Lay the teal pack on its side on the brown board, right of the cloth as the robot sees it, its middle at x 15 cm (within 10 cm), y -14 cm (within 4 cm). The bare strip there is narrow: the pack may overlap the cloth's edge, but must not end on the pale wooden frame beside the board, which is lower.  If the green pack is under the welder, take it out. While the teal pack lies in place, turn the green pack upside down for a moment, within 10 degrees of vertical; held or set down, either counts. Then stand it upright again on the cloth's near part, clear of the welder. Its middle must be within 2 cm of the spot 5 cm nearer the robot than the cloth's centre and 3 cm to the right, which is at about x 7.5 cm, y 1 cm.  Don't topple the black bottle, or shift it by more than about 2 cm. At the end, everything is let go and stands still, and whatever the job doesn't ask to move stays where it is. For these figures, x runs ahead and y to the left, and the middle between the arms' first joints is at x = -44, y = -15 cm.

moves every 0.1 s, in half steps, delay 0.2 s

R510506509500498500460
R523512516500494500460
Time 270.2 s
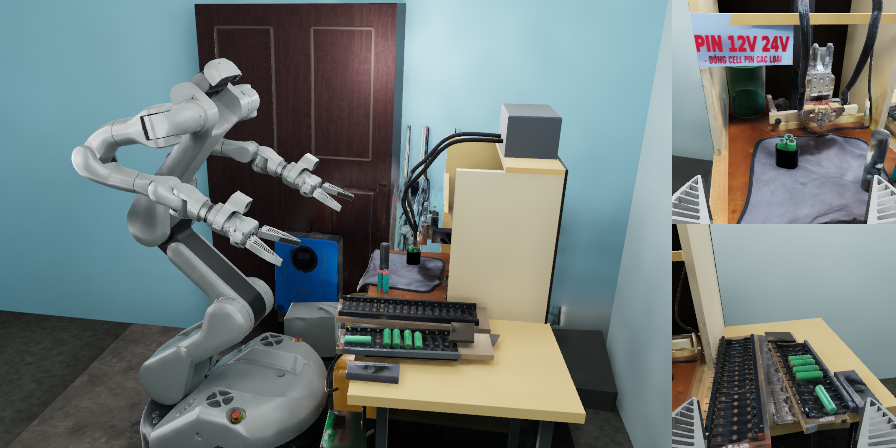C520 R470658623589536471468503405119e324607692 L511661741587538468466499406119e361602798

R549528535499488504471
R571540553499482504500
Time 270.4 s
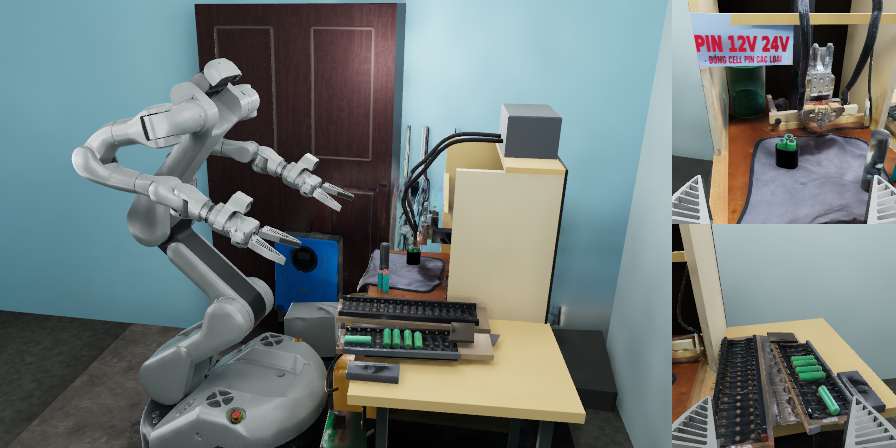C520 R472658624589536472469503405088e324608691 L511661741587538468466499406119e361602798

R586544561499480504500
R591546564499478506500
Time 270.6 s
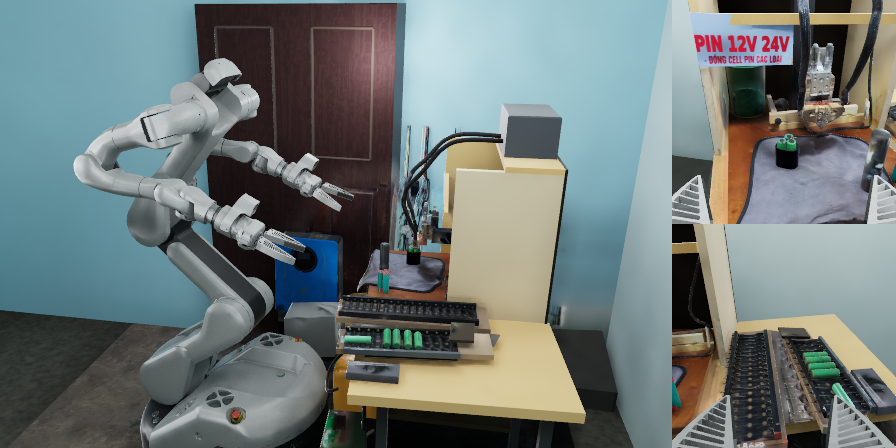C520 R479663630590538478475503403070e327616687 L511661741587538468466499406119e361602798

R594544563498478508500
R596542561498478510500
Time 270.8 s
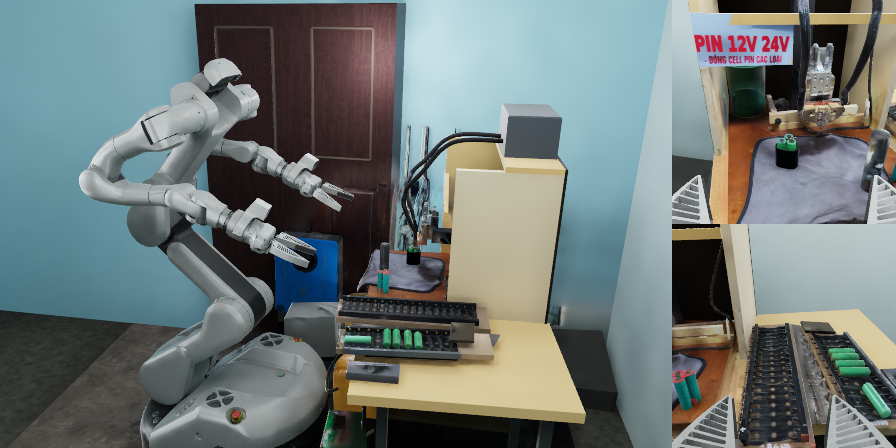C520 R485667636590540483481503402070e331623684 L511661741587538468466499406119e361602798

R596542561497478512500
R597542559497478514500
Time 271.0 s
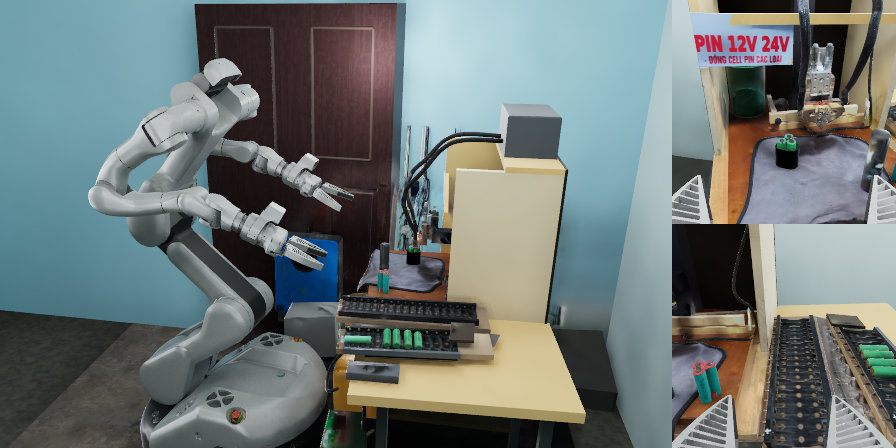C520 R496674645589544492490503401070e340635678 L511661741587538468466499406119e361602798

R597542559496478516500
R597540557496478517500
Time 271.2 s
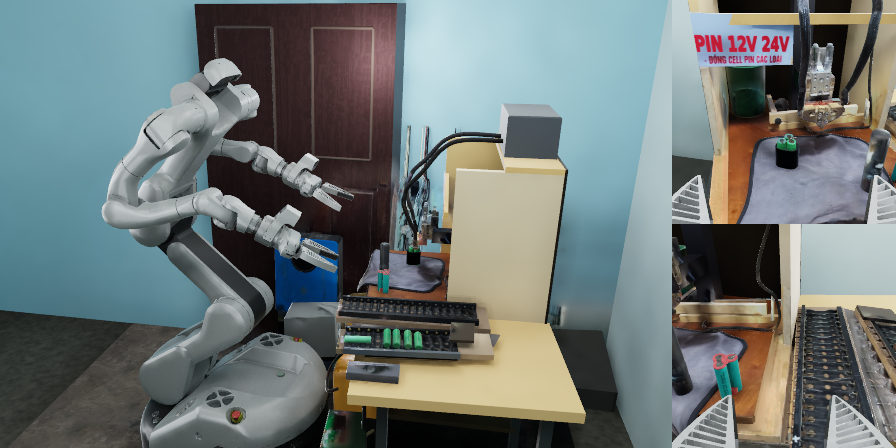C520 R503678650588548498496502400070e348641674 L511661741587538468466499406119e361602798

R592536552494480515500
R590532545494482515500
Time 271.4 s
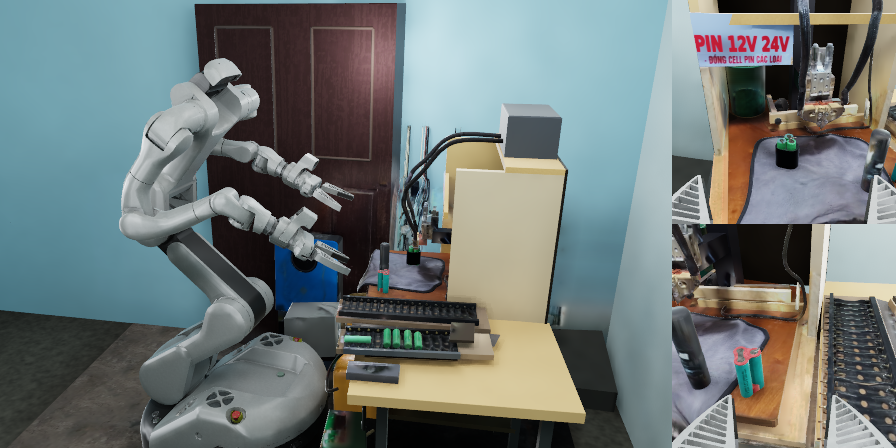C520 R512683657584553505504502400070e360648669 L511661741587538468466499406119e361602798

R566524531495488511500
R548508516497492505500
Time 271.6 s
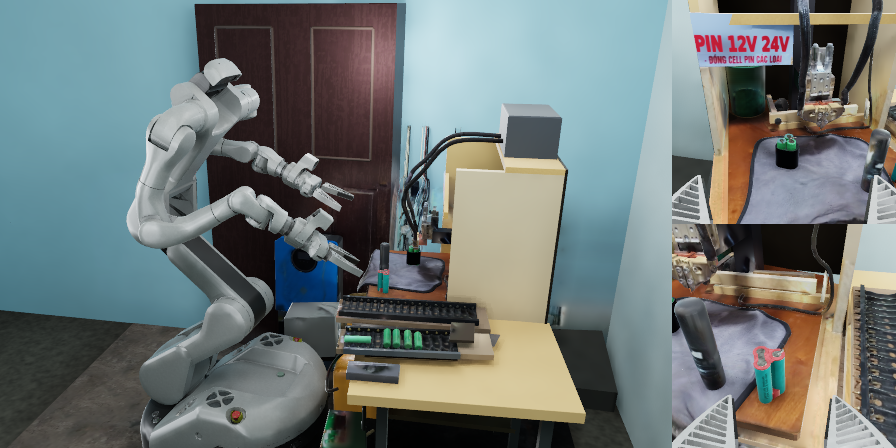C520 R520688664580559510512501401070e373653665 L511661741587538468466499406119e361602798

R523504508
R510500500
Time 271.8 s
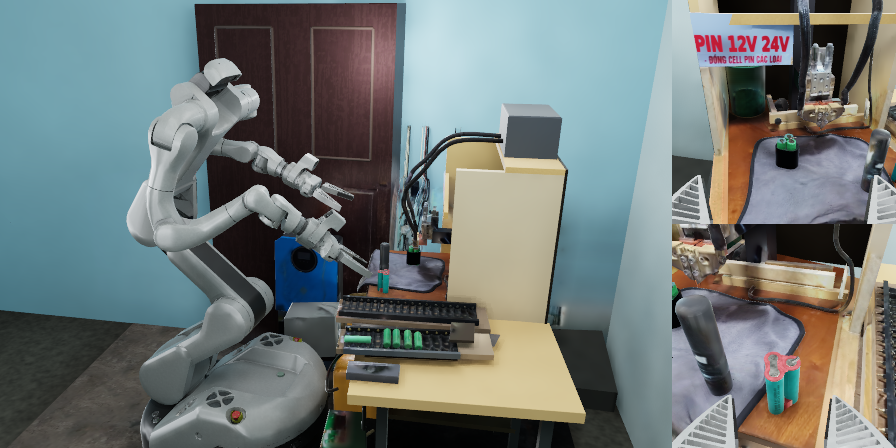C520 R526690667578562512515500401070e382654663 L511661741587538468466499406119e361602798

hold
hold
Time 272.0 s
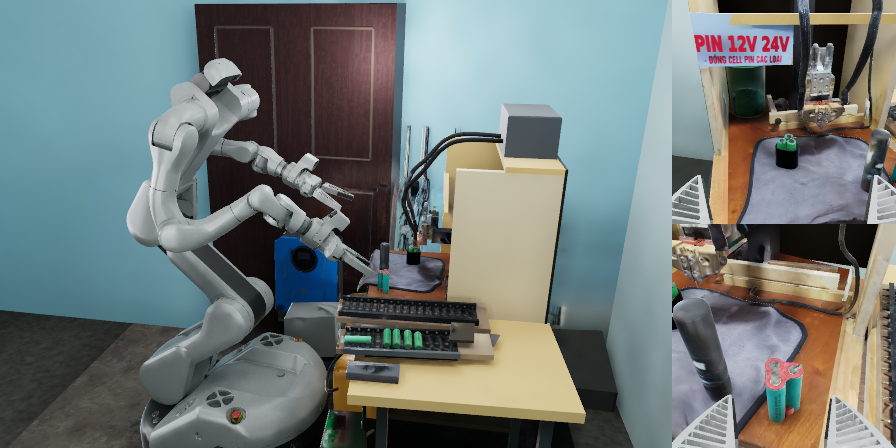C520 R528690667577562513516500401070e384655662 L511661741587538468466499406119e361602798

hold
hold
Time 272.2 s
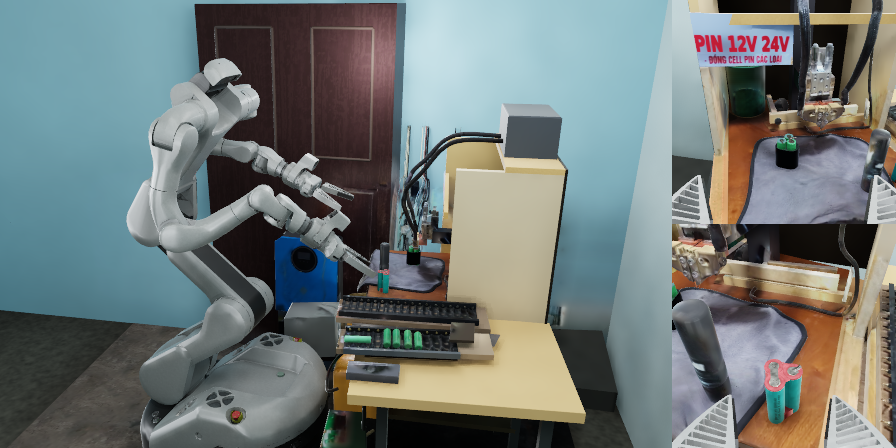C520 R528690667577562513517500401070e385655662 L511661741587538468466499406119e361602798

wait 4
R506506501
R514514501
R534526504
R550534506
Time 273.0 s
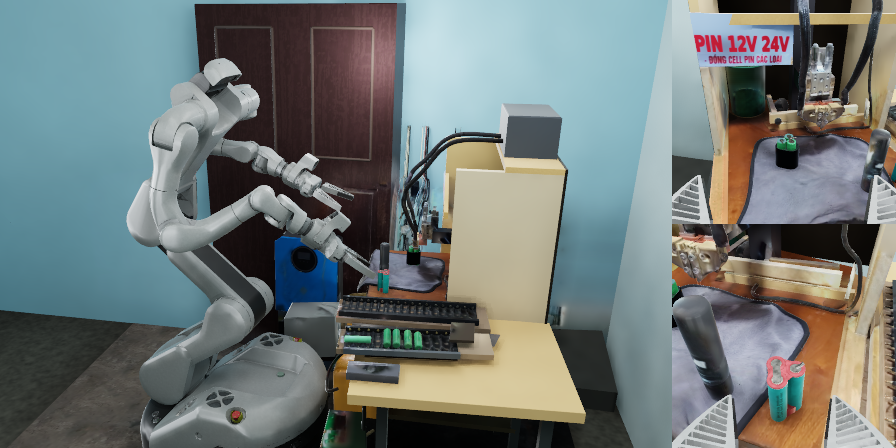C520 R528692667577563513517500401070e385655662 L511661741587538468466499406119e361602798

R553536503
R553534501
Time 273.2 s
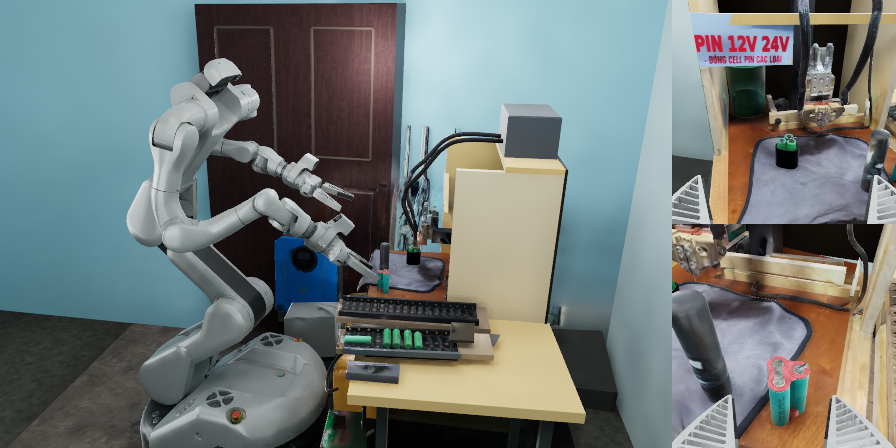C520 R532695669577563514517501402070e388655663 L511661741587538468466499406119e361602798

R537522499
R523508498
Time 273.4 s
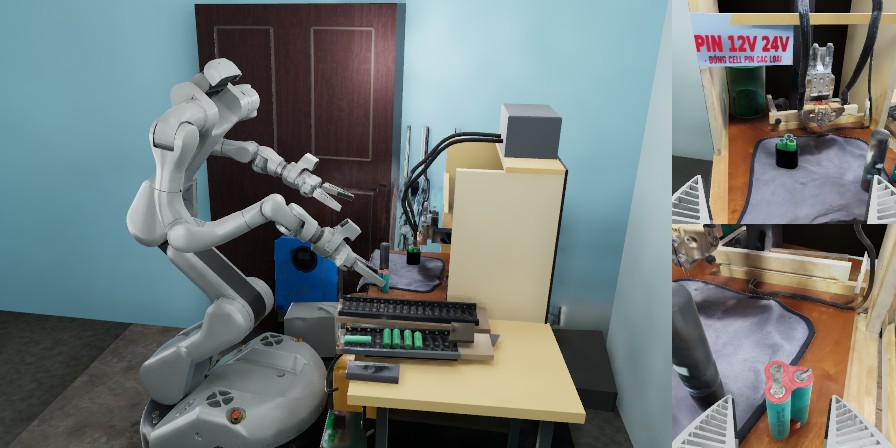C520 R538701669577563514517501401070e392655663 L511661741587538468466499406119e361602798

R511500497
R505496497
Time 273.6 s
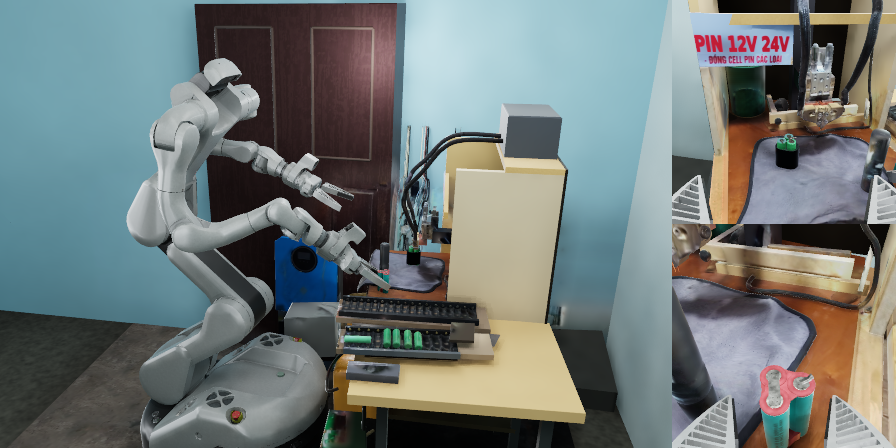C520 R540702670577563514517501401070e393655663 L511661741587538468466499406119e361602798

R503496497
R503496497
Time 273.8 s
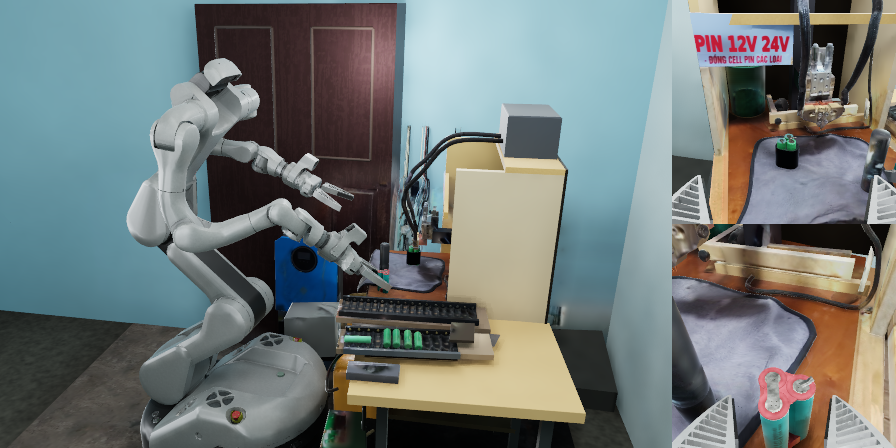C520 R540702670577563514517501401070e394655663 L511661741587538468466499406119e361602798

R503496497
R503496497
R502496499
hold
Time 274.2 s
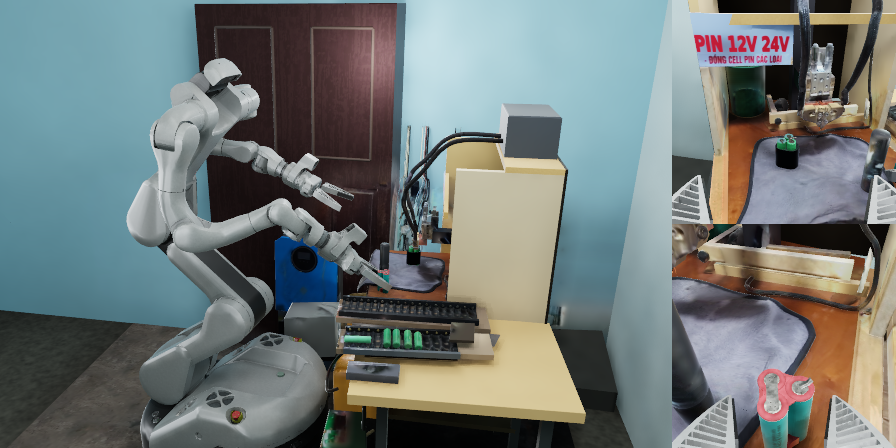C520 R540702669577562513517500401070e394655663 L511661741587538468466499406119e361602798

hold
R500498498500500500460
R500500498500500500460
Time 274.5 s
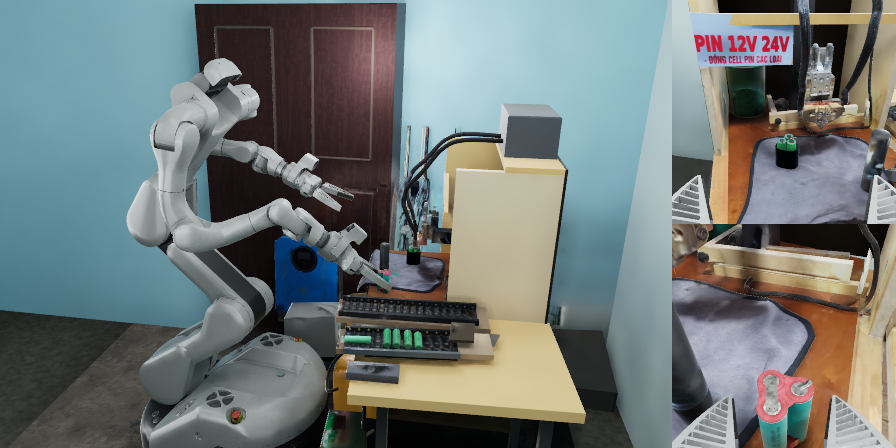C520 R540702669577562513517500401070e394655664 L511661741587538468466499406119e361602798

R500500498500500500460
R500500500500500500462
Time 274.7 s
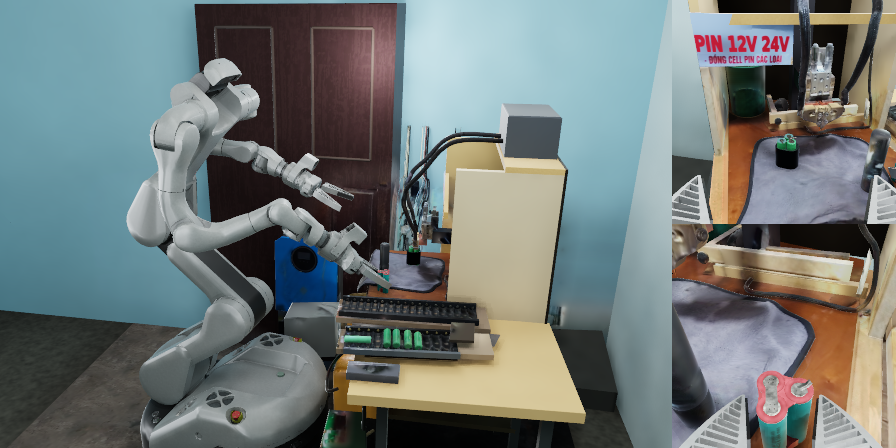C520 R541702669577562513517500401045e394655664 L511661741587538468466499406119e361602798

R500500500500500500462
R500500500500500500462
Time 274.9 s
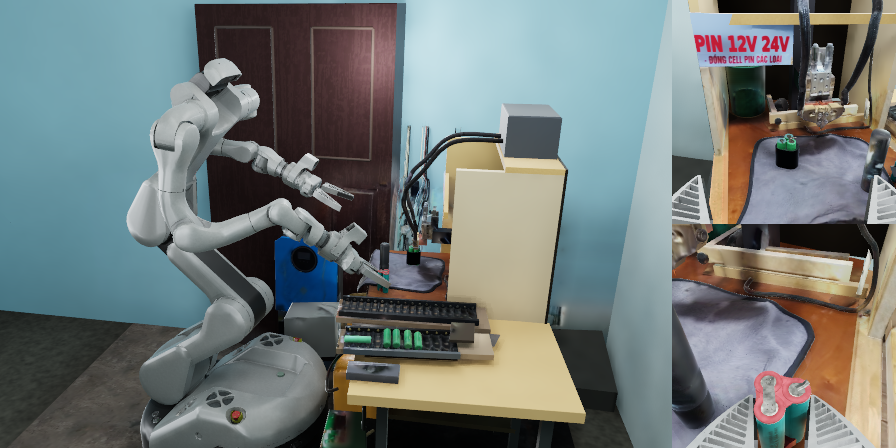C520 R541702669577562513517500401039e394655664 L511661741587538468466499406119e361602798

R498494500
R498486500498498500490
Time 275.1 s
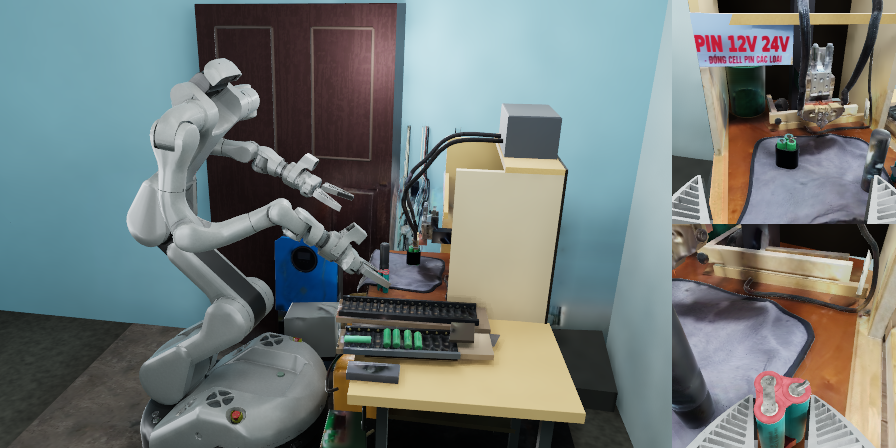C520 R541702669577562513517500401039e394655664 L511661741587538468466499406119e361602798

R495472495476482490490
R495462495455466481490
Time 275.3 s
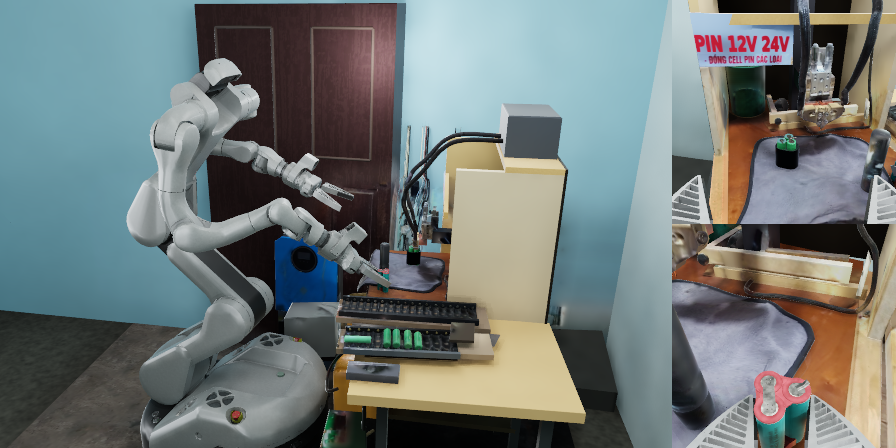C520 R541701669577562513517500401039e393655663 L511661741587538468466499406119e361602798

R497474487440456475490
R500490482434454475490
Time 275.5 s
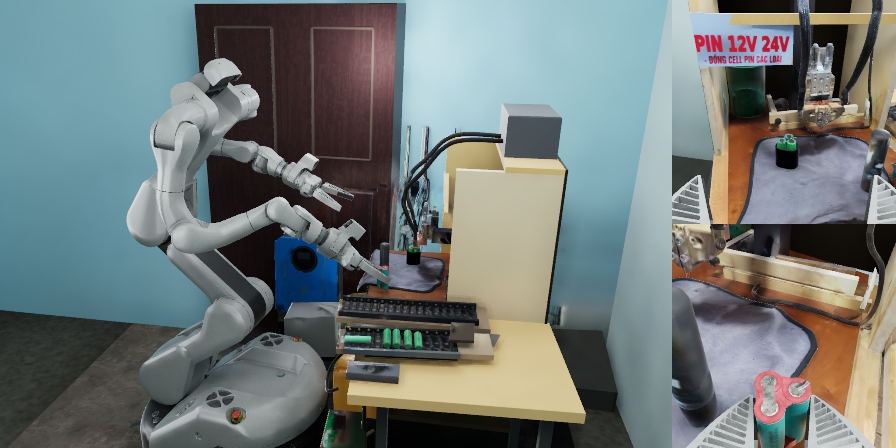C520 R540697670580559513528484405039e390655655 L511661741587538468466499406119e361602798

R500500482431454479490
R501500480428456482490
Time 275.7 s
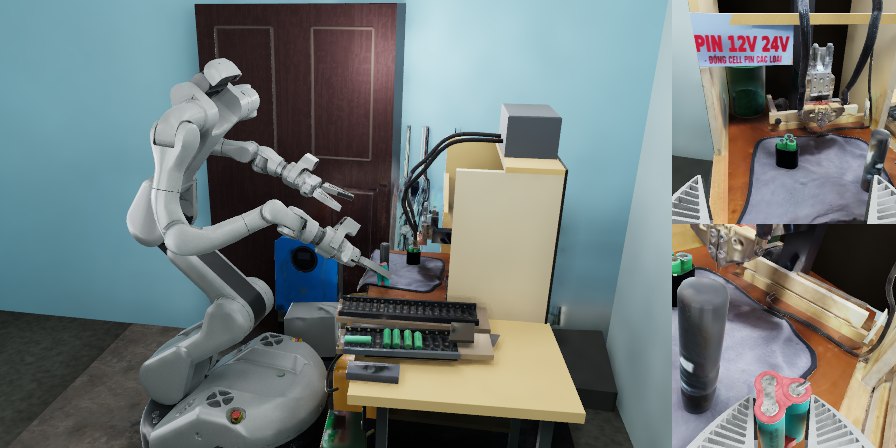C520 R540695669582555514537466414039e388654646 L511661741587538468466499406119e361602798

R503500480427456486490
R505498479427456488490
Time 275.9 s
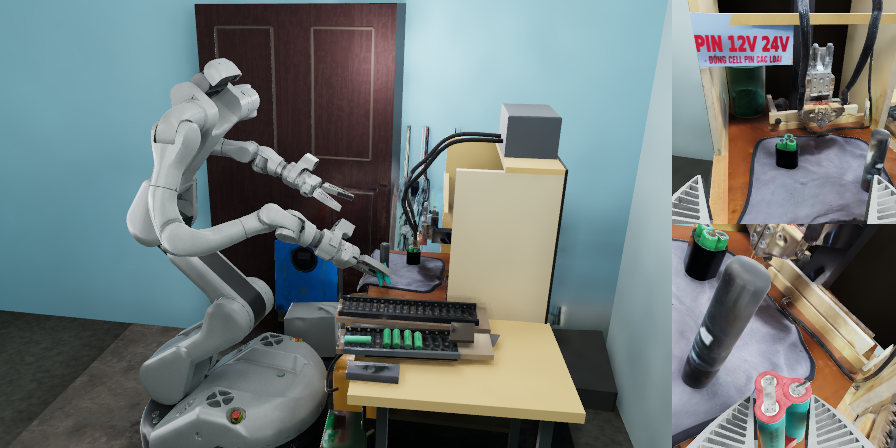C520 R539696669584553514547444432039e387652635 L511661741587538468466499406119e361602798

R510494478426456490490
R510494478428458490490
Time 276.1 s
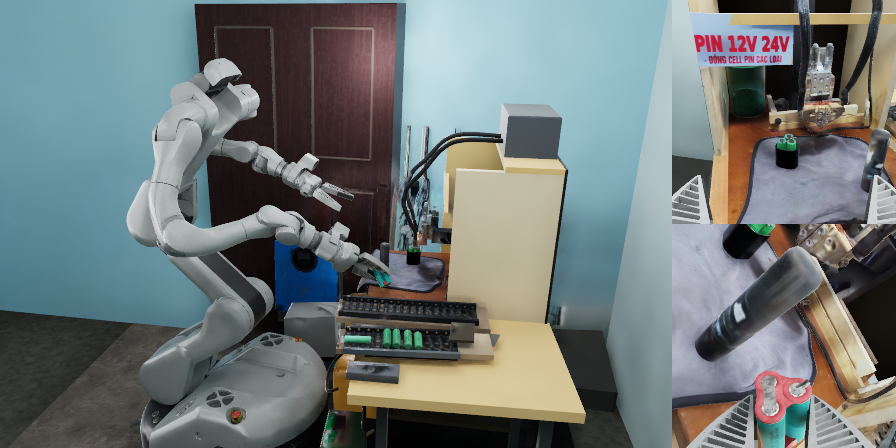C520 R539697669584553514553427458039e389648625 L511661741587538468466499406119e361602798

R512492478430456493490
R509494482429456497490
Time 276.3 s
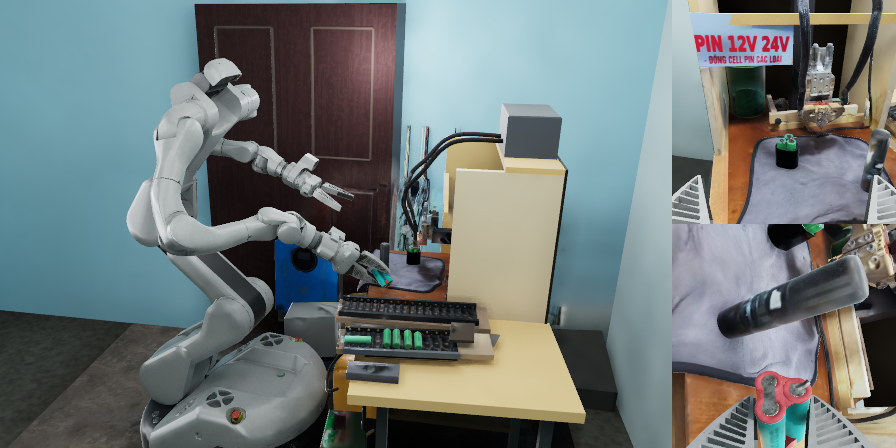C520 R539697668583554514555418487039e392644618 L511661741587538468466499406119e361602798

R511490480428454499490
R510492484430454499490
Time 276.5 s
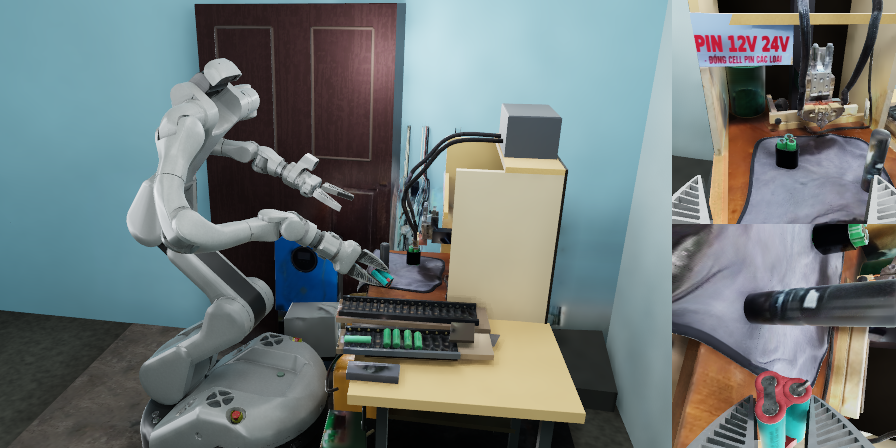C520 R539697667582556514553417517039e396640612 L511661741587538468466499406119e361602798

R511492482430452501490
R508496485431450503490
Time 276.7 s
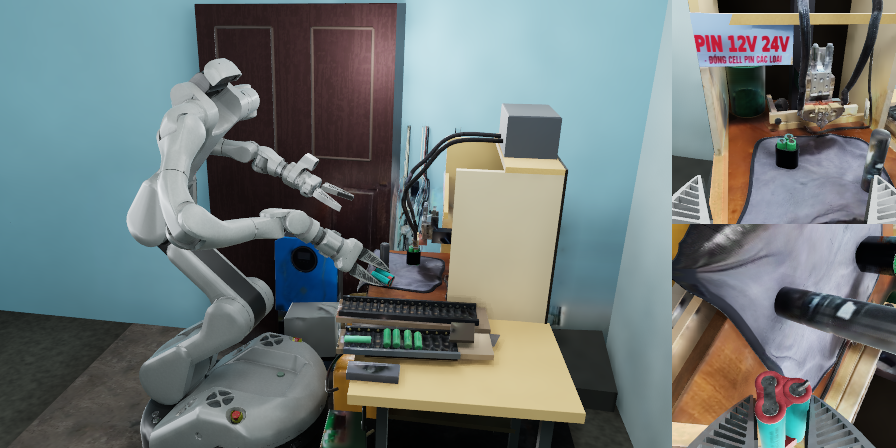C520 R539697666579560513546429553038e402635607 L511661741587538468466499406119e361602798

R511492482435448506490
R509494482436448509490
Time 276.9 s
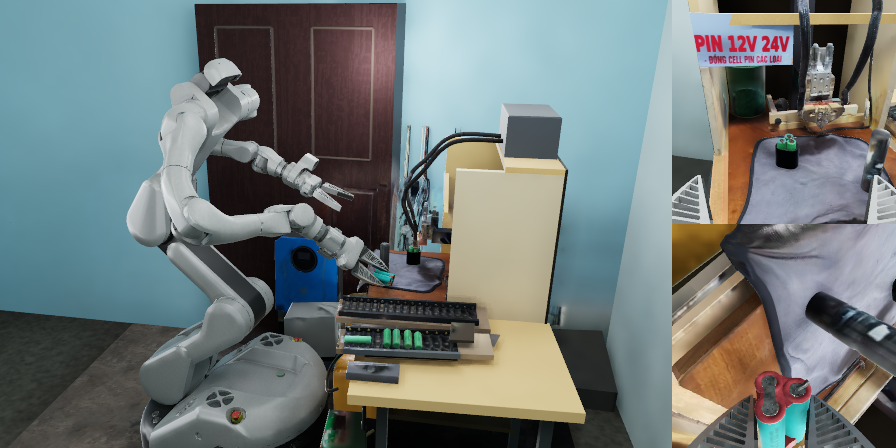C520 R539697666577563512538441571038e406632605 L511661741587538468466499406119e361602798

R511498482435444511490
R509506488439442514490
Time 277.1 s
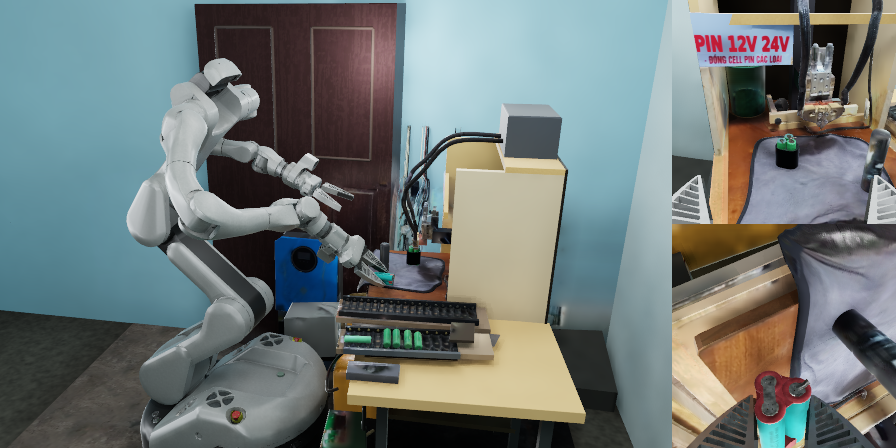C520 R539698664572568511524460589038e412628602 L511661741587538468466499406119e361602798

R513520489456458510490
R512532493474474506490
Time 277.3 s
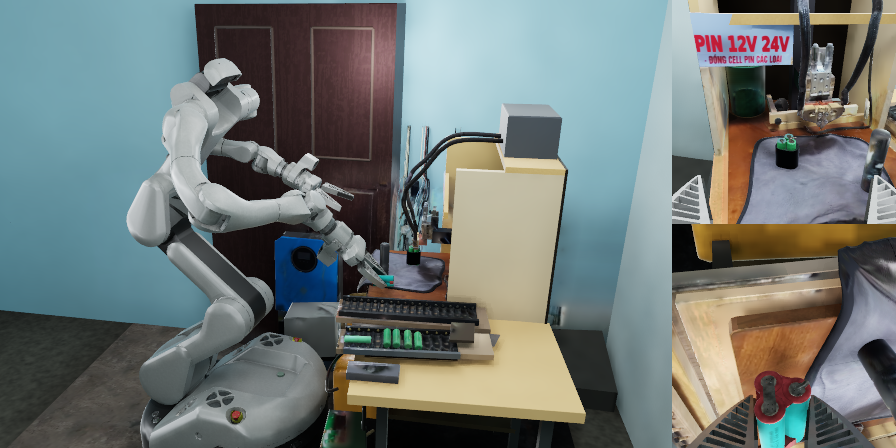C520 R538699663566574509506482598038e419624601 L511661741587538468466499406119e361602798

R504528501489486503490
R504514501496496501490
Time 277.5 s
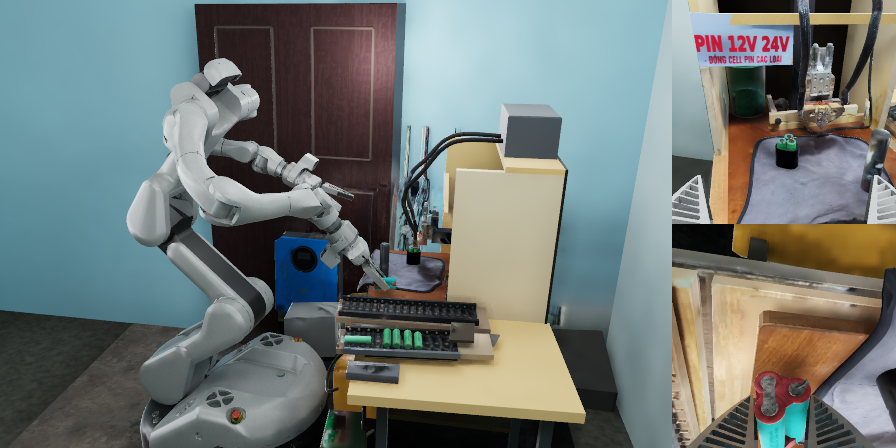C520 R540703662562578507491498600038e425621602 L511661741587538468466499406119e361602798

R502506500
hold
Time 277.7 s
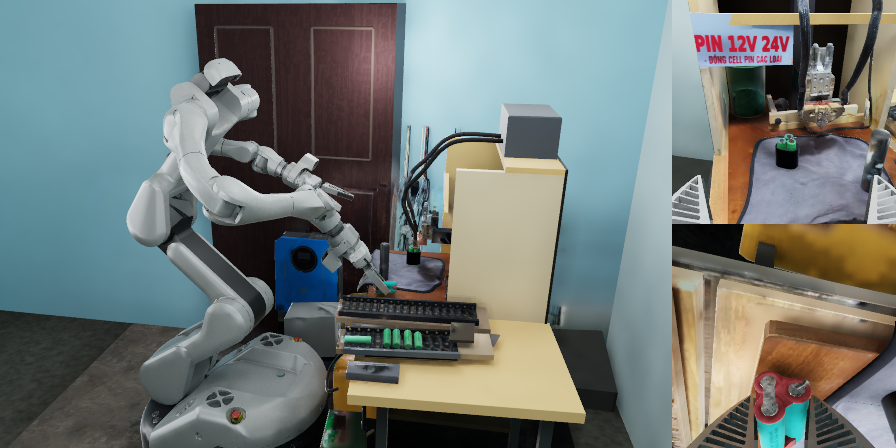C520 R540704662562578507489499599038e426621603 L511661741587538468466499406119e361602798

hold
hold
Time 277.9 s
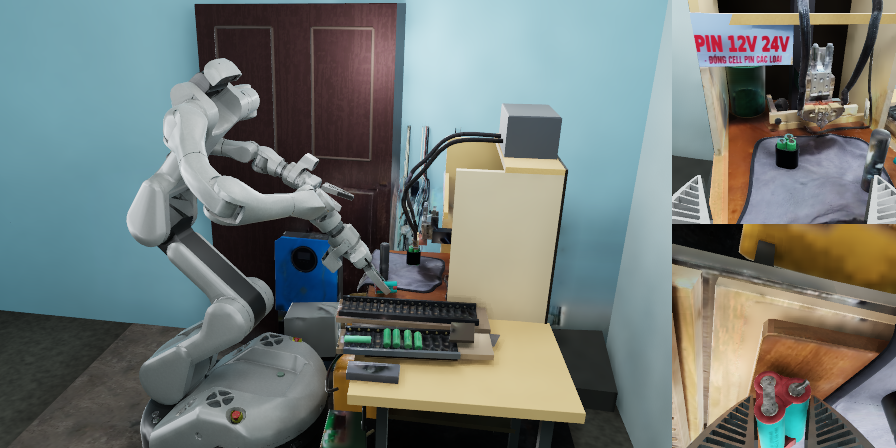C520 R540704662562578507489499599038e427621603 L511661741587538468466499406119e361602798

R499504498
hold
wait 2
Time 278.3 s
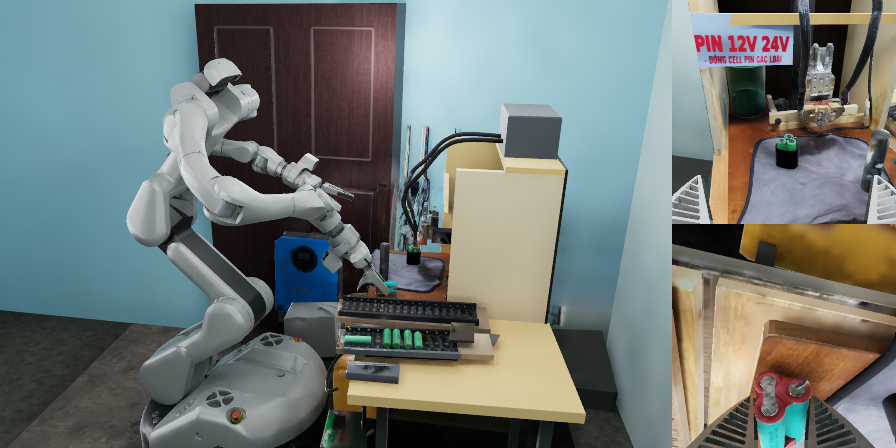C520 R540704662562578507489499599038e427621603 L511661741587538468466499406119e361602798

hold
R500498500500500500519 L514510495500500498473
R498494500500500500519 L527522492499502498473
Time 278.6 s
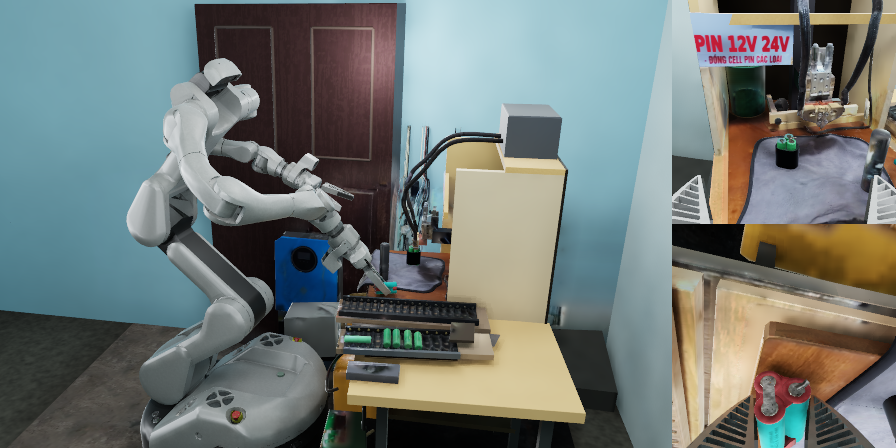C520 R540705662562578507490499599038e427621603 L511661741587538468466499406119e361603798

R486476499500500500518 L554552483497504495490
R474458498502500500505 L577572472498504491500
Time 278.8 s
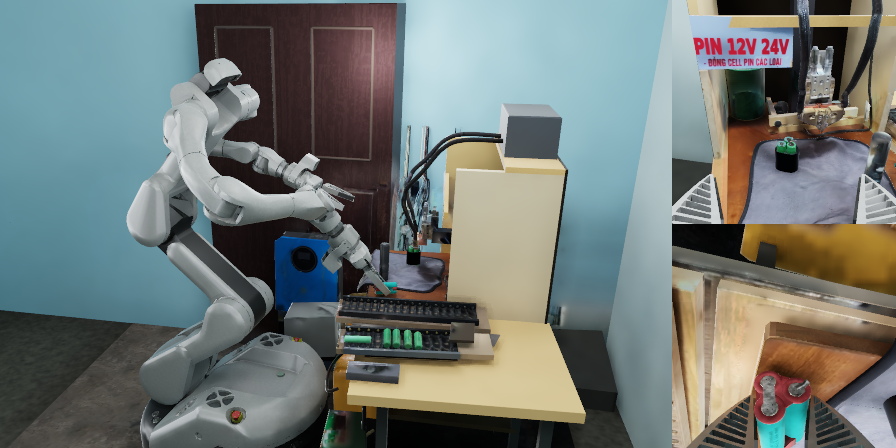C520 R540705662562578507490500599045e426621603 L513661740587537467465499406096e362606798

R446432485 L595578466497506489500
R423412469 L602574464495506486500
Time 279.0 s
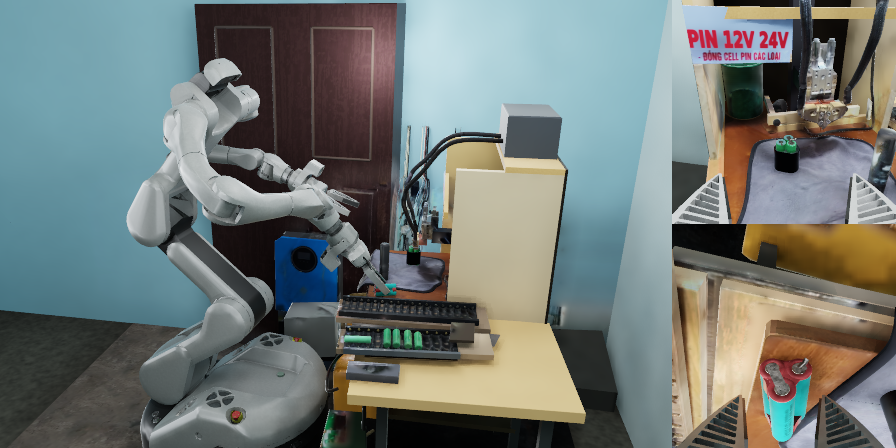C520 R538702662562578507490500599055e425620602 L518668739587535466464499407091e367614798

R410422449 L604574464495506486500
R404440437 L604576462495506486500
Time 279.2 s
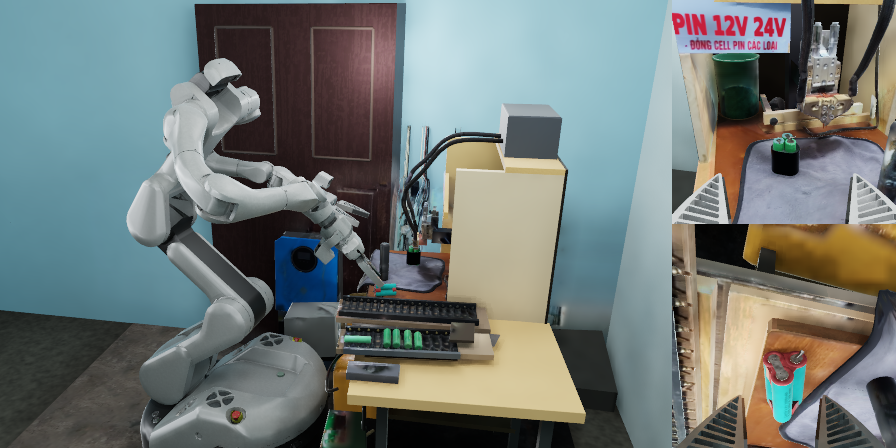C520 R533694661562578507490499599056e421618598 L527676735588532464462499407091e376625797

R424462448 L598570463497506487500
R446480468 L589564466497506487500
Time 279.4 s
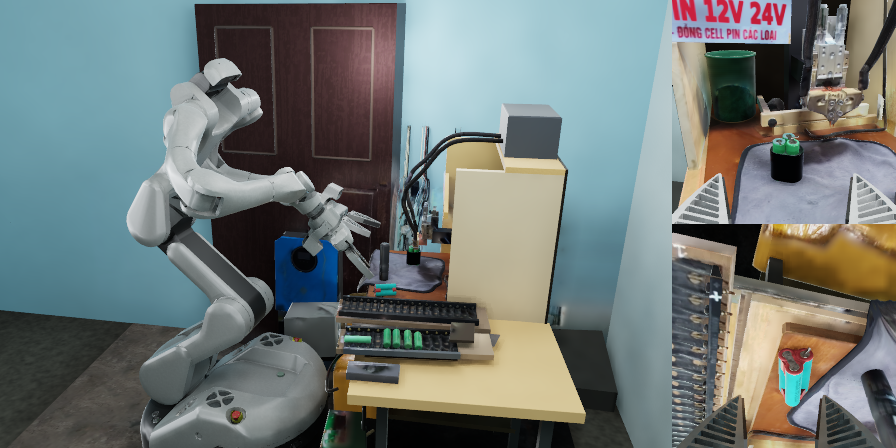C520 R524686656562578507489499599056e413613592 L537685732588528462461499408091e385635795

R472492487 L564544475498504491500
R486500499 L544526482
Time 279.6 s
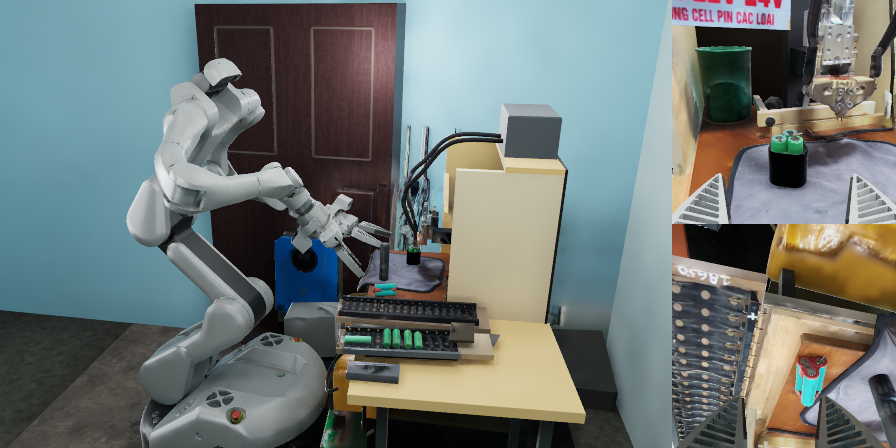C520 R518683651562578507490500599056e406609589 L546692729589523460459500409091e395642792

R493500504 L519510488
R494500507 L506504493
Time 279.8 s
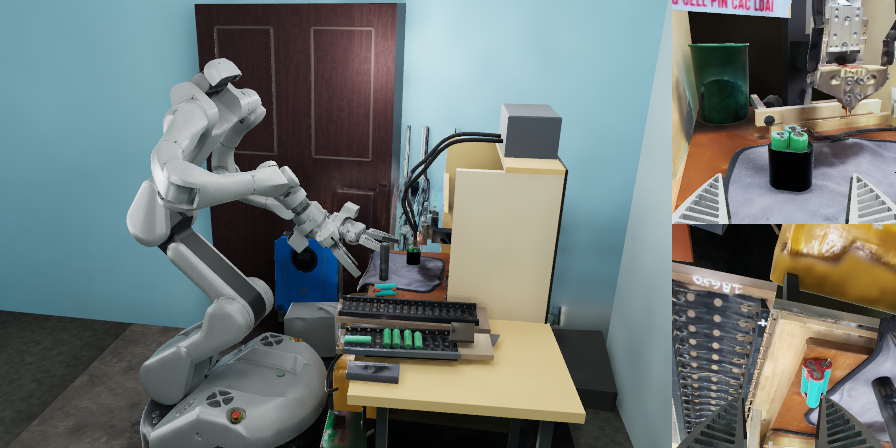C520 R516682649562578506490500600056e404608588 L553696727589521459458500409091e403646790

R494500507 L499504496
R494500507 L499504496
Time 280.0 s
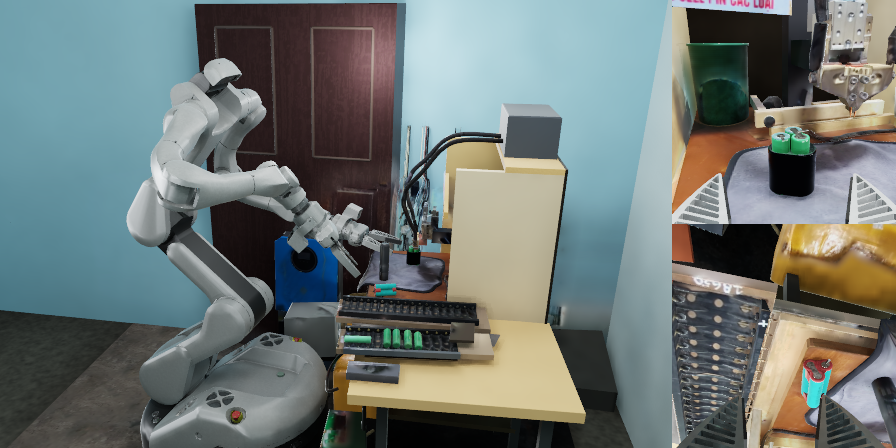C520 R516682649562578506490500600056e404608588 L554697727589521459458500409091e404646790

R497500505 L499504498
L497504497
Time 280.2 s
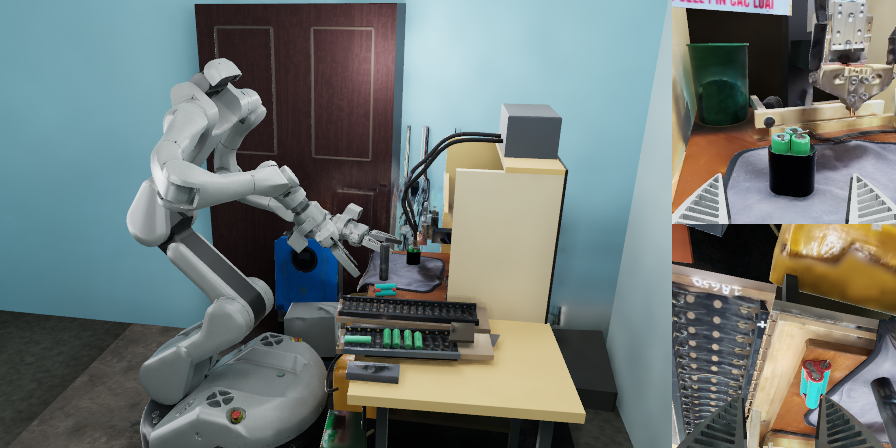C520 R516682649562578507490499599056e404608588 L554697727589521459458500409091e404646790

hold
hold
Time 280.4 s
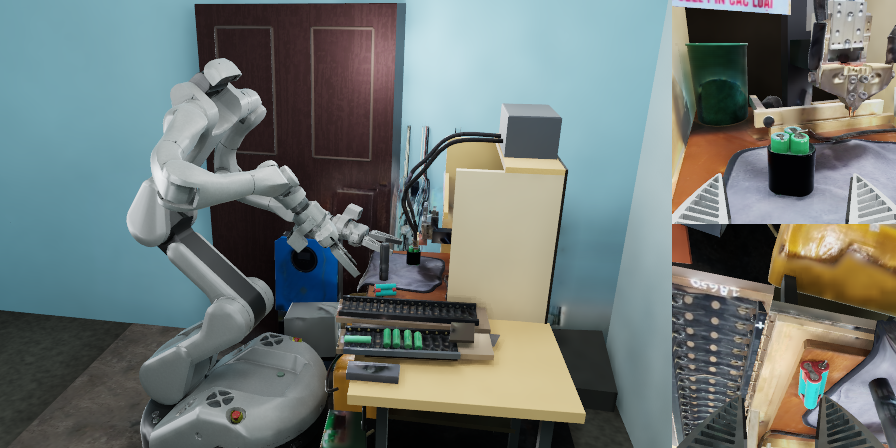C520 R515682650562578507490499599056e404608588 L554697726589521459458500409091e404646790

hold
hold
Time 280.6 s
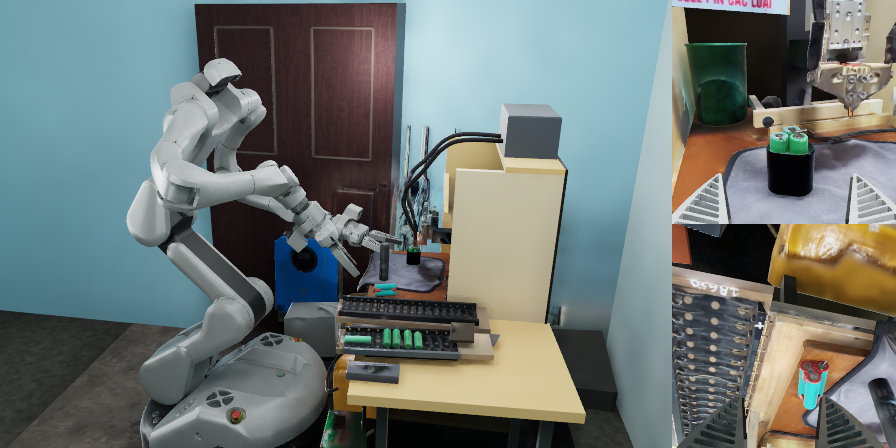C520 R515682650562578507490499599056e404608588 L554697726589521459458500409091e404647790

hold
L510502494
L521506489
L544510480
L560514474
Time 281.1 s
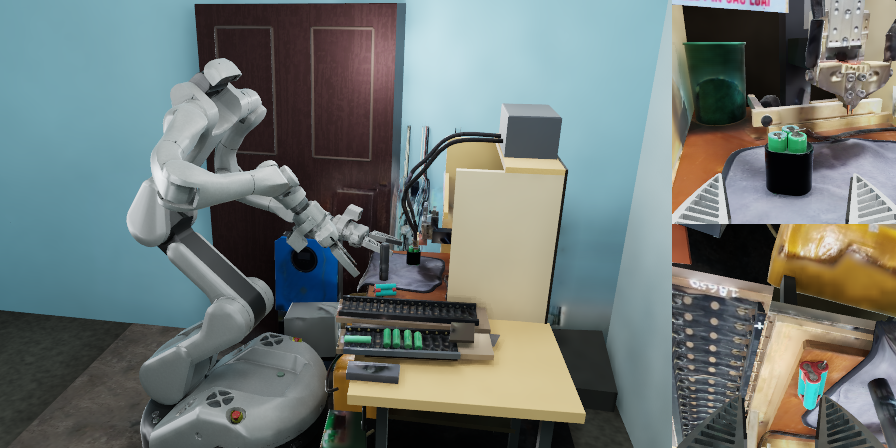C520 R515682650562578507490499599056e404608588 L555697725589521459458500409091e405647789

L567514471
L566512473
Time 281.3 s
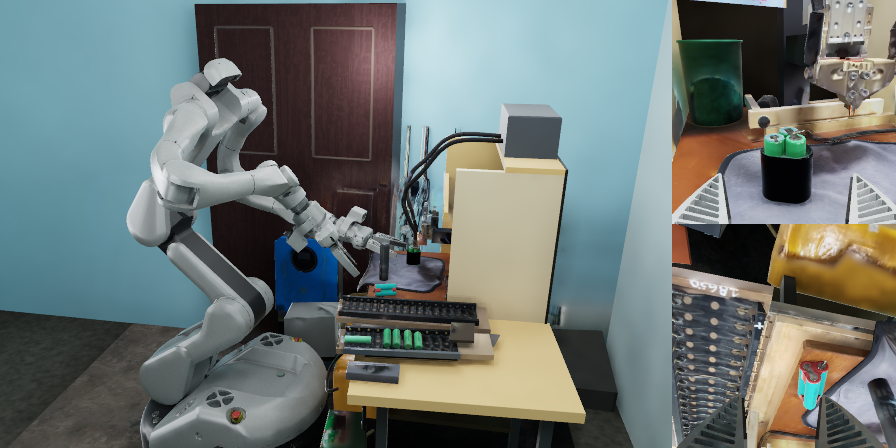C520 R515682650562578507490499599056e404608588 L561699722588521458457500410091e411649787

L548508483
L529504493
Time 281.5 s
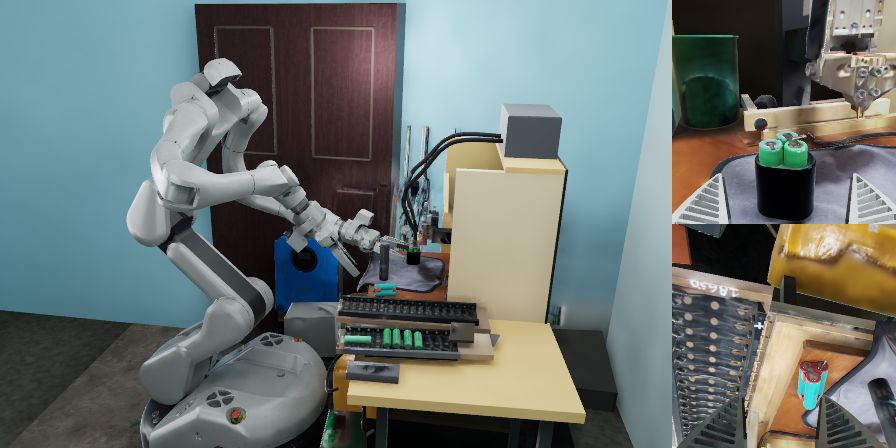C520 R515682650562578507490499599056e404608588 L565700720588521458457500410091e415651786

L513504499
L506502501
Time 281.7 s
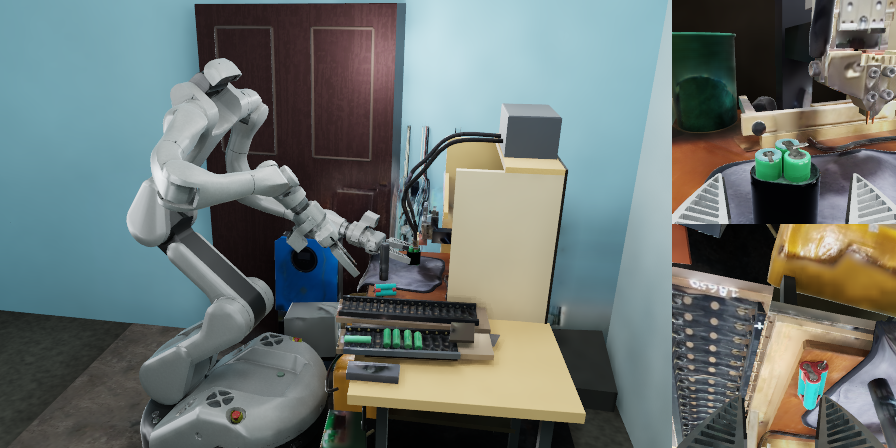C520 R515682650562578507490499599056e404608588 L569701718589520458457500410091e420652784

L503500503
L503502503
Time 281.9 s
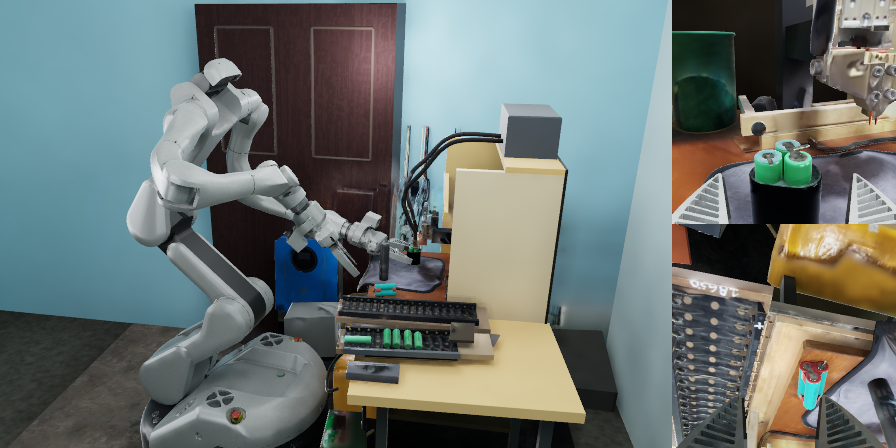C520 R515682650562578507490499599056e404608588 L570701718589520458457500410091e420652784

L501502502
hold
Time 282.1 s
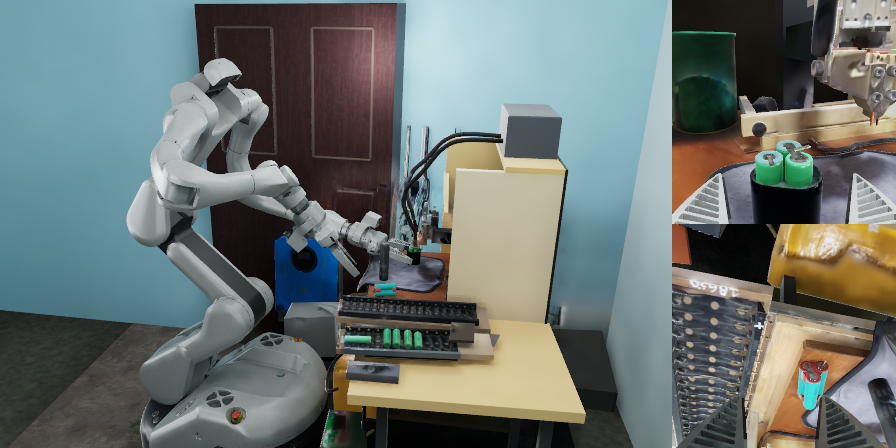C520 R515682650562578507490499599056e404608588 L570701718589520459458500409091e421652784

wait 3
L500500500500500498460
L500498500500500498460
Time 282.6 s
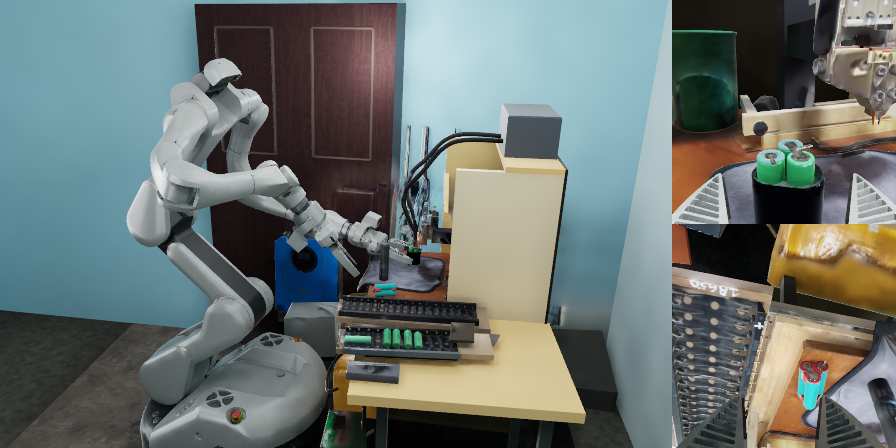C520 R515682650562578507490499599056e404608588 L570701718589521459458500409091e421652784

L500496500498502500460
L500496500498502500460
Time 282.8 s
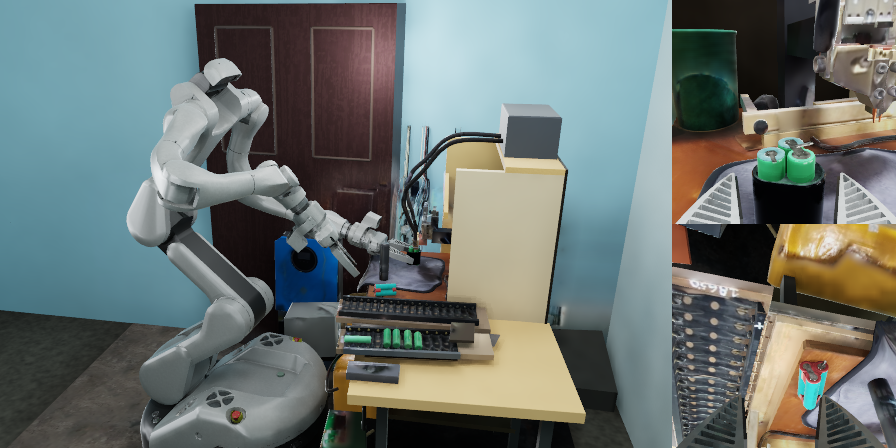C520 R515682650562578507490499599056e404608588 L570702718589521459458501409063e421652784

L502496500498500500460
L501498502500500500460
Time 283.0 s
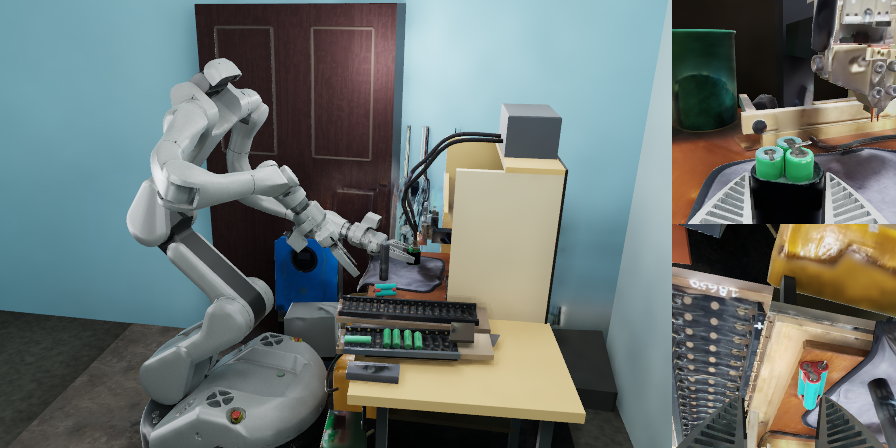C520 R515682650562578507490499599056e404608588 L570702718588521458457501410053e421652784

L497492503
L490486506502500499490
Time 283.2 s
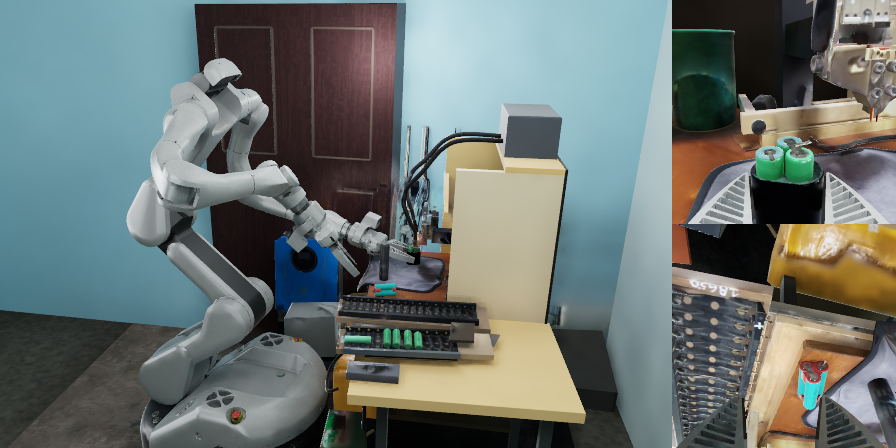C520 R515682650562578507490499599056e404608588 L570702718588521458457500410053e421652784

L474472506530508481490
L460464504557518463490
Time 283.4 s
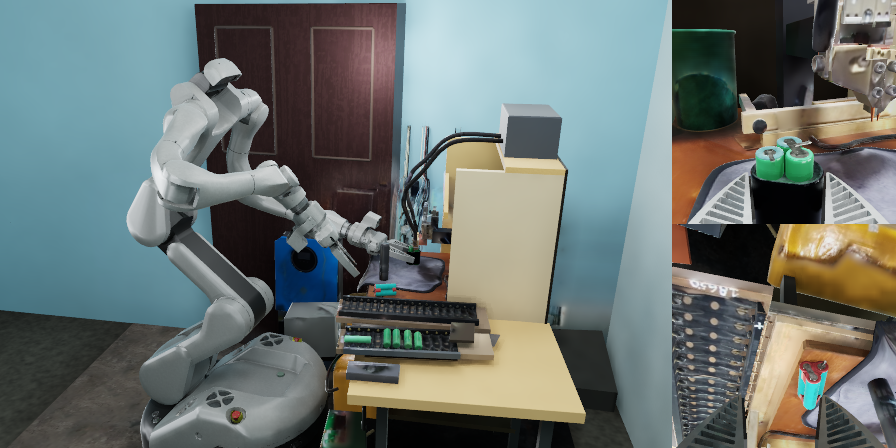C520 R515682650562578507490499599056e404608588 L570701718588521458457501410053e420652784

L460466496567522453490
L468474494573522448490
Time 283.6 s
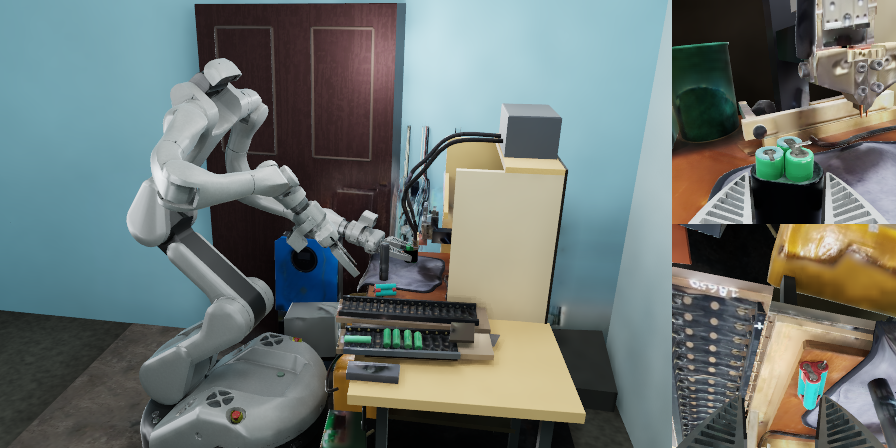C520 R515682650562578507490499599056e404608588 L567699719589519458455518413053e419650787

L473484493575520447490
L474490496577518447490
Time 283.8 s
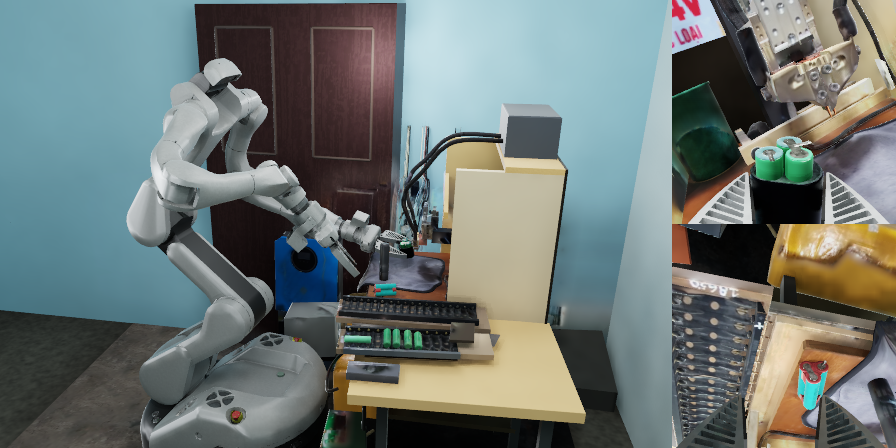C520 R515682650562578507490499599056e404608588 L564695719588514456454547424053e419648793

L477486494575516447490
L482486498575512447490
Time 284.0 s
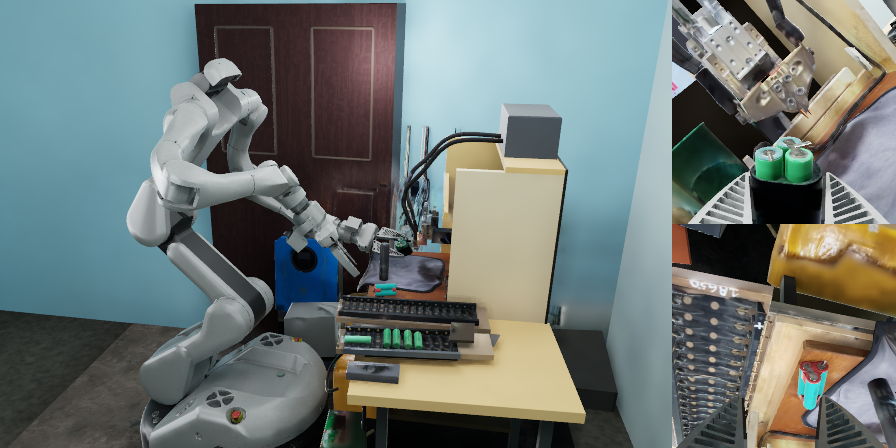C520 R515682650562578507490499599056e404608588 L561693718588509453462574445053e421646797

L484482498574508444490
L486474499572508442490
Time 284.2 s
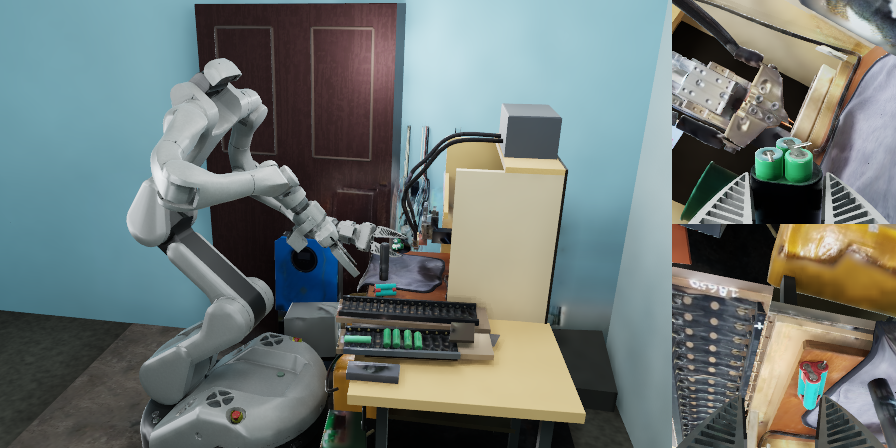C520 R515682650562578507490499599056e404608588 L559692717586506450476592470053e422645801

L486468497571506439490
L486468499571504437490
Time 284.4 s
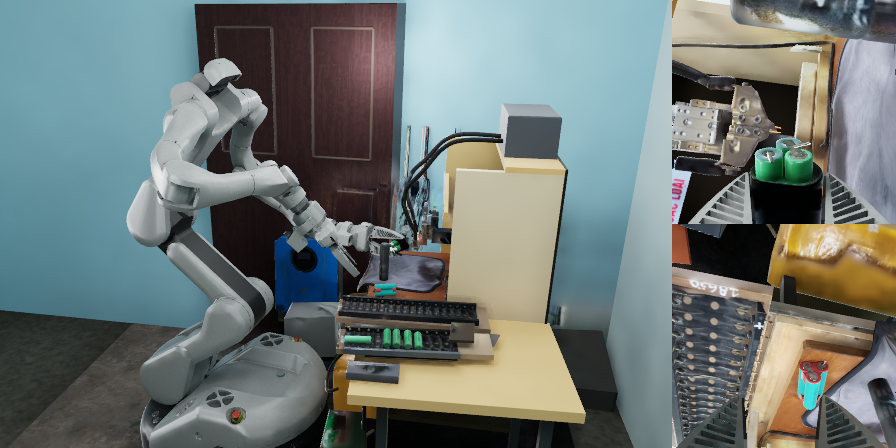C520 R515682650562578507490499599056e404608588 L557690716585502448496600497053e424643803

L487474501571500437490
L489472501569498437490
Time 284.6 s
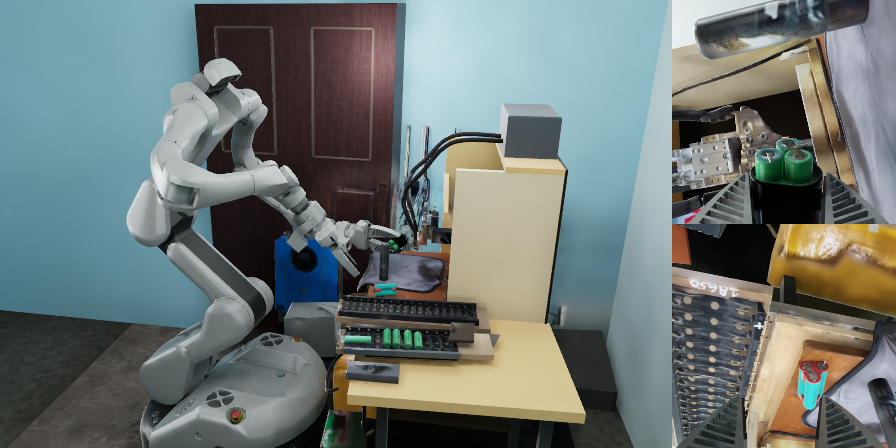C520 R515682650562578507490499599056e404608588 L554686715583496445523593529053e426643804

L488468499568496434490
L487468501568492434490
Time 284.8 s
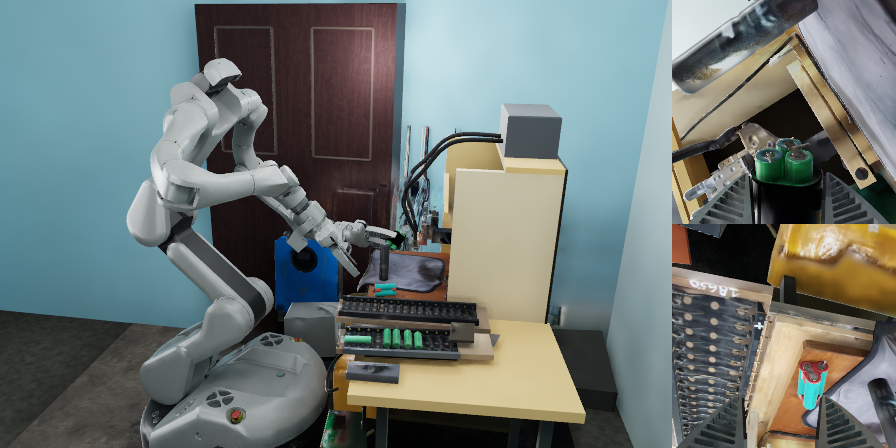C520 R515682650562578507490499599056e404608588 L553684714582493443539580546053e427643804

L489468501565490438490
L488468499561490439490
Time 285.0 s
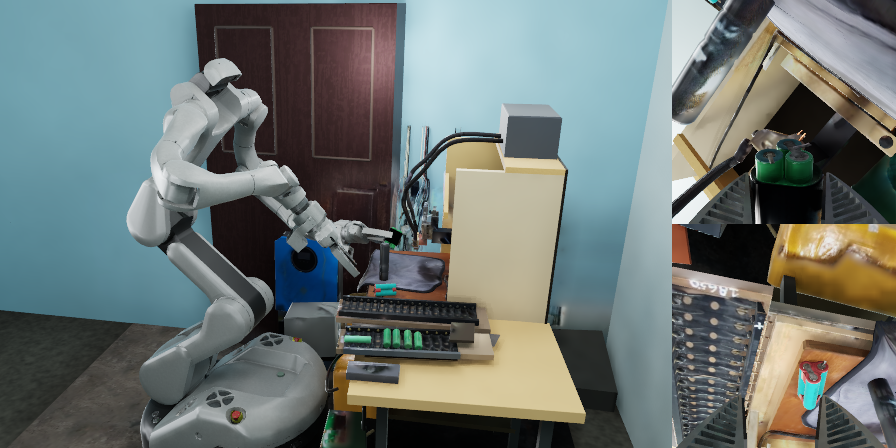C520 R515682650562578507490499599056e404608588 L551681713580488442555554564053e429643803

L492476500542492455490
L499482506524492471490
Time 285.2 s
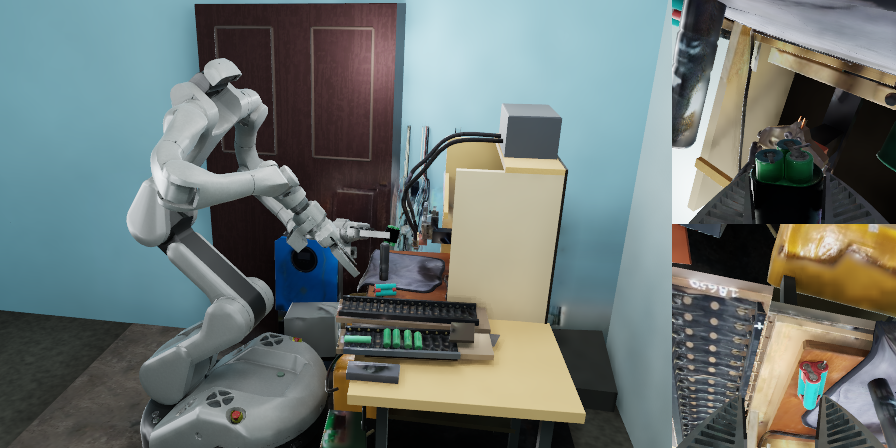C520 R515682650562578507490499599056e404608588 L549679713579484440562524575053e430644802

L501486504510496484490
L501492504
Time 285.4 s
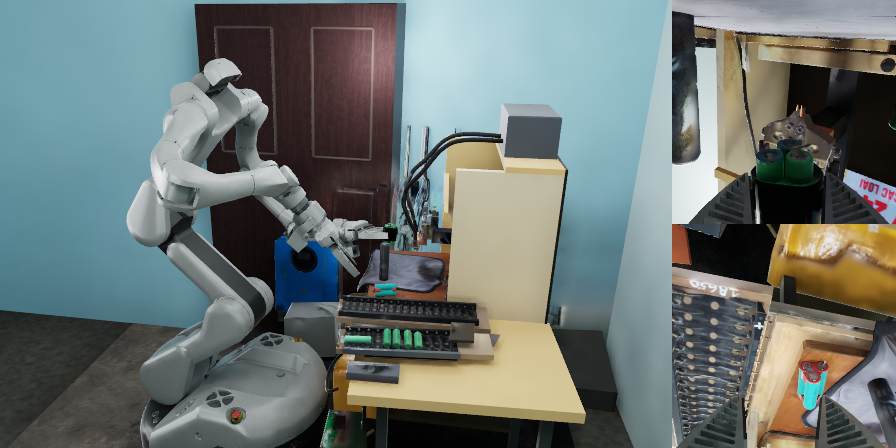C520 R515682650562578507490499599056e404608588 L548677712578481440562505579053e431645800

L500494502
L498496500
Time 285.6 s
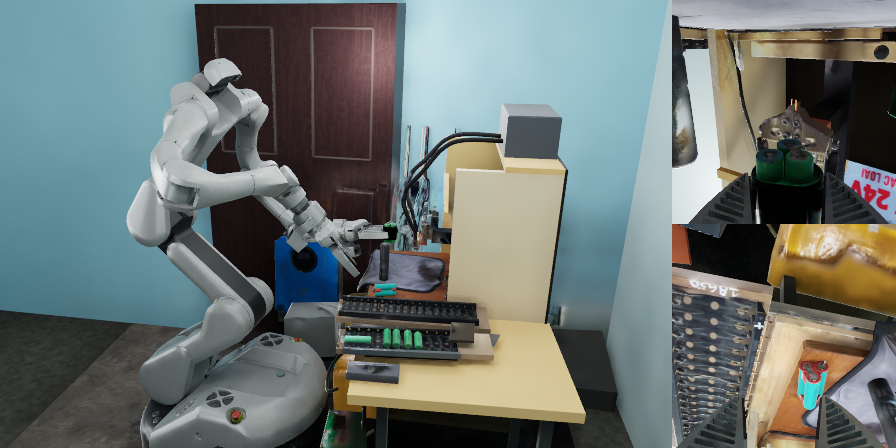C520 R515682650562578507490499599056e404608588 L548676713578480440561500579053e432645800

L498496500
L498496500
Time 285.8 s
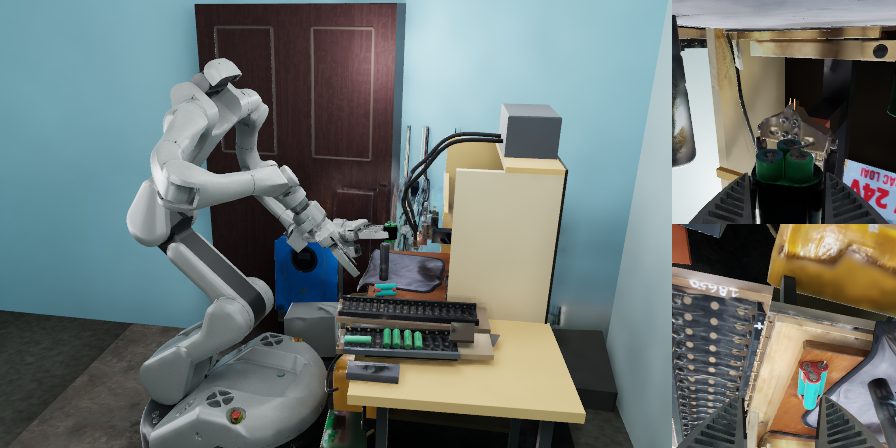C520 R515682650562578507490499599056e404608588 L548676713578480440561500579053e432645800

hold
hold
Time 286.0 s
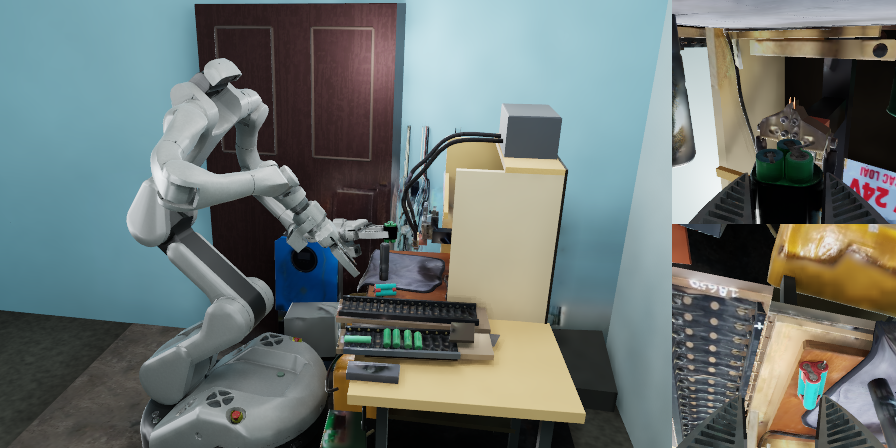C520 R515682650562578507490499599056e404608588 L548676713578479441561500579053e432645800

hold
L500502498491504510490
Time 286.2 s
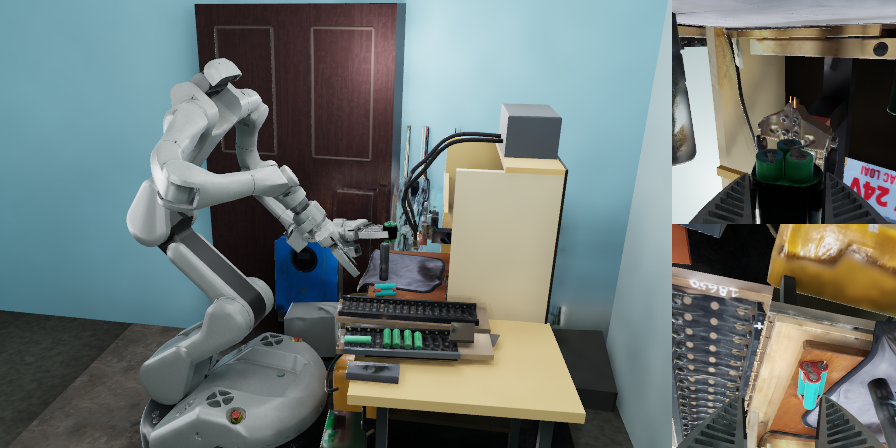C520 R515682650562578507490499599056e404608588 L548676713578479440561500579053e432645800

L500504498483510518490
L495506488466520537490
L493510486452528552490
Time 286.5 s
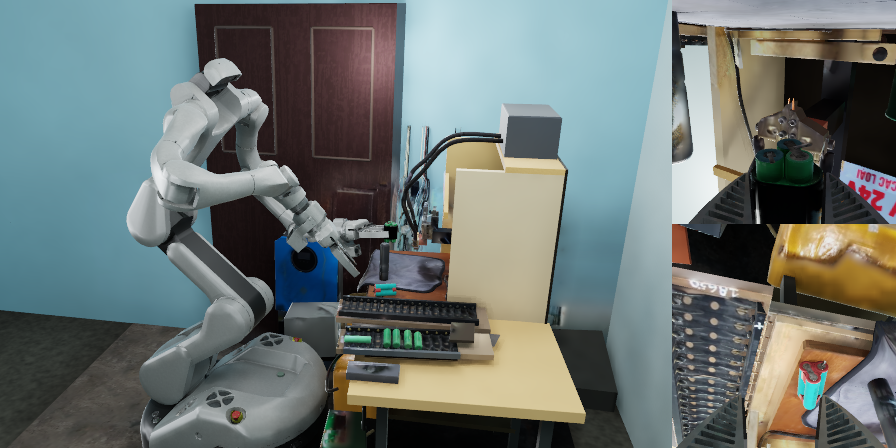C520 R515682650562578507490499599056e404608588 L549676714578480440562506578053e432645801

L487512478448532561490
L487514476446532567490
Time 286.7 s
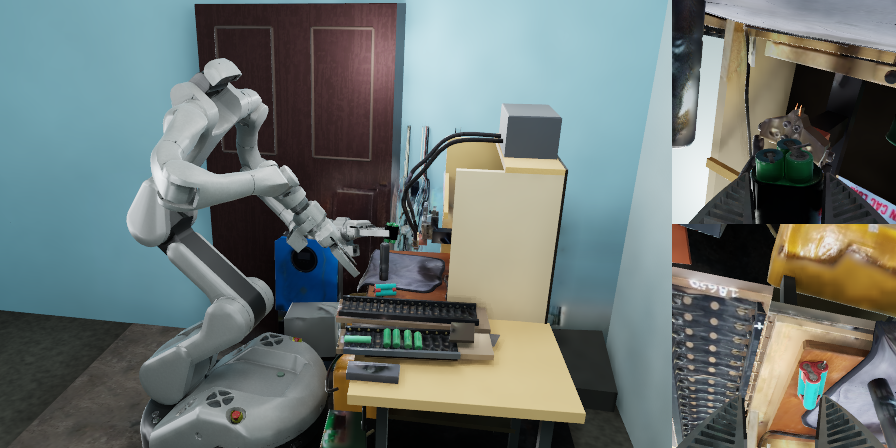C520 R515682650562578507490499599056e404608588 L549677714576483438564527572053e433643803

L487510476446532569490
L485510476447530571490
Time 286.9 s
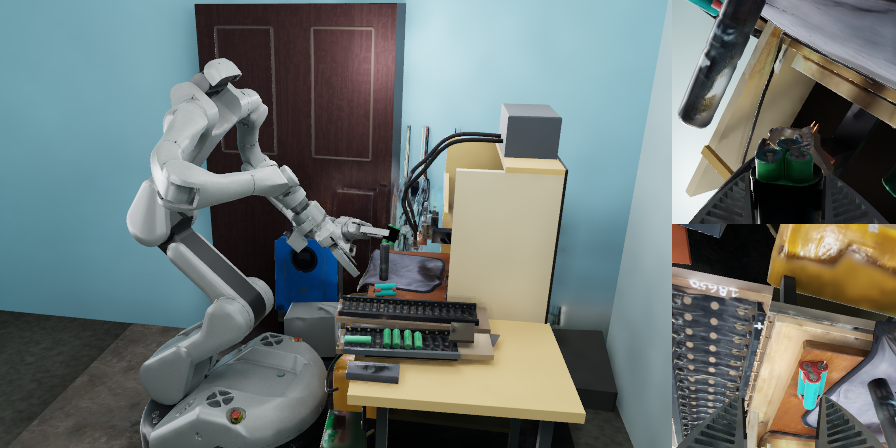C520 R515682650562578507490499599056e404608588 L549679713573487433561555557053e434639808

L485508476449528574490
L483506475450526576490
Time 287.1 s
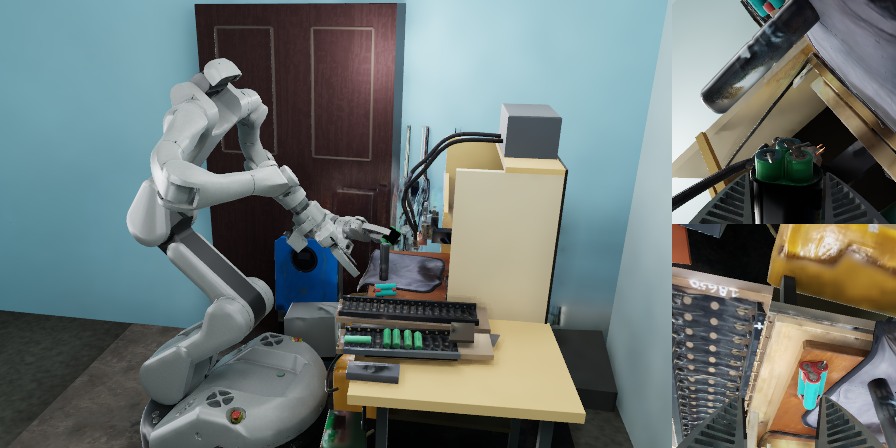C520 R515682650562578507490499599056e404608588 L549681712569492428549579538053e436636812

L487506478452524577490
L490514483456522578490
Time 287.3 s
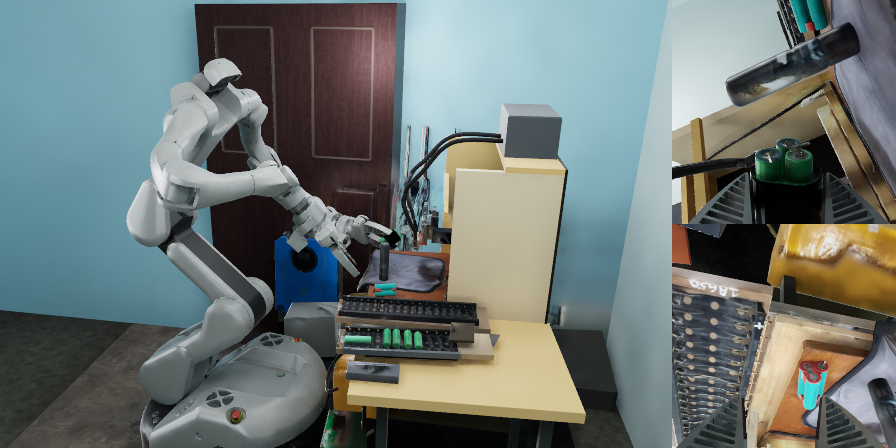C520 R515682650562578507490499599056e404608588 L549682711565496424527595518053e439633814

L493514486459518581490
L494510484461516581490
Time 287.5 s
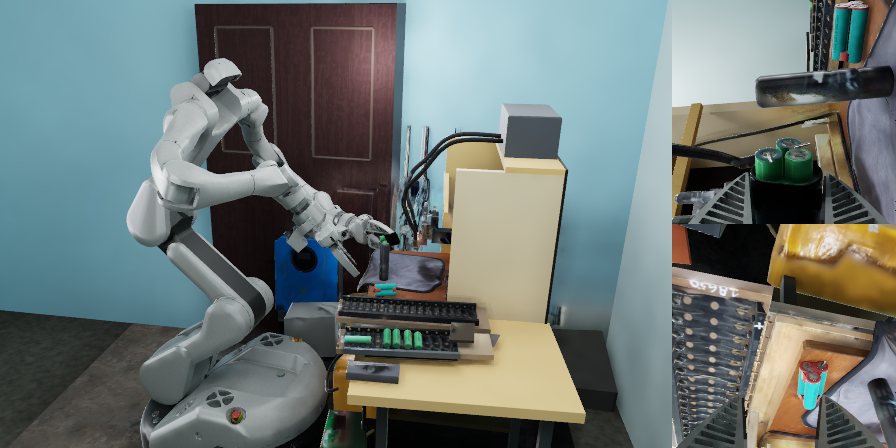C520 R515682650562578507490499599056e404608588 L548684709560500420500600499053e443630816

L488510481463516582490
L492510484469512575490
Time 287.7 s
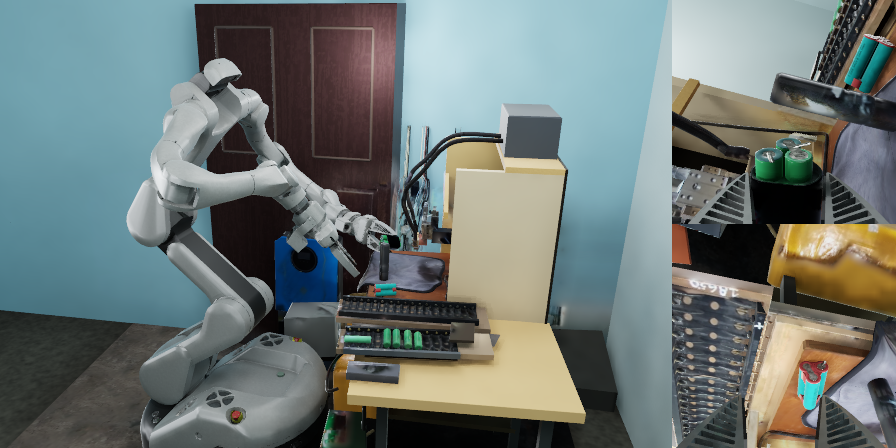C520 R515682650562578507490499599056e404608588 L548686708555505417470594485053e447629815

L493502488480508549490
L491504485481506551490
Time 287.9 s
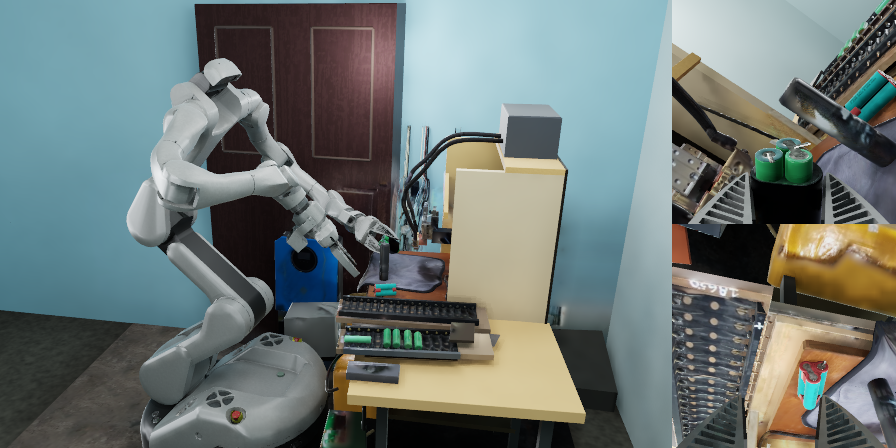C520 R515682650562578507490499599056e404608588 L548688707548510413438574474053e452629814

L491504487484504541490
L490508481483506551490
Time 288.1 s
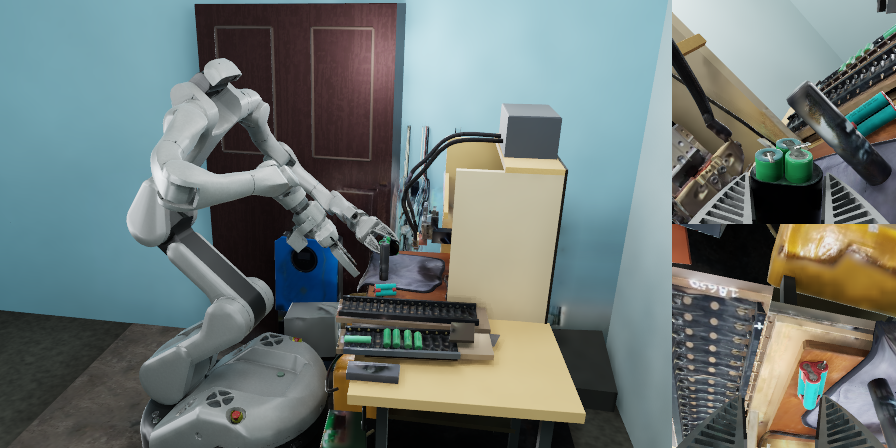C520 R515682650562578507490499599056e404608588 L548688706546512412429565471053e453628813

L492522473475504576490
L488534466474504586490
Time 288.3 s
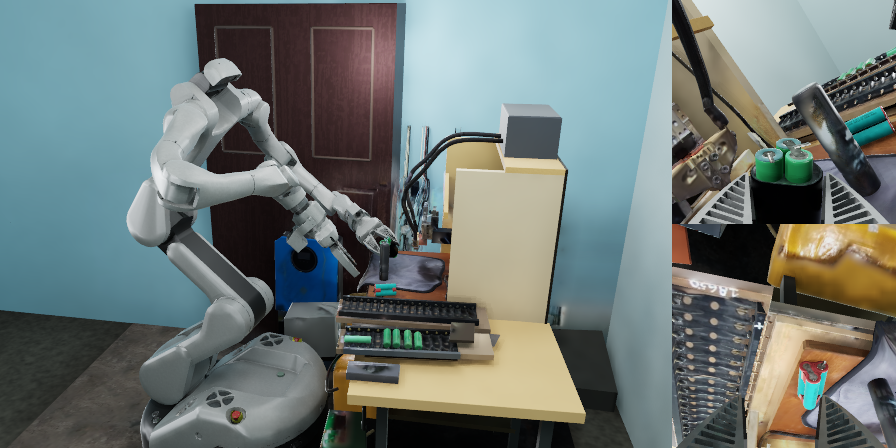C520 R515682650562578507490499599056e404608588 L547690705543514411419550468053e454628813

L488538472484504556490
L491536479492504525490
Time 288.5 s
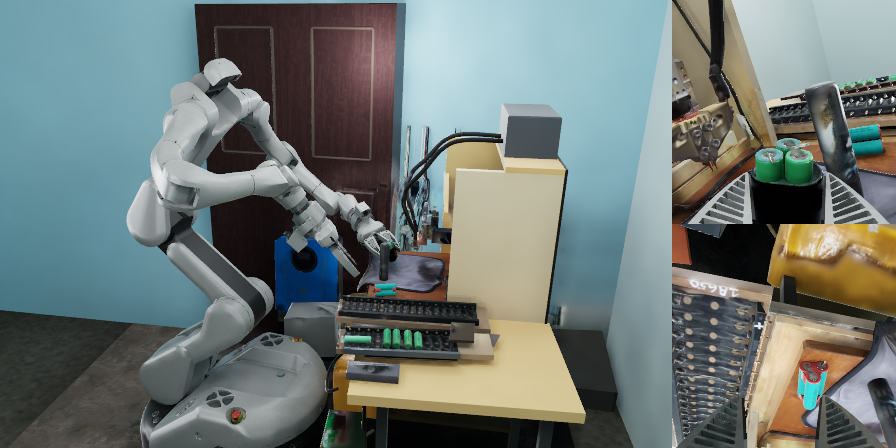C520 R515682650562578507490499599056e404608588 L547695703537519409407512465053e457628812

L500528492498500510490
L501510494
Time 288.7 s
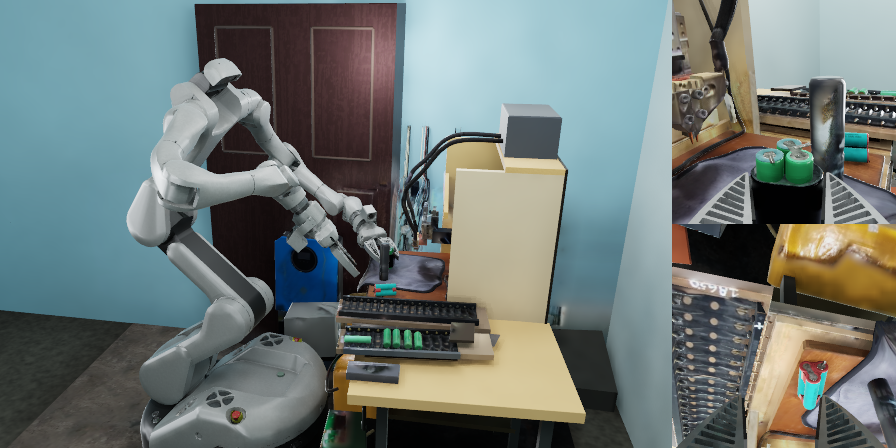C520 R515682650562578507490499599056e404608588 L546698701534520408406504466053e458629810

L499500498
L497500497
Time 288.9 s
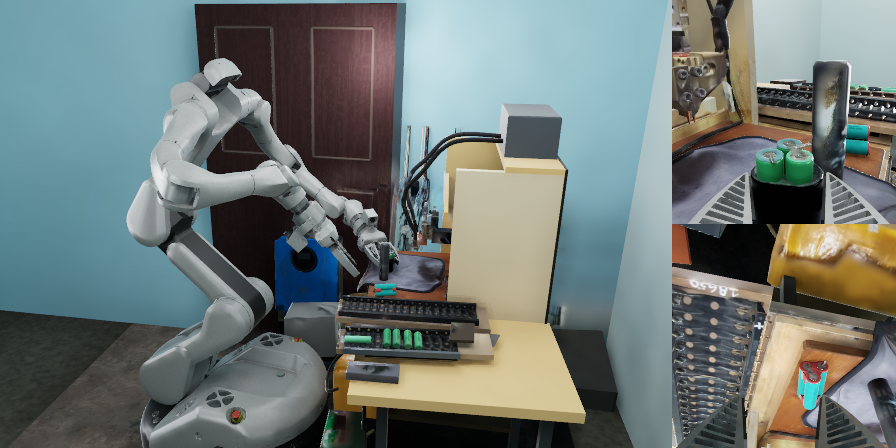C520 R515682650562578507490499599056e404608588 L546700701534521408406501466053e459630808

L495498497
L495498497
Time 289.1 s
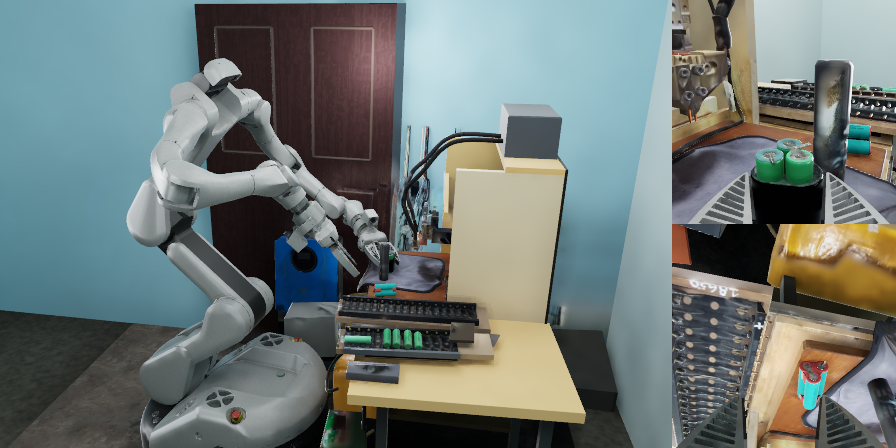C520 R515682650562578507490499599056e404608588 L546701701533521408406501466053e459631808

L497498497
L497498497
L497498497
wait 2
L498496501498500500526
L497496503498500500526
L492494525500500500524
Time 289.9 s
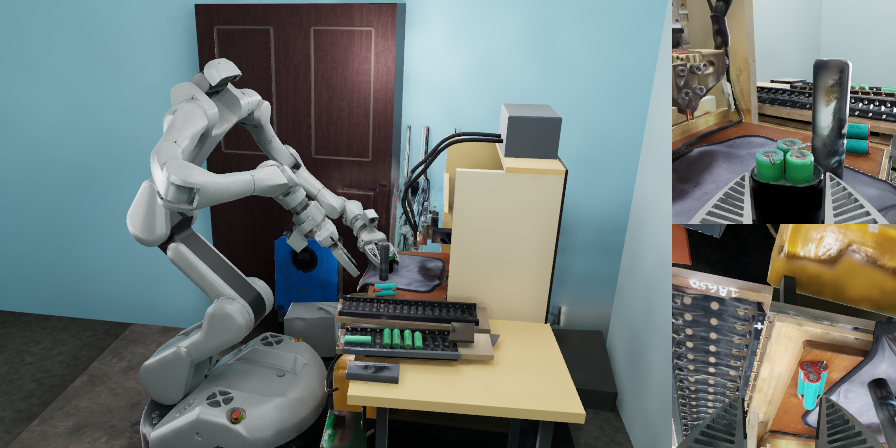C520 R515682650562578507490499599056e404608588 L546701701533521408406501466053e459631808

L486492546500500500505
L475474568
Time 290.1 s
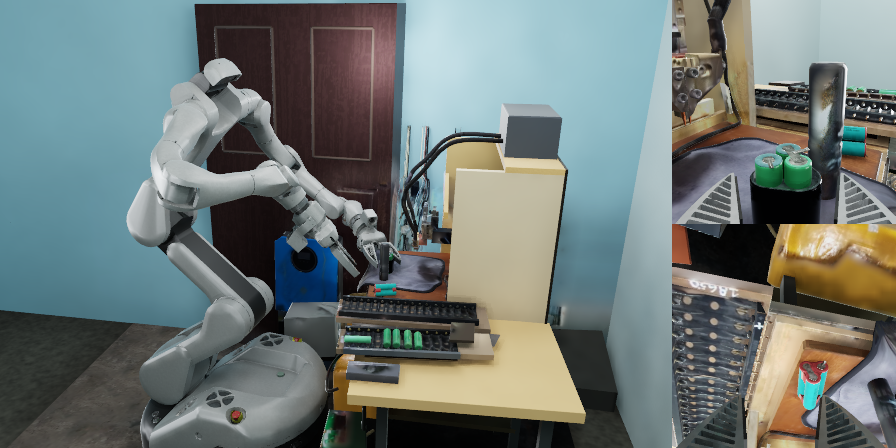C520 R515682650562578507490499599056e404608588 L545700702534520408406501466076e458630809

L467460582
L467470566
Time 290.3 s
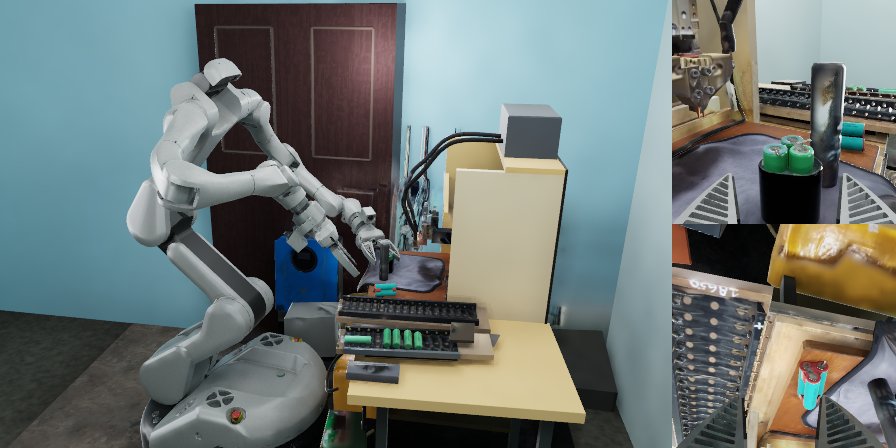C520 R515682650562578507490499599056e404608588 L544698709534520408406501465077e456627813

L473482543
L485488517
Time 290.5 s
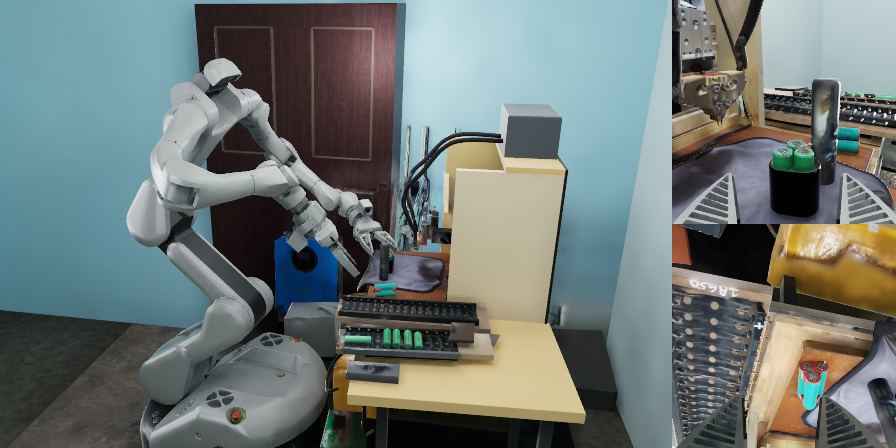C520 R515682650562578507490499599056e404608588 L541694717534520408406501466077e453623817

L493494502
L499496498
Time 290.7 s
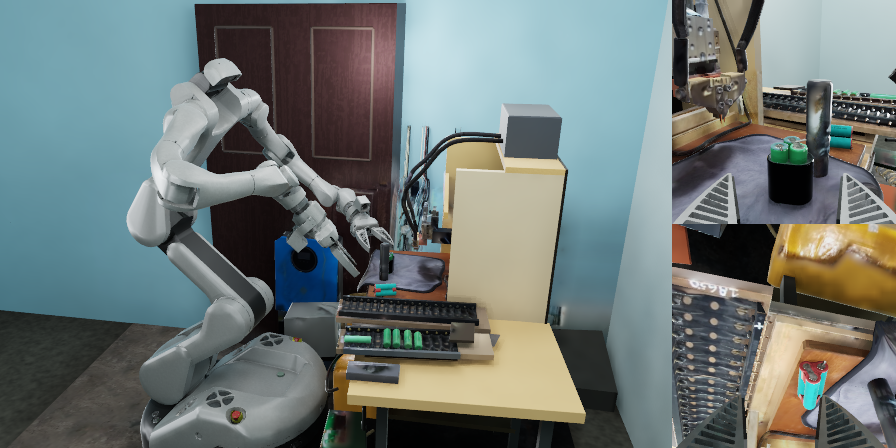C520 R515682650562578507490499599056e404608588 L539693719534520408406501466077e452622819

L500494498
L500494498
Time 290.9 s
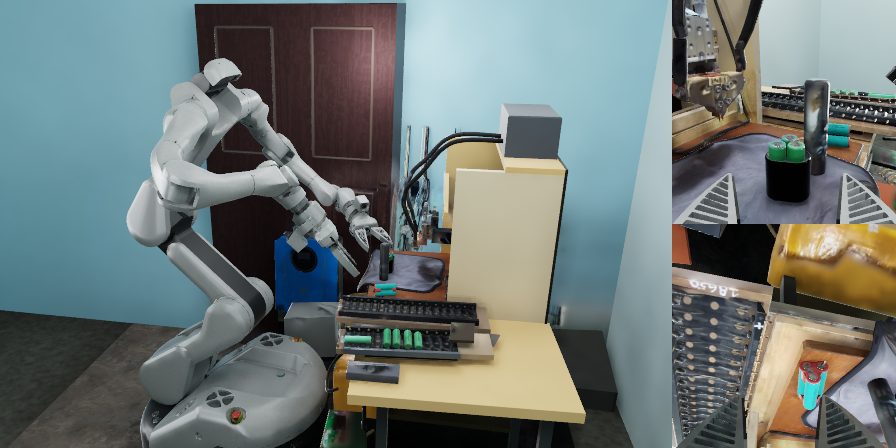C520 R515682650562578507490499599056e404608588 L539694719533520408406501466077e452621819

L500494498
hold
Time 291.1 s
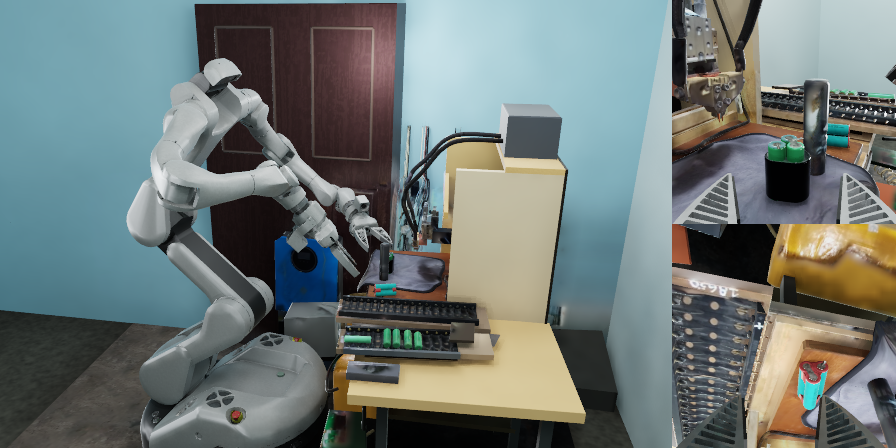C520 R515682650562578507490499599056e404608588 L539693719533520408406501466077e452621819

hold
hold
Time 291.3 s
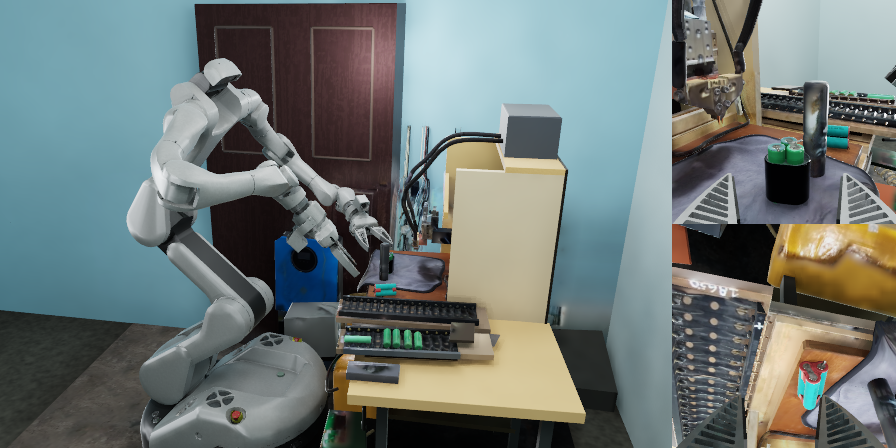C520 R515682650562578507490499599056e404608588 L539693719533520408406501466077e452621820

hold
hold
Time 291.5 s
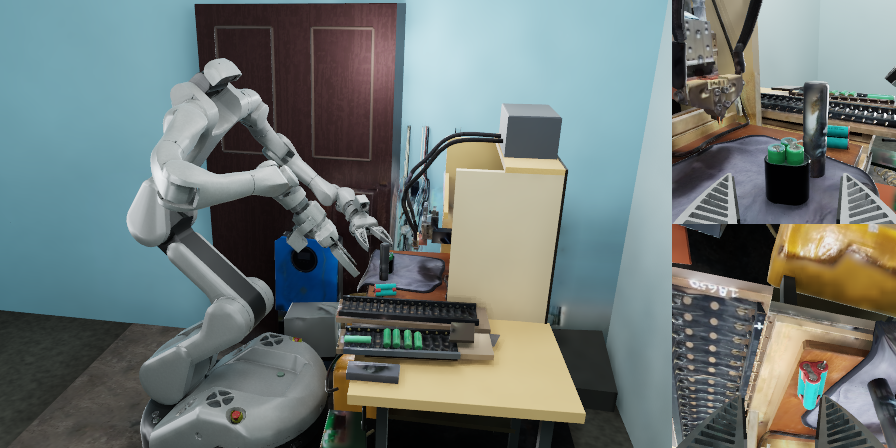C520 R515682650562578507490499599056e404608588 L539693719533520408406501466077e452621820

hold
hold
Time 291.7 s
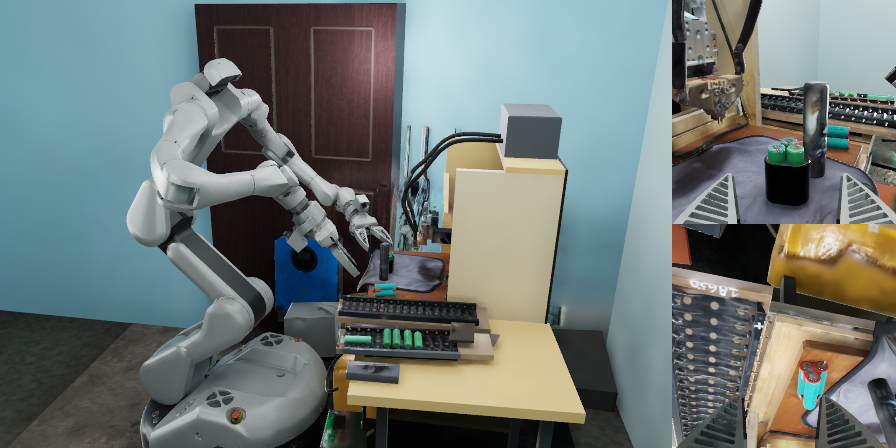C520 R515682650562578507490499599056e404608588 L539693719533520408406501466077e452621820

hold
hold
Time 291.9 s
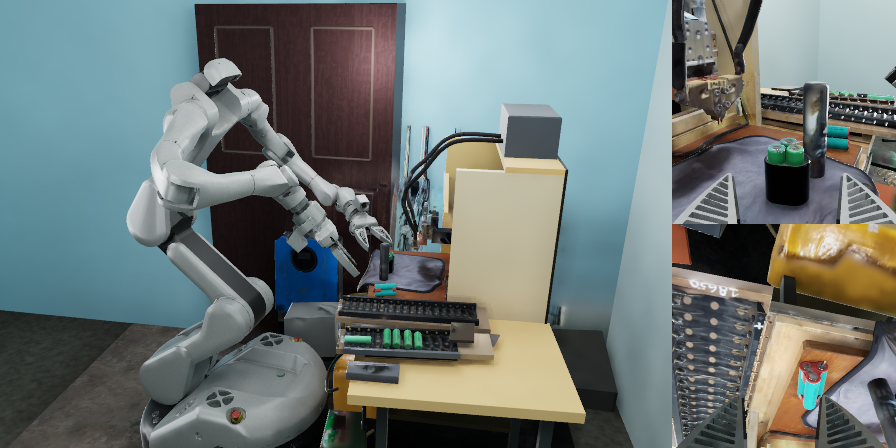C520 R515682650562578507490499599056e404608588 L539693719533520408406501466077e452621820

hold
hold
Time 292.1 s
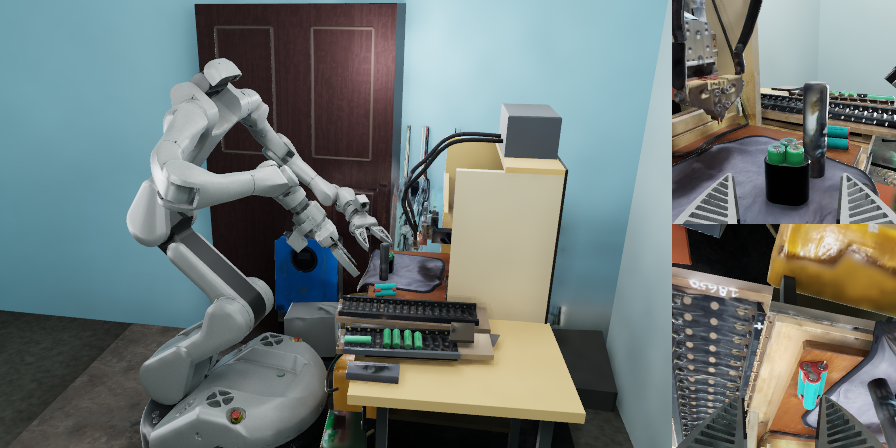C520 R515682650562578507490499599056e404608588 L539693719533520408406501466077e452621820

hold
hold
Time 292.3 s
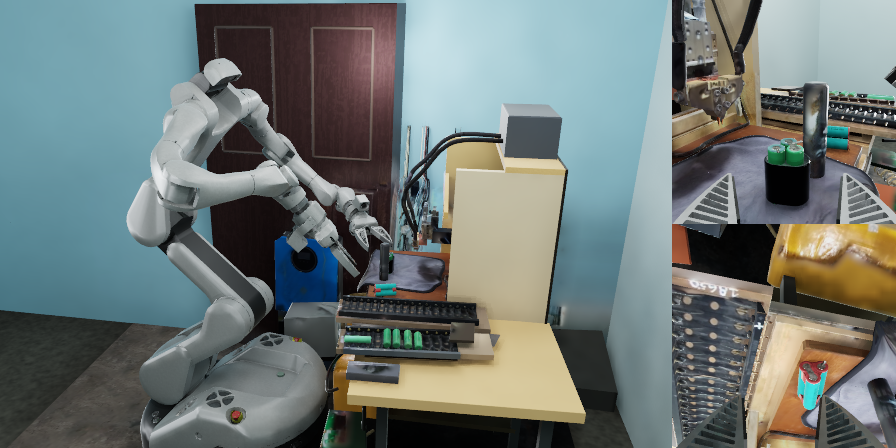C520 R515682650562578507490499599056e404608588 L539693719533520408406501466077e452621820

done
